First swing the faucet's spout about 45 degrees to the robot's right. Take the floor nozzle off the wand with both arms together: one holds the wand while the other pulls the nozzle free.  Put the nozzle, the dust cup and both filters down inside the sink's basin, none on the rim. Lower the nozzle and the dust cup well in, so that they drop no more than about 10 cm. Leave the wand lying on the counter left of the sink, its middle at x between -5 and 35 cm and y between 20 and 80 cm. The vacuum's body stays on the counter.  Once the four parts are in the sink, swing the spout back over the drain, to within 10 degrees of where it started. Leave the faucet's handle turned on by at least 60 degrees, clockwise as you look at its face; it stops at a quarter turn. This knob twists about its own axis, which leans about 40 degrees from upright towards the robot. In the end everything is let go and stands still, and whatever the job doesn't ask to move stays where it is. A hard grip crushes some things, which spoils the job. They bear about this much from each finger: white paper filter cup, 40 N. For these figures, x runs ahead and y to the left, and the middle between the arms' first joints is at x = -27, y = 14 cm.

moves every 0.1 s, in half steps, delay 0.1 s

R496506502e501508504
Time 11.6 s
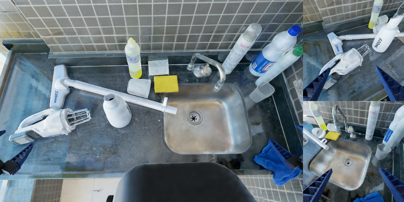C568 R595638283466557575591501540101e597616173 L393639280531556576593498464101e396631178

R483520512501498504500e500526512
R459540525501494508500e499554526
R435552541501490510500e497576543
R408552556504486512500e494592561
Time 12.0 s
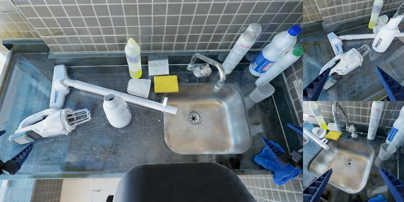C568 R590644287463557574591504542101e596622177 L393639280531556576593498464101e396631178

R386544571507480511500e490598580
R365530580509476509500e484598595
R351510580513474506500e479590604
R344490576517474504500e473576606
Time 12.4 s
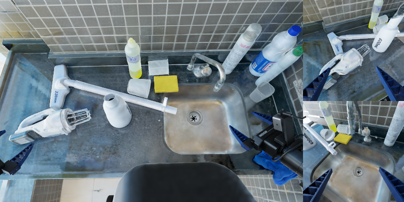C568 R568653300451552570584507553101e594640192 L393639280531556576593498464101e396631178

R353476565517476504500e471562605
R369466549516478502500e472546594
R398466535514482500500e477530574
R436476518508488501500e486516548
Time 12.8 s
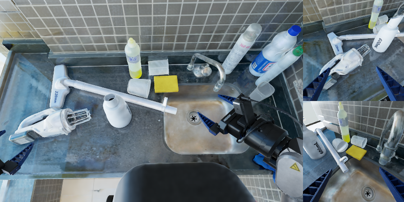C568 R542649312441544567576502565101e589652210 L393639280531556576593498464101e396631178

R473488508504494501500e493506521
R492496501
hold
hold
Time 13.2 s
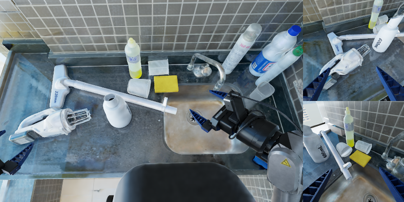C568 R537647314438542566573500568101e588653215 L393639280531556576593498464101e396631178

hold
R496502502500498500500e505498505
R495508505498490498500e518488512
R497518508496482499500e537476523
R504524516494476501500e550462530
R517528524492476501500e561450536
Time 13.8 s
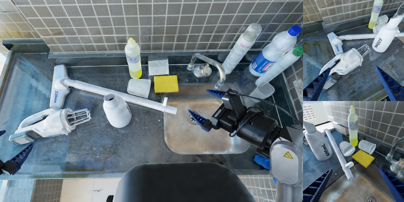C568 R535649315432543559566501575101e592650218 L393639280531556576593498464101e396631178

R537522536494480501500e564438542
R559512549496488501500e564428542
R580504560e559422539
R596492568502506498500e551420536
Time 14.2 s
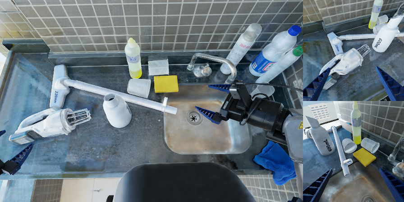C568 R543652322424543548555505583100e604637225 L393639280531556576593498464101e396631178

R604482569504512498500e542422529
R601476564506514497500e533430524
R588476553505514495500e522446517
R557484533503510496500e511466511
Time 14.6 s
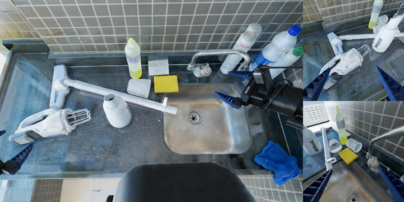C568 R562649334427542554560502580100e612624230 L393639280531556576593498464101e396631178

R524490515e505486505
R507498505
hold
hold
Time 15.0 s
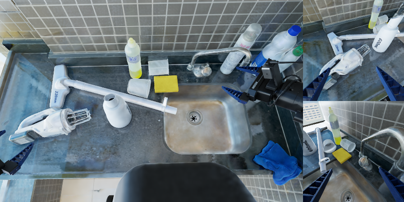C568 R566647337430543557563500578100e613620232 L393639280531556576593498464101e396631178

hold
R504498499500500500460 L500500500500500500460
R504498499500500500460 L500498498500500500460
R502498500500500500468 L500498498500500500470e498478484
R500500498500500500488 L500500498500500500489e498478484
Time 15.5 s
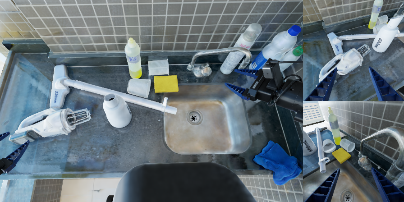C568 R567647337430543557563500578063e613620232 L393638280531556577593498464065e395630177

L500504498
hold
hold
hold
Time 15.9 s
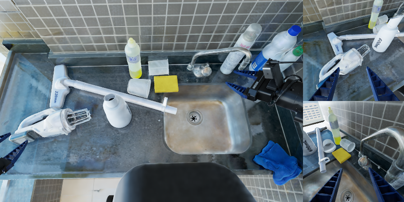C568 R567647337430543557563500578056e613620232 L393639279531556576593498464059e395629176

hold
hold
hold
hold
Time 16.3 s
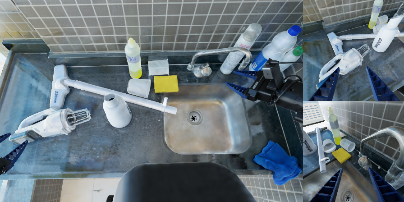C568 R567647337430543557563500578056e613621232 L393639279531556576593498464059e395628176

hold
R483520496498496498500e495510505
R435572482493484495500e482536516
R370626458487468490500e462564531
R316646437486454486500e445578545
R297628427492448487500e436574551
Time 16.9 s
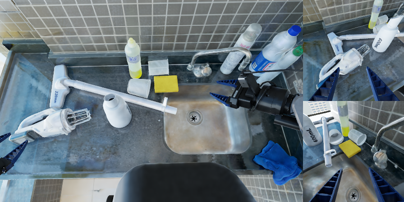C568 R551665332426551544551501586056e608628235 L393639279531556576593498464059e395628176

R317594429496452488500e437560546
R376554447499466492500e456538532
R445516477502486498500e480514515
R485502496
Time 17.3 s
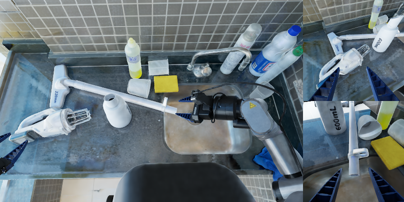C568 R521682320421557521526500596056e599639243 L393639279531556576593498464059e395628176

hold
hold
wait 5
L501502504e498502502
L504508514500504500500e493506511
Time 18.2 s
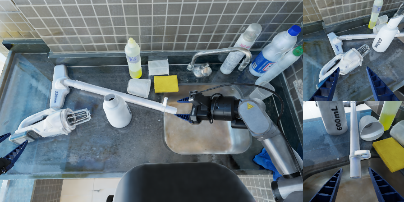C568 R520682320421557521526500597056e598639243 L393639280531556576593498464059e395628176

L508514527502510502500e487512524
L516520542504514503500e483518537
L521528554505518505500e480522549
L530534565505522507500e475524560
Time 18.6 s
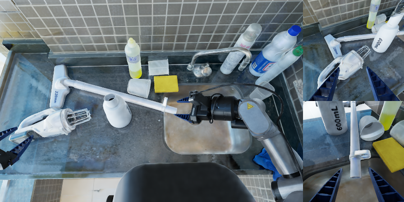C568 R520682320421557521526500597056e598639243 L395642286536556575590500457059e392630182

L538538574505526511500e473522570
L545542581506530515500e472520580
L549546584504532518500e473516588
L555548586505534522500e476510594
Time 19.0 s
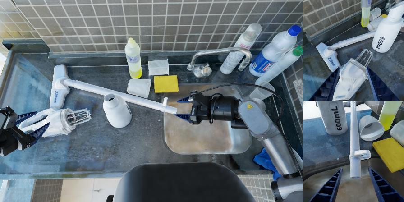C568 R520682320421557521526500597056e598639243 L403651301544557569580510440059e387634196

L557550583504536528500e478502598
L555550580504538534500e481494599
L548548576505538540500e484486597
L538546574506536544500e488478594
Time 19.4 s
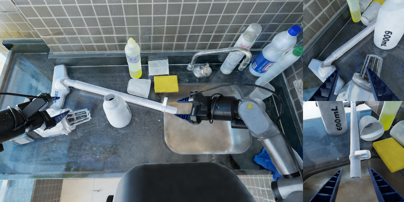C568 R520682320421557521526500597056e598639243 L413662317547566559558527423059e383634215

L525542569506536546500e491472590
L510536563506534548500e495466583
L495530559506532550500e498462575
L483522555506530550500e499460567
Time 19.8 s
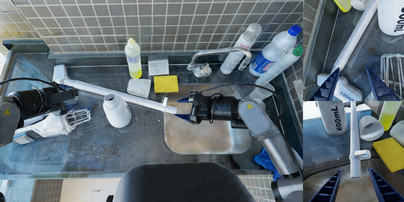C568 R520682320421557521526500597056e598639243 L416671330536578551524545414059e381628232

L472514552506526548500e501460558
L464506547506522546500e502460548
L461500541505518542500e501462540
L460494535505516536500e502466532
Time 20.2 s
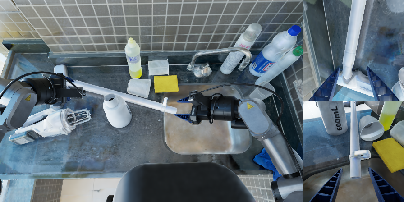C568 R520682320421557521526500597056e598639243 L410674340518585549492551414059e381621243

L463492529504512530500e501472524
L471492522505508522500e502480516
L484494514504506514500e501488510
L493496507501502506500e501494506
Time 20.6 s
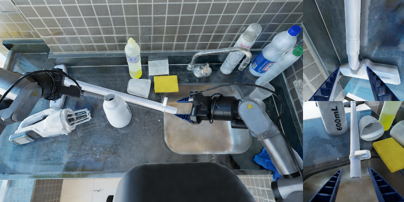C568 R520682320421557521526500597056e598639243 L403674345505586550476550417059e381616247

L499496504
hold
hold
hold
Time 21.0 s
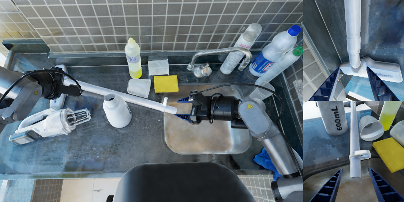C568 R520682320421557521526500597056e598639243 L403673345504586551475550417059e382615248

R498508502 L502510502
R495514505498498498500 L503520506
R491520505 L504528512
R487520506 L504528514
R484522504 L504526516
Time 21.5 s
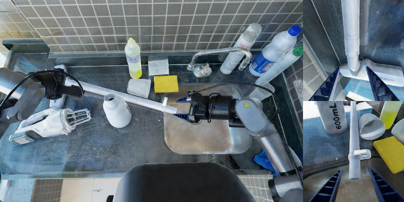C568 R519685320421558520525500597056e596640245 L403677346504586550475550417059e383617249

R484520504 L504524516
R484520504 L504524518
R486520504 L504524518
R486520504 L504524516
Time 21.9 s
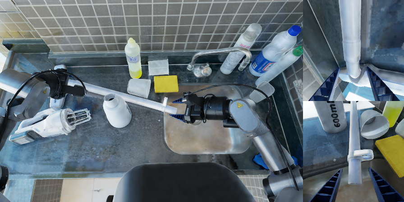C568 R515689321421558520525501597056e594642246 L403682349504586550475550417059e385620251

R490516501500500500460 L504518512500500500460
R492510501500500500460 L503510508500500500460
R498504502500500500460 L503504506502500500460
R500504500500500500471 L503500506502500500465
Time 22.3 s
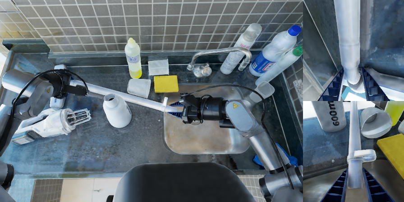C568 R514691322421558520525500597030e592643246 L403685351504587550475549416036e387621253

R500504498500500500471 L503500506502500500465
R500502498500500500471 L503500506502500500465
R505504495 L497500506
R511504493 L493500505
R517504490 L487498506
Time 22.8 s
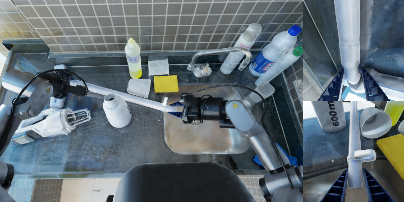C568 R514691322421557520525500597030e592643246 L403685351504587550475549416036e387621253

R523504489 L481498507
R523504493 L480486505
R522504495 L480474501
R518504498 L476470501
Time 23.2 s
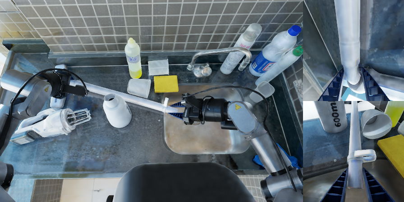C568 R515690320420556520525500597030e593643245 L403685351506587549475549417036e386621252

R514500498 L480466501
R512498498 L486464500
R506494499 L496468501
R490494499500502500490 L500472498
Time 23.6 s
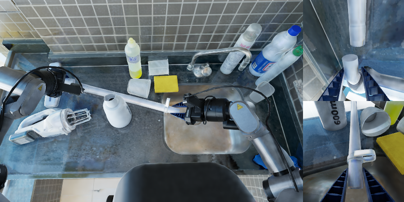C568 R516690320421558520525500597030e594643244 L400679350504587550475549417036e385618251

R478498499 L497470494
R474498499500502500490 L498472496
R474498499500502500490 L497474494
R472496502502504502490 L499472490
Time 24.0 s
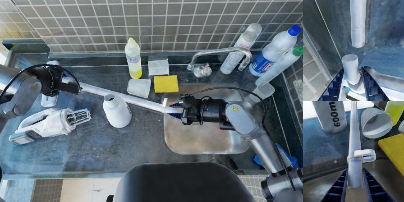C568 R513690320422558522527501596030e593643245 L400675349504587550475549417036e383616250

R472496500 L499472492
R473496497500504500490 L497474492
R471496498 L497472490
R472496500 L497474492
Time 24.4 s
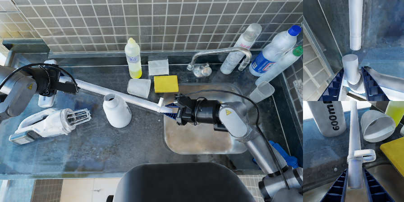C568 R508690320422558524530501595030e592644245 L400670346504587550475549417036e382613249

R472496500500502502490 L497474492
R472496502500504502490 L499472490
R474496499502504502490 L497474492
R472498500 L497474492
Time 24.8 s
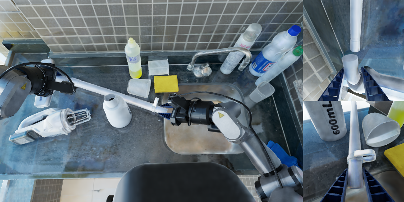C568 R502690321423558526533501595030e590646245 L399665344504586550475549417036e380610247

R469500498500504500490 L497474490e489470489
R473498497 L497474492e491468489
R484496500 L499484496
R494496501 L502494500
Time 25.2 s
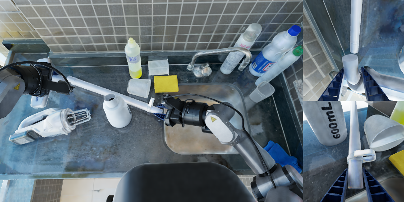C568 R498690320424558528535501594030e587647246 L398661342504587550475549417036e378606246

R500496502500500500520 L502496502
R502496502500500500520
R502488500500500500517
R502480500
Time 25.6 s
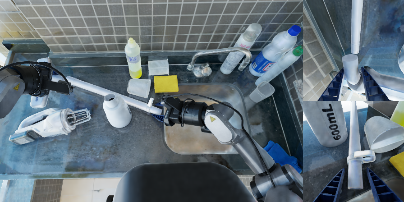C568 R497690320423558528535501594048e587647246 L399661342504586550475549417036e378605245

R504478501
R504480501
R502482502
R502484502
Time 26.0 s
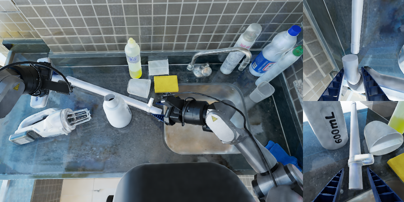C568 R497686320423558528535501594049e588646247 L399660342504586550475549417036e378605245

R504484501
R504486501
R502488502 Le498488498
R502488500 Le498486498
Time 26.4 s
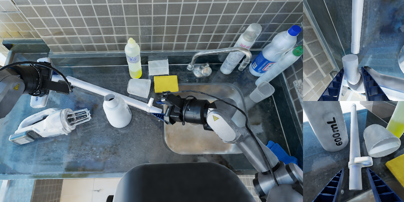C568 R497683320423558528535501594049e589645247 L399660343504586551475550417036e378605245

R502490500
R504492501502500500540
R504492501502500500540
R504492499500500500533
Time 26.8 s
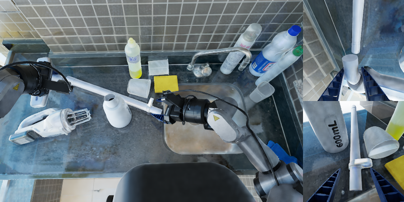C568 R497682320423557528535500594072e589645248 L399660343504586551475550417036e378604245

R502492500500500500514
R502492500500500498505
R502492500
R504492501
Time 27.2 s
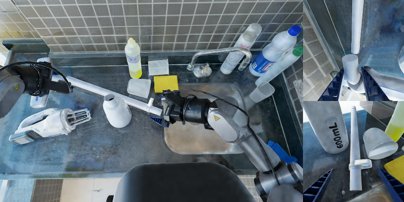C568 R497680320423558528535501594095e589645248 L399660342504586550475550417036e378604245

R504492501
R502490500
R502490500
R504492499
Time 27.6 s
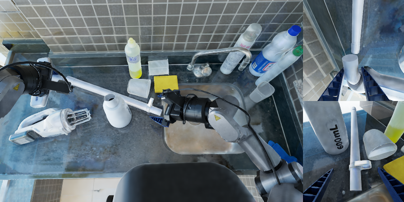C568 R497679320423558528535500594095e590644248 L399660342504586550475550417036e378604245

R504494501
R502496500
hold
hold
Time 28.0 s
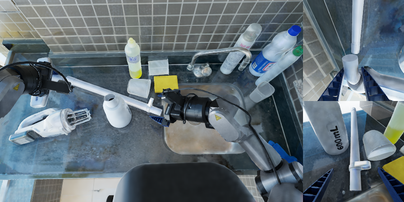C568 R497678320423558528535500594095e590644249 L399660342504586550475550417036e378604245

hold
R500500502500498498500e499496508
R493504509497494494500e494486529
R488508520495488489500e487470558
R490506532493482481500e480452579
R496498545495482476500e473438590
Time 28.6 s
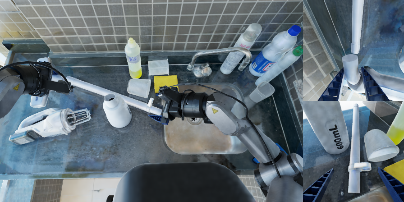C568 R495679322425563521529502596095e588639256 L399660342504586550475550417036e378604245

R505486554497486474500e471426588
R516476558499490474500e470420580
R520468558501492476500e472422566
R521468550501496480500e476434549
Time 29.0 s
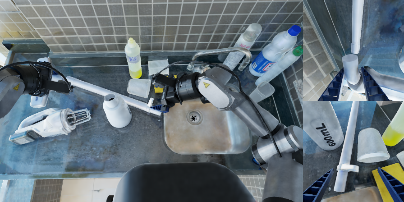C568 R497677332435575512520501598095e583627272 L399660342504586550475550417036e378604245

R516476534502498488500e485456528
R508490515e493480511
R504500503
hold
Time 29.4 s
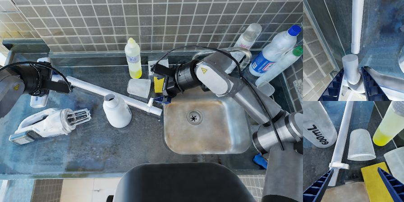C568 R499673337441580512518498598095e580618278 L399660342504586550475550417036e378604245

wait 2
R495502505498500496500e485492510
R475506511492500487500e453476530
R452504518489500477500e414456549
R447494525492498471500e392440552
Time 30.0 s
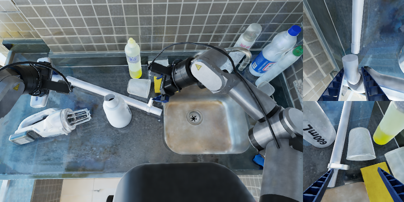C568 R497675339446584509519501598095e574615281 L399660342504586550475550417036e378604245

R459482529498500470500e396436540
R477480525501502478500e426450522
R489488511501502490500e465476509
R498498502
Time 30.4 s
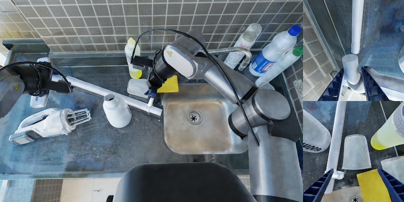C568 R490672344461592508520500598095e558606288 L399660342504586550475550417036e378604245

hold
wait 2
R496506502500496498500
R493512507500494498500
R489520505
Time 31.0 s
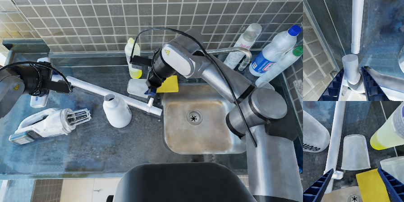C568 R490673344462592507519500598095e556605288 L399660342504586550475550417036e378604245

R488524502
R488528502
R488530502
R492522501
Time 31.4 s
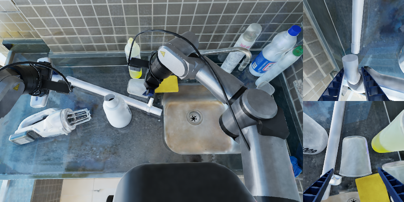C568 R487677345462592507518500598095e552607288 L399660342504586550475550417036e378604245

R492522501
R490526503
R488530502
R488530502
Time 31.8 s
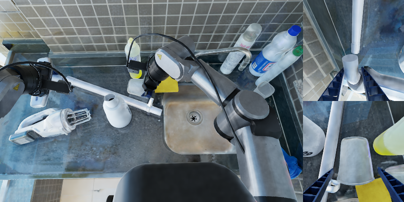C568 R486682345462592507518500598095e549609288 L399660342504586550475550417036e378604245

R492522501
R496514501
R498508500
R498506500500500500494
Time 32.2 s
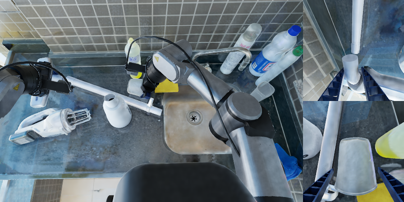C568 R484685345462592507518500598095e546611287 L399660342504586550475550417036e378604245

R498506500500500500494
R498504500500500500488
R498502500502500502488
R498500500502500502488
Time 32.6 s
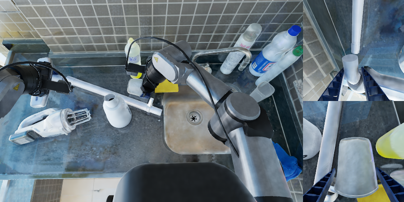C568 R484686345462592507518500598084e545611287 L399660342504586550475550417036e378604245

R502500500500500500489
R502490502500500500490
R500478500500500500494
R498468502500500500494
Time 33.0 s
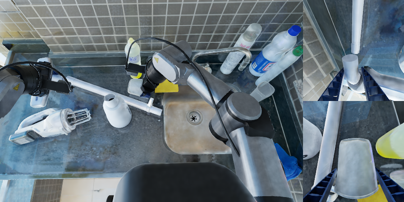C568 R484686345463592507518500598080e546611287 L399660342504586550475550417036e378604245

R496464501500498502494
R496464502500500502504
R498466502
R496464501
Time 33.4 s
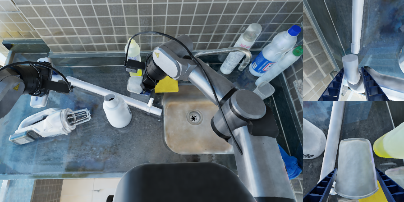C568 R484680345463593506518501598080e547608288 L399660342504586550475550417036e378604245

R498464500
R498466500
R498478500e506480503
R498490500e504484501
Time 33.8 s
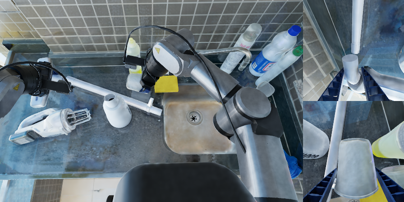C568 R484674345462592506518501598080e548605288 L399660342504586550475550417036e378604245

R502498504
hold
R498496502
R498496502
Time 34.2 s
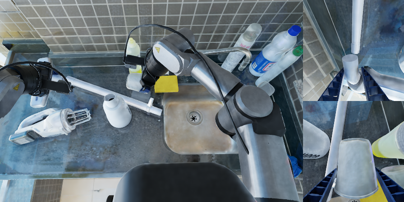C568 R484674345462592506518501598080e548603289 L399660342504586550475550417036e378604245

hold
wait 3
R506500501e508500501
R527500503504500499500e530498500
R557500503e558496499
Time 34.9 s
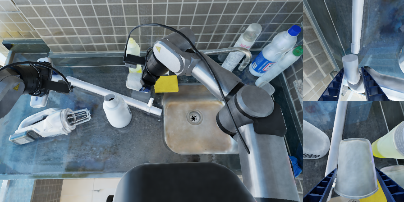C568 R485673346462592507518500598080e551603288 L399660342504586550475550417036e378604245

R586506497503500496500e582496494
R607510488503502494500e599492485
R619514471503502494500e614490473
R627518451501500492500e618486463
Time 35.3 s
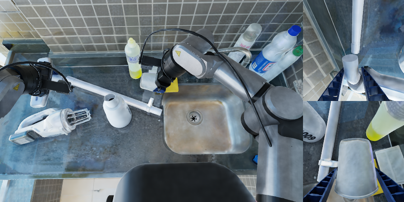C568 R502673345464593510518496598080e567601286 L399660342504586550475550417036e378604245

R625522434497500492500e613482451
R617522422495502493500e604480444
R606522416493502493500e589480442
R586520418493500493500e572480446
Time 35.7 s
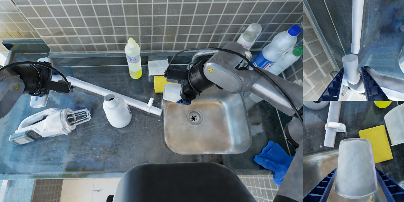C568 R525676332469594509518496598080e588597277 L399660342504586550475550417036e378604245

R562516432493500495500e551484457
R537510455494502497500e529490472
R516506480e513498488
R505502493
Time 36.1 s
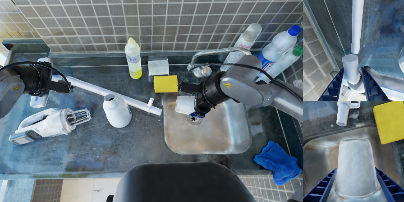C568 R536678321471596506518499598080e598594269 L399660342504586550475550417036e378604245

hold
hold
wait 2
R507516507502502500500e502508498
R528552531508510499500e503528496
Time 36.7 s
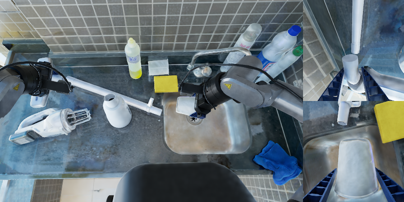C568 R537678320472596506519499598080e598595269 L399660342504586550475550417036e378604245

R559600555514518498500e505552491
R594642556515524494500e506572485
R624668537515522490500e507584475
R638676508514518486500e508584467
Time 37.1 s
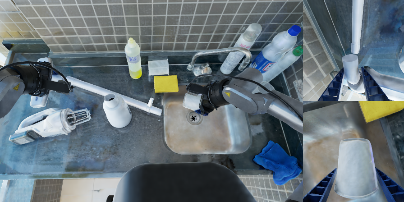C568 R550699332476595521530487595080e599605267 L399660342504586550475550417036e378604245

R639662482512514482500e507576463
R614630463506508483500e506562465
R572582467503504490500e503540475
R528534484e500518488
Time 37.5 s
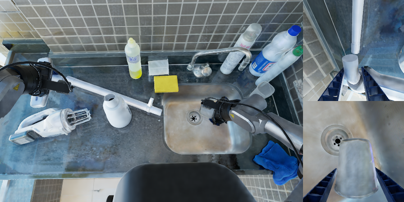C568 R575727330488595530535476590080e601618261 L399660342504586550475550417036e378604245

R506508497
hold
hold
hold
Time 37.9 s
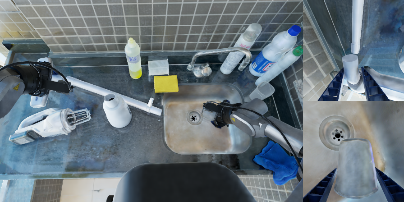C568 R577729328489595530535475590080e601620259 L399660342504586550475550417036e378604245

R498500500500500500514
R498498500500500500514
R499488496500500500510
R501476494
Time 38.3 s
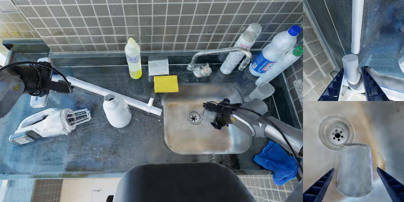C568 R577729328489595530535475590092e601619259 L399660342504586550475550417036e378604245

R505470493
R505470493500500500509
R505470491500500500509
R505470493500500500505
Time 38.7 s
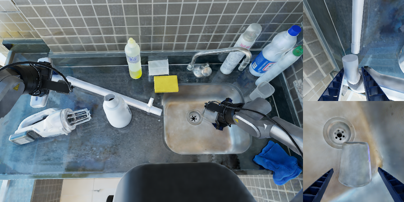C568 R578724326489595530536476590098e604616258 L399660342504586550475550417036e378604245

R502480498
R500492500
hold
hold
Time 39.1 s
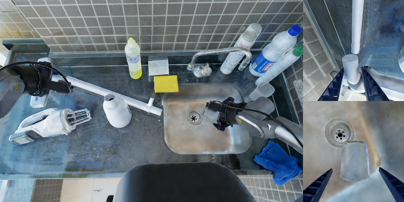C568 R578721326489595530535475590100e605613257 L399660342504586550475550417036e378604245

hold
R486490504501492496500e499494504
R454466516503466490500e492484519
R413434527506436481500e483470537
R386404537509416473500e474456550
R381386533514404464500e467444555
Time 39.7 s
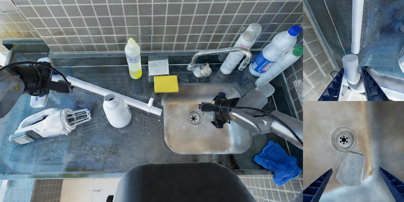C568 R567713328490595529502472596100e603609261 L399660342504586550475550417036e378604245

R395378530517402460500e466438551
R416384521517412458500e467438541
R442404516515430464500e472446530
R465438509509456477500e482464518
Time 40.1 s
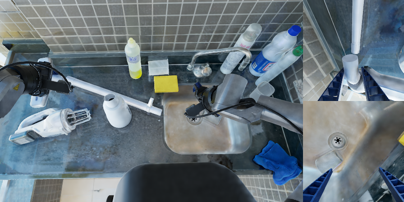C568 R549690333498594534437472573100e597599270 L399660342504586550475550417036e378604245

R486474504503484490500e491486507
R494494499
hold
hold
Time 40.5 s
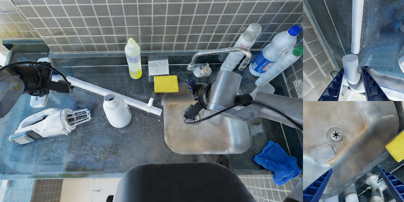C568 R546685334500593536426476563100e595595272 L399660342504586550475550417036e378604245

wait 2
R489500507502494500500e493502507
R466502531503482496500e471504524
R437500559508468487500e441504544
R408494580512456482500e411502558
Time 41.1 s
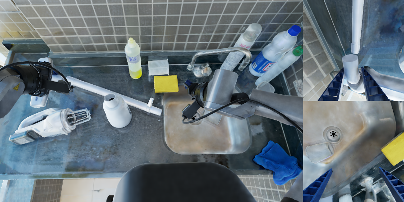C568 R542685338500593538420477556100e591595275 L399660342504586550475550417036e378604245

R385486593515446476500e391496560
R377476596520444471500e376492554
R374466589522446471500e374486540
R387458577522452471500e384484527
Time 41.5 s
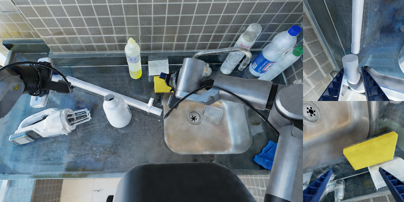C568 R519682355500588548402489519100e570595286 L399660342504586550475550417036e378604245

R409458558519462475500e407484514
R442472536514476484500e442490505
R480488517507492493500e476496501
R499496506
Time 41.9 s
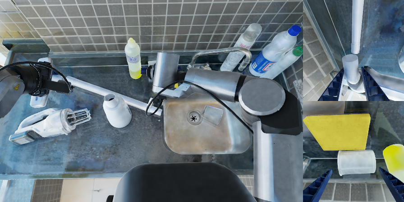C568 R503676365500582557400502496100e554593289 L399660342504586550475550417036e378604245

R502498504
R502498504
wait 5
R498506502500498500500
R495514505
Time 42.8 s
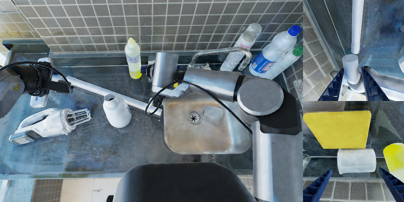C568 R503675366500582558400503496100e553593289 L399660342504586550475550417036e378604245

R495522511
R498526514
R500528516
R500530514
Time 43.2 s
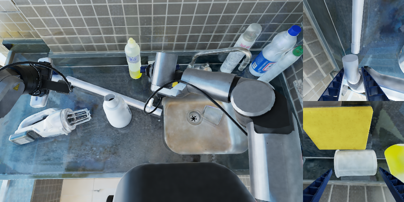C568 R503679368500581558400504495100e551596289 L399660342504586550475550417036e378604245

R500530514
R502530514
R500528514
R501520508
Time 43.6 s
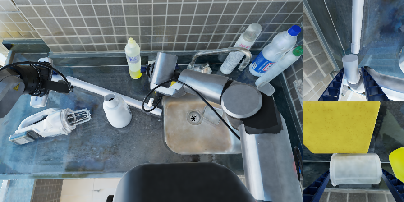C568 R503684372500581558400504495100e548600289 L399660342504586550475550417036e378604245

R501514504e500520498
R501510504e502518498
R500510500498500502483
R500506500498500500483
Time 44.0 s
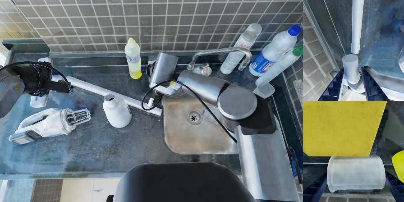C568 R503686373500582558400503495097e546603288 L399660342504586550475550417036e378604245

R500502500498500500489
R500502500500500500491
R500490498500500500491
R501480496500500500491
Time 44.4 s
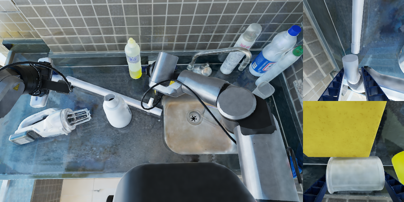C568 R502686373500582557400503494093e546603288 L399660342504586550475550417036e378604245

R501470494
R499468494
R497468494
R499466494
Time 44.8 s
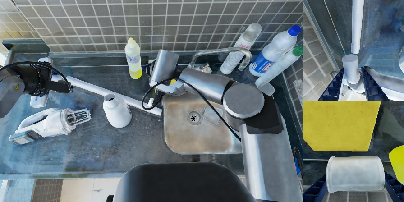C568 R503681372500582557400504494093e549600289 L399660342504586550475550417036e378604245

R499466494
R499468494
R497470494
R498480496
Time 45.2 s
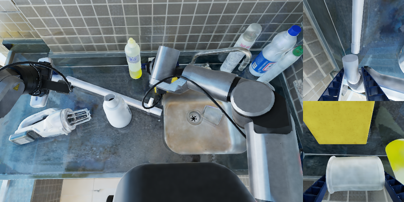C568 R503676370500582557400504494093e551596289 L399660342504586550475550417036e378604245

R498490500
R500498500
hold
R507498495e508498499
R522500485498508502490e520492499
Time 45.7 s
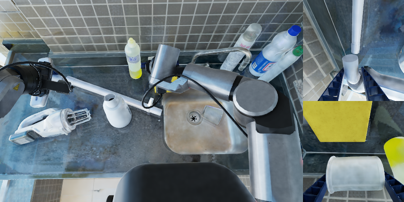C568 R503674370500582557400504494093e552595289 L399660342504586550475550417036e378604245

R545502472494516503490e534486498
R567502457492522501490e548478496
R583502443492528501490e561474490
R594502429492530501490e569470485
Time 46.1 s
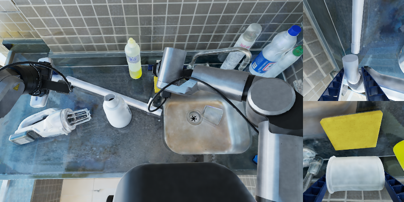C568 R513674363506584553400501508093e559592288 L399660342504586550475550417036e378604245

R601500421494532503490e574470480
R602496414494534501490e573470474
R595496411496532501490e567472473
R584494415498530500490e561476470
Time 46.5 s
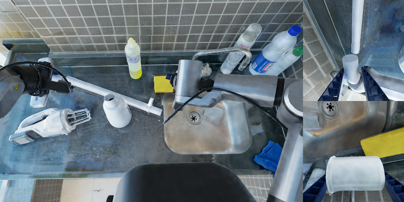C568 R533674347517587547405500532093e573586284 L399660342504586550475550417036e378604245

R573494424498526500490e553480473
R553492443498518500490e539484477
R534494465498510500490e524490485
R512498484e511496493
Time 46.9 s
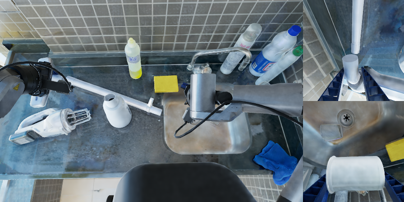C568 R546673333524587543412501547093e582582279 L399660342504586550475550417036e378604245

R503500496
hold
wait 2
R500510500498502502490e500506502
R496536501495506507490e497520506
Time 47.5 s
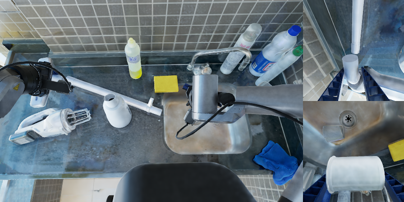C568 R547673332524588542413501549093e583583279 L399660342504586550475550417036e378604245

R490570501488514516490e491538511
R488604498482520520490e488558514
R490626497483526524490e486572514
R491640493481530527490e485584510
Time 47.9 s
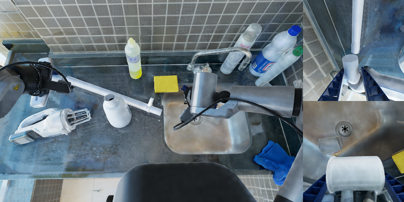C568 R545688333517593532419495558093e582591281 L399660342504586550475550417036e378604245

R498644488483532526490e486590504
R502642486487532524490e488590498
R508632481489530522490e487584492
R510612483490528517490e488574487
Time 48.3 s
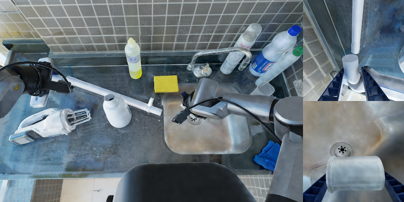C568 R544716331505598521435487575093e579607281 L399660342504586550475550417036e378604245

R512584484493522511490e491558489
R507552489497512506490e493534491
R501522494499506504490e498514496
R500506498
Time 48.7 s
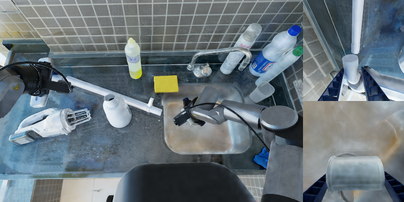C568 R546730329500599517446486583093e578617279 L399660342504586550475550417036e378604245

hold
hold
hold
R500500500500500500514
R500500500500500500509
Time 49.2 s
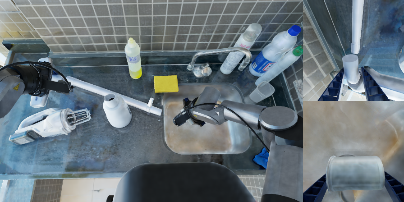C568 R545730328499599516446486583093e578617279 L399660342504586550475550417036e378604245

R500488498500500500507
R501476496
R502472498
R500472498
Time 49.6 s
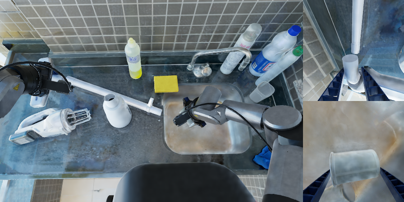C568 R545728328499599516447486583100e579615279 L399660342504586550475550417036e378604245

R500470498
R500472500
R500470500e515490494
R498468496e517488494
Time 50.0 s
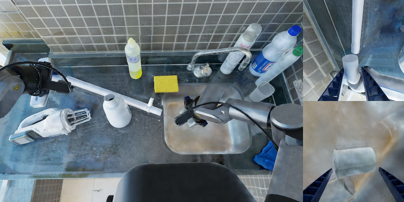C568 R546723327500599516446486583100e582612279 L399660342504586550475550417036e378604245

R498474496
R500486498
R498492502
hold
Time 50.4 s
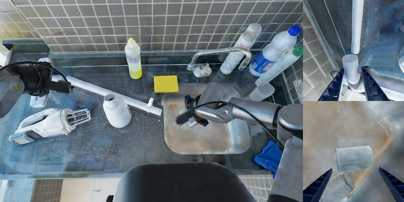C568 R546719326499599516446486583100e584610278 L399660342504586550475550417036e378604245

hold
R492488499498502502500e502496500
R471466496493512511500e506490499
R446436491487522522500e512482496
R426410487480526531500e516478496
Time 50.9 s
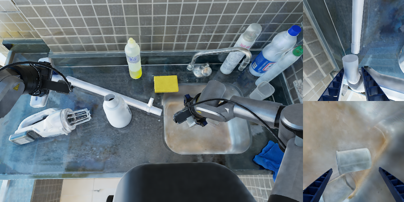C568 R542715325495599512453487587100e585609278 L399660342504586550475550417036e378604245

R420396486480522533500e515476494
R430400487484516530500e515478494
R454430490488508520500e510486497
R482470498497502508500e504494499
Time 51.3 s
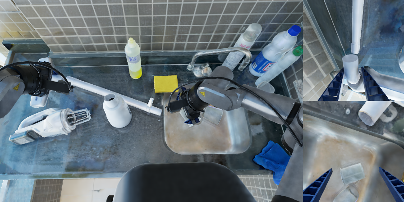C568 R527697321475597500468491594100e587605277 L399660342504586550475550417036e378604245

R496492501
hold
hold
hold
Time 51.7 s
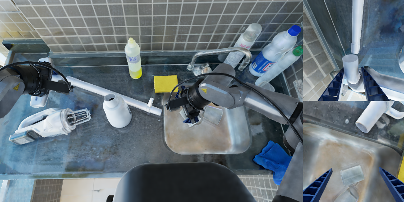C568 R526694321473596500469491595100e587604277 L399660342504586550475550417036e378604245

hold
R461470511499504506500e485494510
R366394527495512525500e450480533
R259300527490516546500e410458552
R329350516494508533500e434466535
R326330482488502534500e427460530
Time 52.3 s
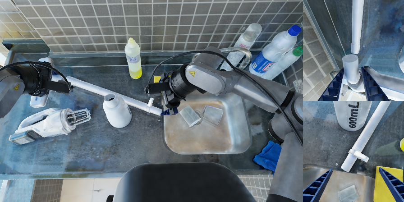C568 R497671324455589498479492597100e577599283 L399660342504586550475550417036e378604245

R314302445475504538500e413452527
R357344458489496528500e436462518
R434420472494496513500e465478509
R472468485495500505500e482492504
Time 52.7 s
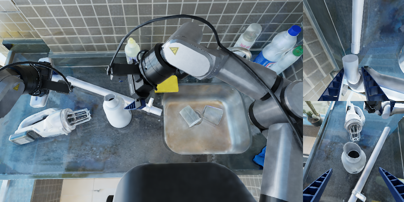C568 R469641317438578489481499598100e565592287 L399660342504586550475550417036e378604245

R483480492
hold
hold
hold
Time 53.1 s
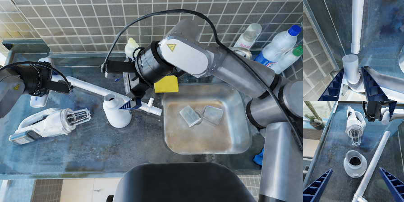C568 R466638316437577488481500598100e564591287 L399660342504586550475550417036e378604245

R496506499500498500472
R492514499500498500472
R488522500500498500483
R484524500
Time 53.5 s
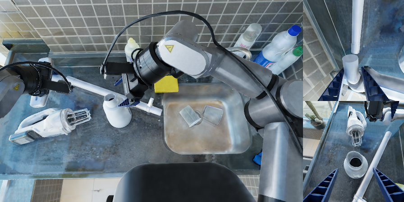C568 R465639315437577487480500598074e563592288 L399660342504586550475550417036e378604245

R482526498
R481526496
R481526496
R482526498
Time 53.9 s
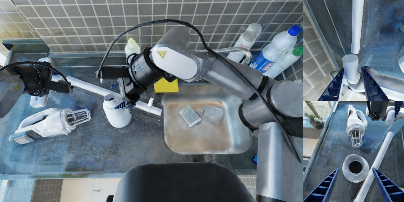C568 R461644314437577487479499598073e560594288 L399660342504586550475550417036e378604245

R482526498
R488520498
R492512499498502500460
R494510501498502500460
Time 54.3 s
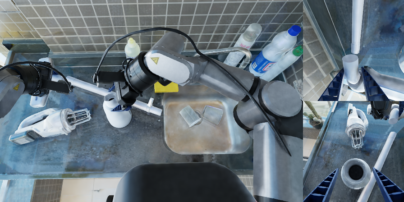C568 R458648314437577487479500598066e558596289 L399660342504586550475550417036e378604245

R496508501500502500460
R500506500500500500460
R502506500500500498460
R504506501500500498460
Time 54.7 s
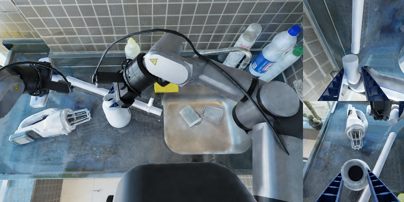C568 R457648314437576487480500598042e557597289 L399660342504586550475550417036e378604245

R502506502
R502506500
R502494500
R504482499
R502470502
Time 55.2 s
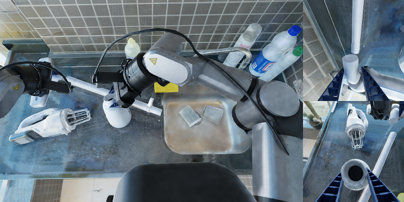C568 R458648314438577487480500598042e557596289 L399660342504586550475550417036e378604245

R499462504
R497460504
R496460502
R497460504
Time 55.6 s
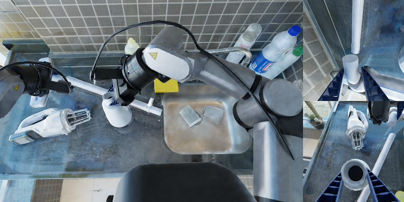C568 R458643313438577487479500598042e556593289 L399660342504586550475550417036e378604245

R499460504
R499462504
R498474502
R496486502
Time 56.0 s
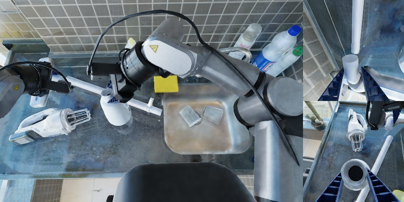C568 R458637313438577487479500598042e556590289 L399660342504586550475550417036e378604245

R498492502
R498492502
R498492502
R498492502
R498494502
hold
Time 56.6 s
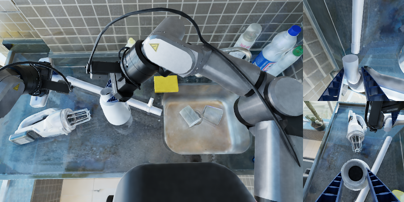C568 R458636314438577487480500598042e556590288 L399660342504586550475550417036e378604245

hold
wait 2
R506500499498500502490e510504499
R528498498495502507490e532514498
R558496499489502511490e563530492
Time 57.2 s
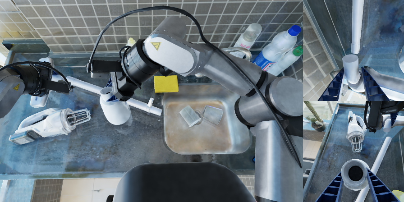C568 R459635314436576487480500598042e558591288 L399660342504586550475550417036e378604245

R588496497488504516490e590540482
R614500493488506518490e615546467
R637504484488506518490e626546447
R652508474492506513490e630540429
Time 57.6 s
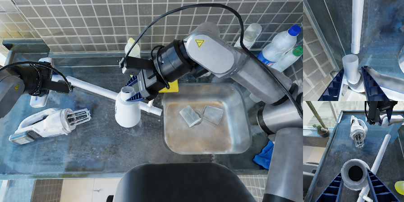C568 R477633313428567483482505598042e577597283 L399660342504586550475550417036e378604245

R656512460495506507490e628528411
R652516444e618512400
R642520429499502496490e603494394
R625522421501500490490e583478395
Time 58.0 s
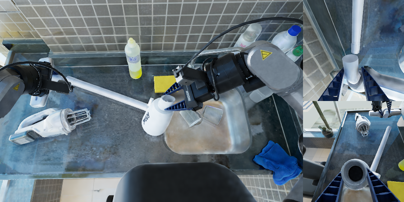C568 R508634304424563484484506599042e600601266 L399660342504586550475550417036e378604245

R602522418500498486490e563468407
R579520423498496484490e543464426
R556516436496494486490e525468446
R533512459497496490490e514480470
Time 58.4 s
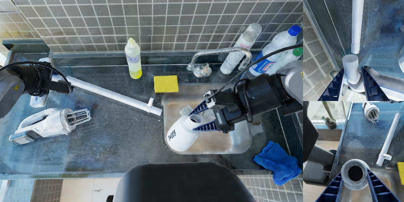C568 R527637290430570483483507598042e612595249 L399660342504586550475550417036e378604245

R514508482e504492487
R503504494
R499502496
R499502496
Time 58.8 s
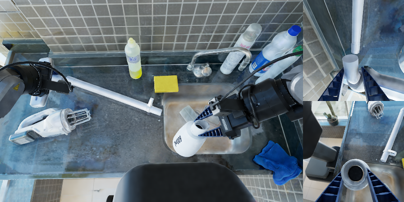C568 R530638287433572482482508598042e614593246 L399660342504586550475550417036e378604245

R499502496
R499502496
R499502496
hold
R502506504e500504500
R513522523502502504490e500512498
R530546547505506507490e501522496
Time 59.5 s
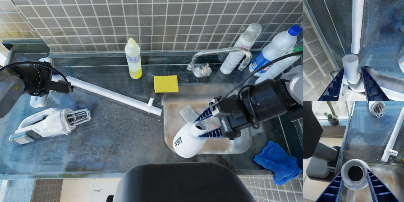C568 R530639287432571481481508598042e614594246 L399660342504586550475550417036e378604245

R548574560505512507490e503532494
R566602562504516503490e503540490
R586624554504516499490e502544486
R601640535503516496490e502546482
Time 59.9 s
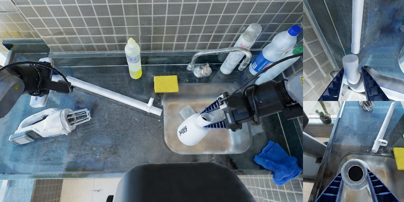C568 R541655298429570490487502599042e614600245 L399660342504586550475550417036e378604245

R609648516503516492490e501544478
R610644494501514490490e501540478
R600628477498510488490e499536480
R581602471496506488490e500528484
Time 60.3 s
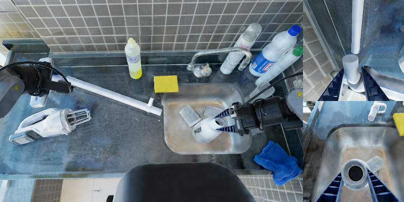C568 R562683301433574498496499600042e614608241 L399660342504586550475550417036e378604245

R550562477497504492490e499516490
R521526491e499506494
R506506499
hold
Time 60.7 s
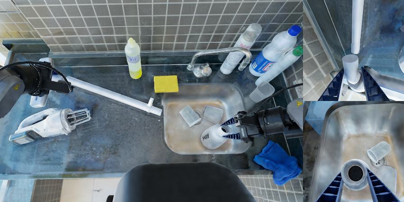C568 R570693297436577498498501600042e614611239 L399660342504586550475550417036e378604245

hold
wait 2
R502500502502500500531
R502500502502500500531
R506488499500500500527
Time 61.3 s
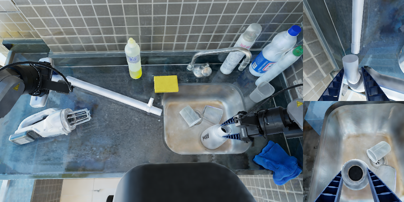C568 R571694298436577499498500600055e614611239 L399660342504586550475550417036e378604245

R510476499500500500508
R506482499
R506484497
R508478497
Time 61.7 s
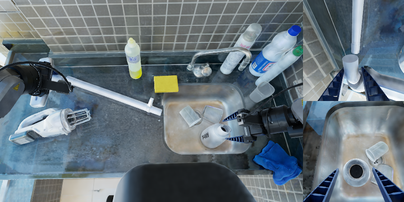C568 R572690298436577499498500600072e615609238 L399660342504586550475550417036e378604245

R506482499
R502494498
hold
hold
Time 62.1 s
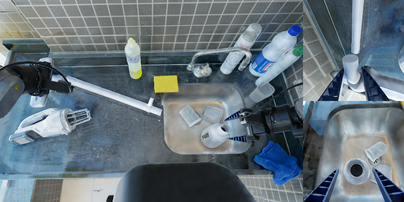C568 R573688298436577499498500600072e616607238 L399660342504586550475550417036e378604245

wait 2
R511496505504500498500e503496494
R542486517517502492500e509480479
R579472532534502482500e515458460
R600456542541500471500e516442454
R596448542538496467500e511436462
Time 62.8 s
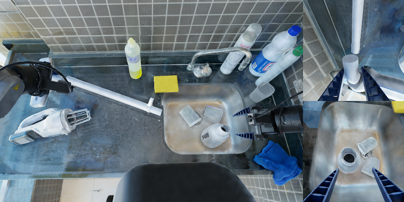C568 R583683303443581513498483599072e617602233 L399660342504586550475550417036e378604245

R573450537532492470500e505442475
R543468521520492479500e502460486
R517490506507496491500e499484494
R506500499
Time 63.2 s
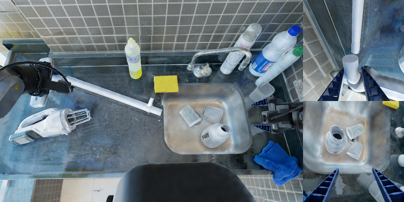C568 R596675310457586527489465593072e618592229 L399660342504586550475550417036e378604245

hold
hold
hold
hold
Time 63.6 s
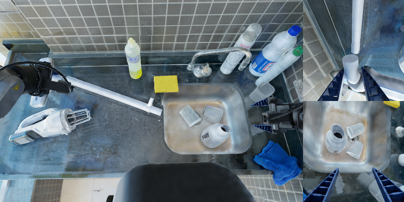C568 R596675309457586527488465593072e618593228 L399660342504586550475550417036e378604245

R499494522510498499500e500510500
R498478575534490498500e501538504
R489452634560482494500e496572515
R480426672574480493500e488592530
R466410676576482492500e480592545
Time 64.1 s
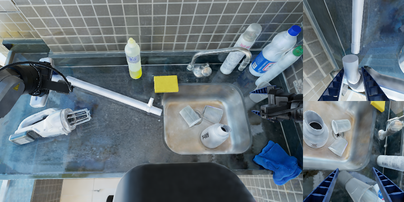C568 R596669327457578546478441578072e618601230 L399660342504586550475550417036e378604245

R461412650564486494500e474576550
R468438597542492497500e479550539
R486468544518498500500e488522520
R497492510
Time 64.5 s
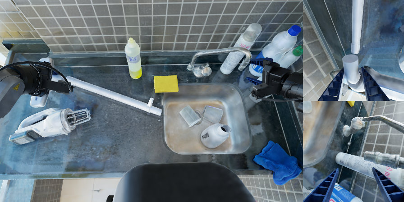C568 R590656352455558568468419549072e614614237 L399660342504586550475550417036e378604245

hold
hold
hold
L514498502499502496490e502502502
L557490505503504490490e505508511
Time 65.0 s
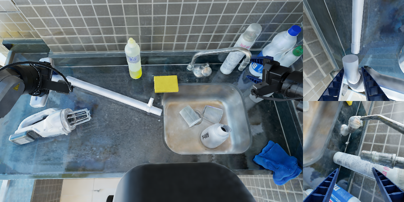C568 R590655353455557569469418548072e614614238 L399660342504586550475550417036e378604246

L616480505503506479490e513514523
L671464500504512471490e521518536
L708448487504516465490e528518545
L733434464501520464490e535518554
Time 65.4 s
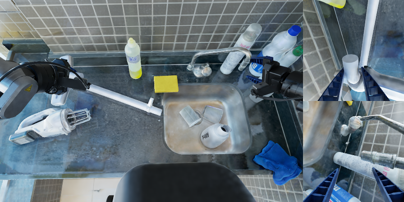C568 R589655353455557569469418548072e614615238 L424655343520583552480555419036e381606251

L740424437499524464490e542516559
L735418411497528464490e548514560
L715418388496528468490e552510560
L689422371497528474490e556504557
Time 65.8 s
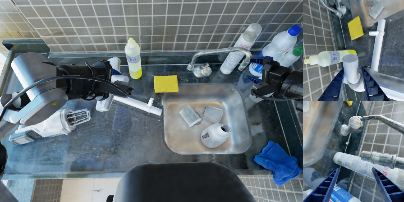C568 R589655353455557569469418548072e614615238 L471640328549575545483558421036e389609262

L658432363497528480490e555498553
L622448367496526484490e552494546
L590462384497524490490e545494537
L559476410497518494490e536494528
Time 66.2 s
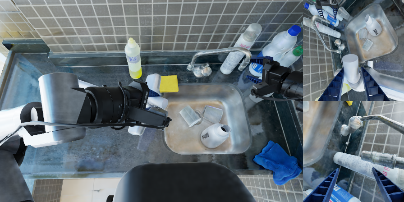C568 R590655353455557569469418548072e614615238 L501627302566568532478558422036e399609271

L533488445498510496490e522496515
L513496476e509498507
L503500494
hold
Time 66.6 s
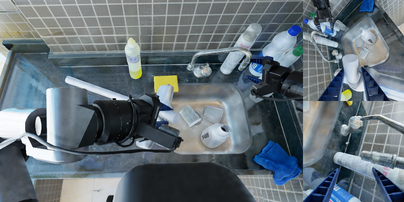C568 R590655353455557569469418548072e614615238 L507625293569567527475558423036e404609275

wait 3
L506504503498500498490e504502501
L522514515491496495490e515510506
L543528533483490492490e530520512
L560552547474486489490e542530517
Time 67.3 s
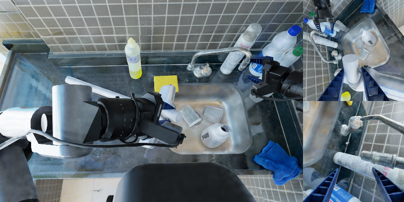C568 R590655353455557569469418548072e614615238 L510627295570567526477555420036e406610275

L574578555468482490490e553536519
L578610560467478496490e565540518
L580642556470478502490e575544517
L577668547475478507490e578544510
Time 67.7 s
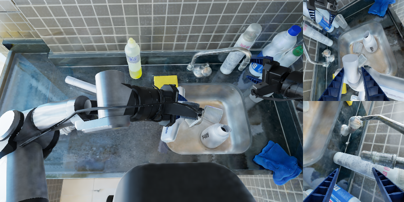C568 R590655353455557569469418548072e614615238 L525644307570568522492538408036e417617279

L563688536481480512490e579544504
L549692524490484517490e579542500
L532688512497488521490e576538494
L521672503503494522490e571532491
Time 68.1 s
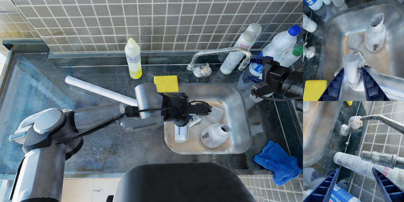C568 R590655353455557569469418548072e614615238 L537682314561576523503527404036e433626280

L508646501507498519490e563526488
L502614500510502517490e551520487
L498580500510502513490e537514489
L500546500505502507490e523508493
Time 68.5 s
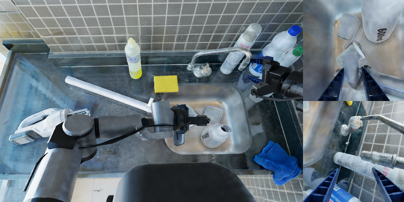C568 R590655353455557569469418548072e614615238 L538709315550582528500532405036e444631278

L502516502e510502497
hold
hold
hold
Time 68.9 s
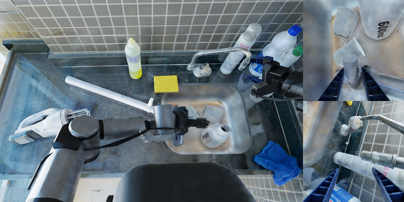C568 R590655353455557569469418548072e614615238 L538713315548583529499534406036e447632277

hold
L502498500502500500523
L500498500502500500523
L493490495500500500521
L485482492
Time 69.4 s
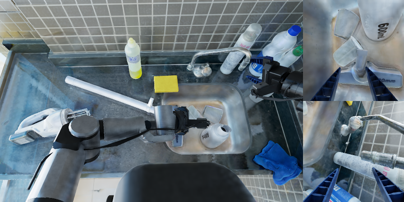C568 R590655353455557569469418548072e614615238 L539712315549582529498534406056e446632277

L488486498
L490484499
L485480496
L488484500
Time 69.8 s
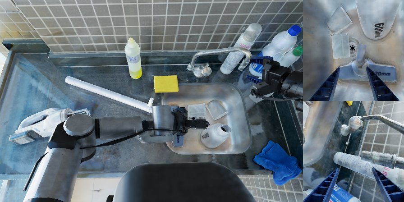C568 R590655353455557569469418548072e614615238 L536709313548583529499534406058e444631278

L494494503
L496498502
hold
hold
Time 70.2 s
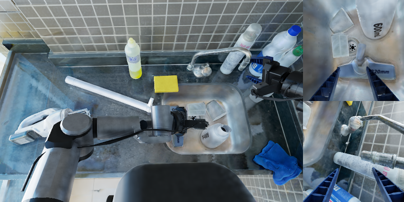C568 R590655353455557569469418548072e614615238 L536708313549583529498534406058e442630278

L497500504
hold
hold
hold
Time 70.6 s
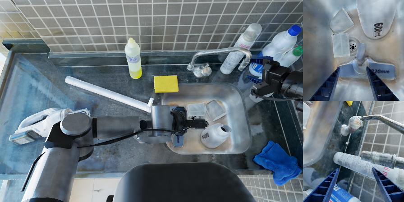C568 R590655353455557569469418548072e614615238 L535708313548582529499534406058e442630278

hold
hold
L492494503498498498500e492498501
L472474514494494497500e468494502
L443448524491490495500e438488502
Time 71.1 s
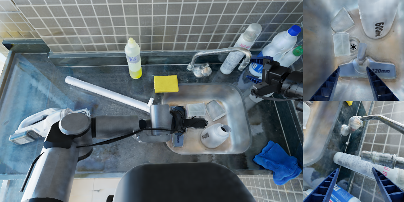C568 R590655353455557569469418548072e614615238 L534706314548583529500533406058e439629278

L416418533489488493500e411478499
L395394534491490493500e392470494
L381374529495494493500e381462483
L373364514499500494500e379454471
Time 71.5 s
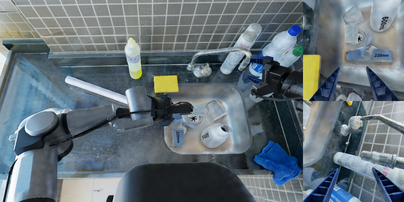C568 R590655353455557569469418548072e614615238 L516689320550583527507527404058e422624277

L371366500506504499500e384448460
L381378483510508503500e400446456
L399400471511510507500e418450456
L422428470509510509500e441460463
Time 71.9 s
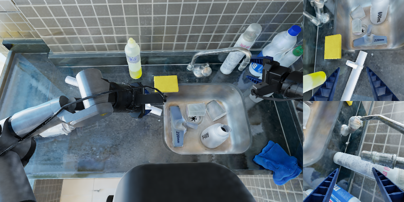C568 R590655353455557569469418548072e614615238 L491663318550582528504531405058e400615270

L453458480507508505500e465474476
L483486490e487490490
L498500496
hold
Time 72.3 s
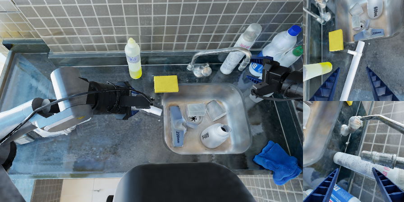C568 R590655353455557569469418548072e614614238 L482655315549582529499534406058e393610266

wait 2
R498500498e502498498
R493500491500500498500e505494489
R483502480499500494500e509488477
R472502469501500492500e514482464
R456502457501498494500e515476458
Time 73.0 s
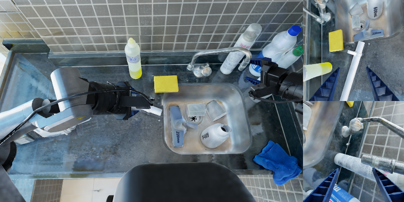C568 R587655351457558569467419548072e615613235 L482655315549582529499534406058e393610266

R439504445501496496500e514470456
R419506436499492496500e513466458
R406508429498488500500e512464464
R404506428498486502500e508466471
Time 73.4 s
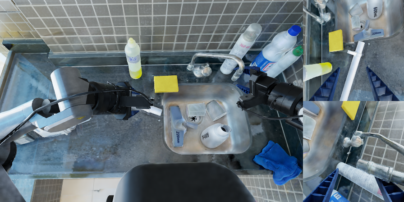C568 R574654341456558569465419546072e618607227 L482656315549582529499534406058e393610266

R410506431497486504500e505468477
R426506439497488504500e504474483
R452506460497492504500e503484490
R479504480e501494496
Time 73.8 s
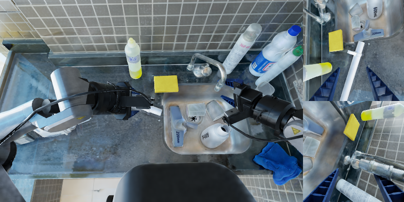C568 R558655329449557564464418545072e619602223 L482656315549582529498534406058e393610266

R493502495
R498500496
R498500496
hold
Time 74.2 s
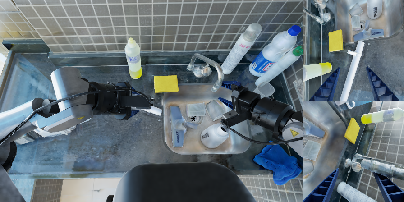C568 R557655328448557564464418545072e619601222 L482656315549582529498534406058e393610266

R498502498
hold
hold
hold
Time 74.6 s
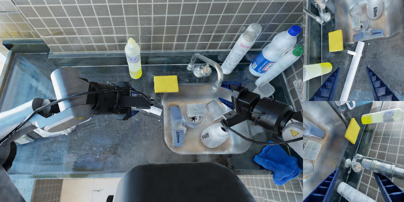C568 R557655327448557563464418545072e619601222 L482656315549582529498534406058e393610266

hold
R500500502502500498500e500498502
R503502506503496494500e501502504
R510506513507492489500e499508508
R517508520508492483500e498516512
R521512525509488479500e496522517
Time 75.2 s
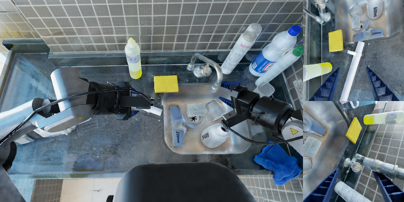C568 R558656329449559563457419540072e618602224 L482656315549582529498534406058e393610266

R520512532513484476500e495524523
R521516538515482472500e494526529
R517518538514476468500e490528536
R511516541514472466500e487528542
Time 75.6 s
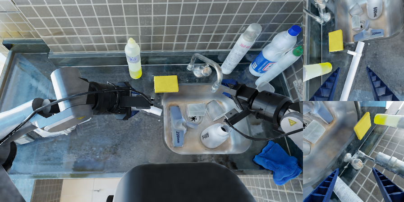C568 R561660334453563561437427526072e617607229 L482656315549582529498534406058e393610266

R508516543515470464500e486528548
R502518544515466462500e483524553
R495518543513462462500e479520559
R491514541511460462500e476514564
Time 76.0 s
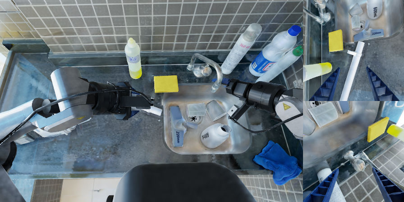C568 R562664341456570557415447500072e614612238 L482656315549582529498534406058e393610266

R487512540511458460500e472510566
R485508540511456460500e470504566
R483504539509456463500e468496567
R484498534509456463500e466490563
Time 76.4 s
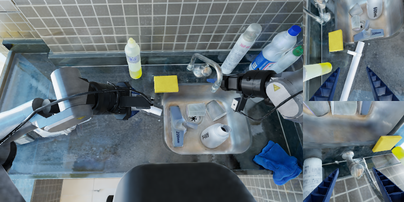C568 R560667348460578548409474468072e609613251 L482656315549582529498534406058e393610266

R486494530507456463500e465486559
R487490528506460465500e465484555
R489486528506464469500e466480549
R491486523504468471500e469480542
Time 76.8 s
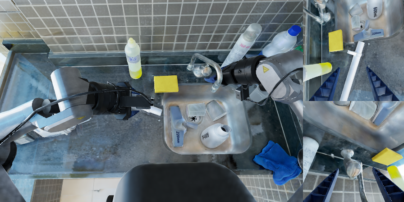C568 R557667353468586541420499440072e602611262 L482656315549582529498534406058e393610266

R496486519503472475500e472480536
R496486517503478479500e477482527
R500488512502484486500e484486520
R501494508501490492500e489492511
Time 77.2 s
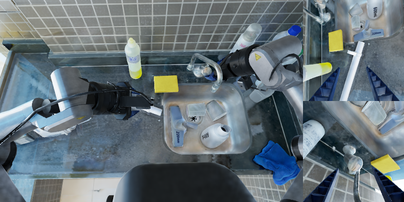C568 R556664356475589537435512425072e598607268 L482656315549582529498534406058e393610266

R503498506e497498504
hold
hold
hold
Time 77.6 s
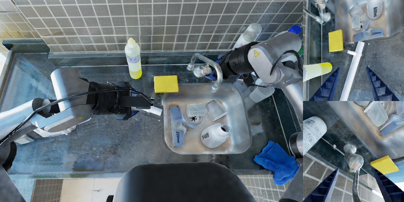C568 R556664357475590536437514423072e596606270 L482656315549582529498534406058e393610266

hold
R498508502500502498488
R494514501500504498488
R490520503500502500492
R491526509
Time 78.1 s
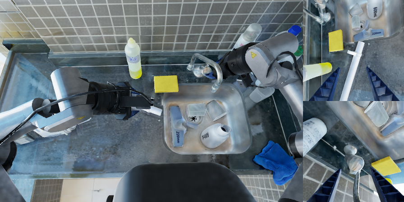C568 R556665357477590537436514424061e596607270 L482656315549582529498534406058e393610266

R493530511
R493530511
R493530509
R497522506e495500505
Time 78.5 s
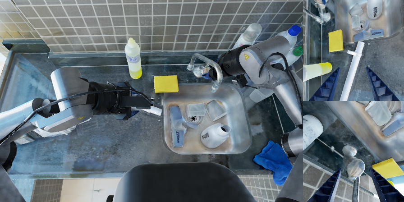C568 R554670359477590537436514424061e594609271 L482656315549582529498534406058e393610266

R500514502e498496502
R502506504
R502502504502500500460
R501502504502500500460
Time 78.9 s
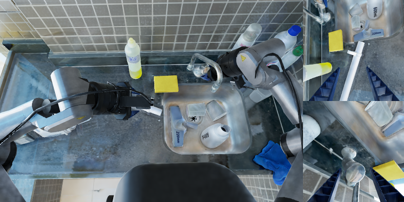C568 R553673360477590537436514424054e593609272 L482656315549582529498534406058e393610266

R500502502500500500460
R498502500500500500460
R498502500500500500460
R498502500500500500460
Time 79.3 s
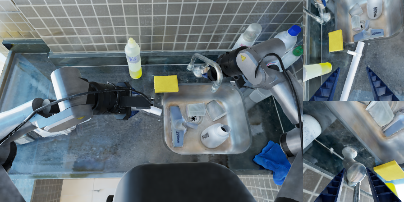C568 R554673360477590537436515424045e593609272 L482656315549582529498534406058e393610266

R498502500499512510490
R498502500499526522490
R498502500500530528490
R498502500502528528490
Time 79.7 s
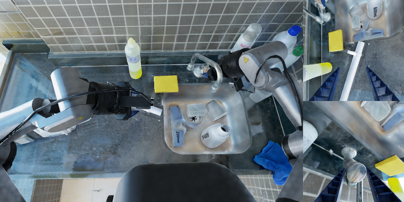C568 R554673360473588539426507433045e595611270 L482656315549582529498534406058e393610266

R498502500502530528490
R498502500500530528490
R498502500499528526490
R498502500499530526490
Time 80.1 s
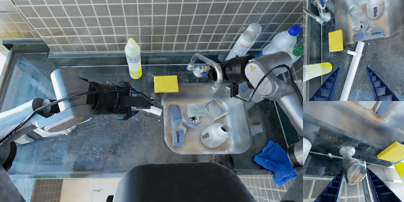C568 R553673360465582546414491450045e599613265 L482656315549582529498534406058e393610266

R498502500502530528490
R498502500502530528490
R498502500499530526490
R498502500499528526490
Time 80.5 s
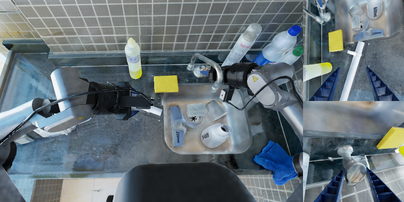C568 R553673360461575554408473471045e603616259 L482656315549582529498534406058e393610266

R498502500501528526490
R498502500502530528490
R498502500501530526490
R498502500501528526490
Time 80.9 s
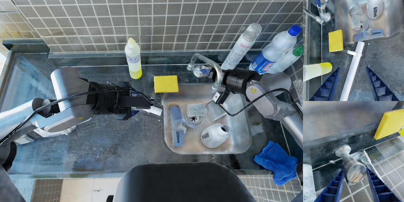C568 R553673361460567562411455491045e605619254 L482656315549582529498534406058e393610266

R498502500501528526490
R500502500500530528490
R498502500500516516490
hold
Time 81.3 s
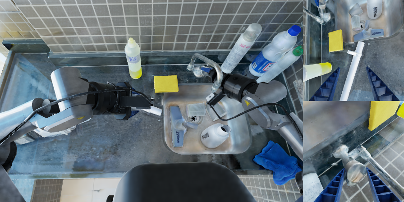C568 R553672361462560570420440508045e606622250 L482656315549582529498534406058e393610266

R500502498500500500518
R500500498500500500518
R505494489500500500516
R510484483
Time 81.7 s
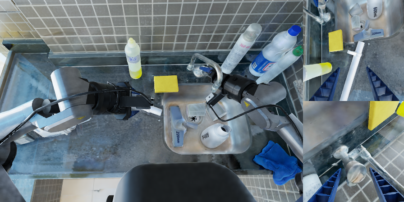C568 R553673360462560571421440508061e606623249 L482656315549582529498534406058e393610266

R514484484
R514484484
R516484482
R514486486
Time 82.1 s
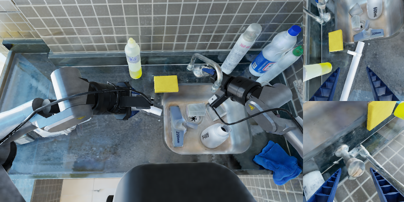C568 R555670357462560571421440508062e609620246 L482656315549582529498534406058e393610266

R515486488
R516482486
R517484488
R516486486
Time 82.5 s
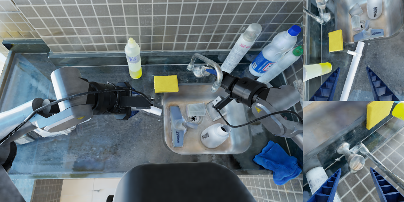C568 R558667354462560571421439508062e611617243 L482656315549582529498534406058e393610266

R518484484
R517486488
R509492495
R504498498
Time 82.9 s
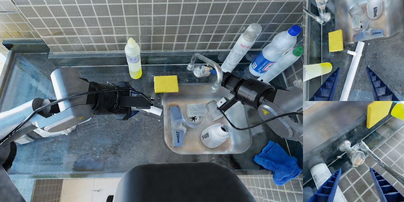C568 R561664352462560571421440508062e613613241 L482656315549582529498534406058e393610266

hold
hold
hold
hold
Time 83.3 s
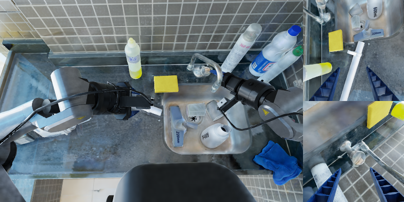C568 R561665352462560571421440508062e613613241 L482656315549582529498534406058e393610266

hold
hold
hold
hold
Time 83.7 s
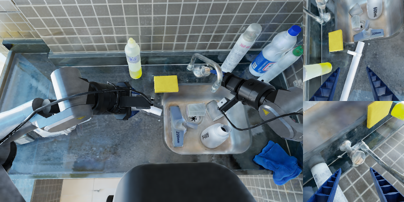C568 R561664352462560571421440508062e613613241 L482656315549582529498534406058e393610266

hold
hold
hold
hold
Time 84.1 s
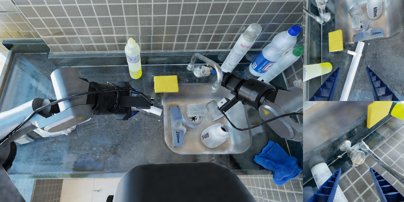C568 R561664352462560571421440508062e613613241 L482656315549582529498534406058e393610266

done
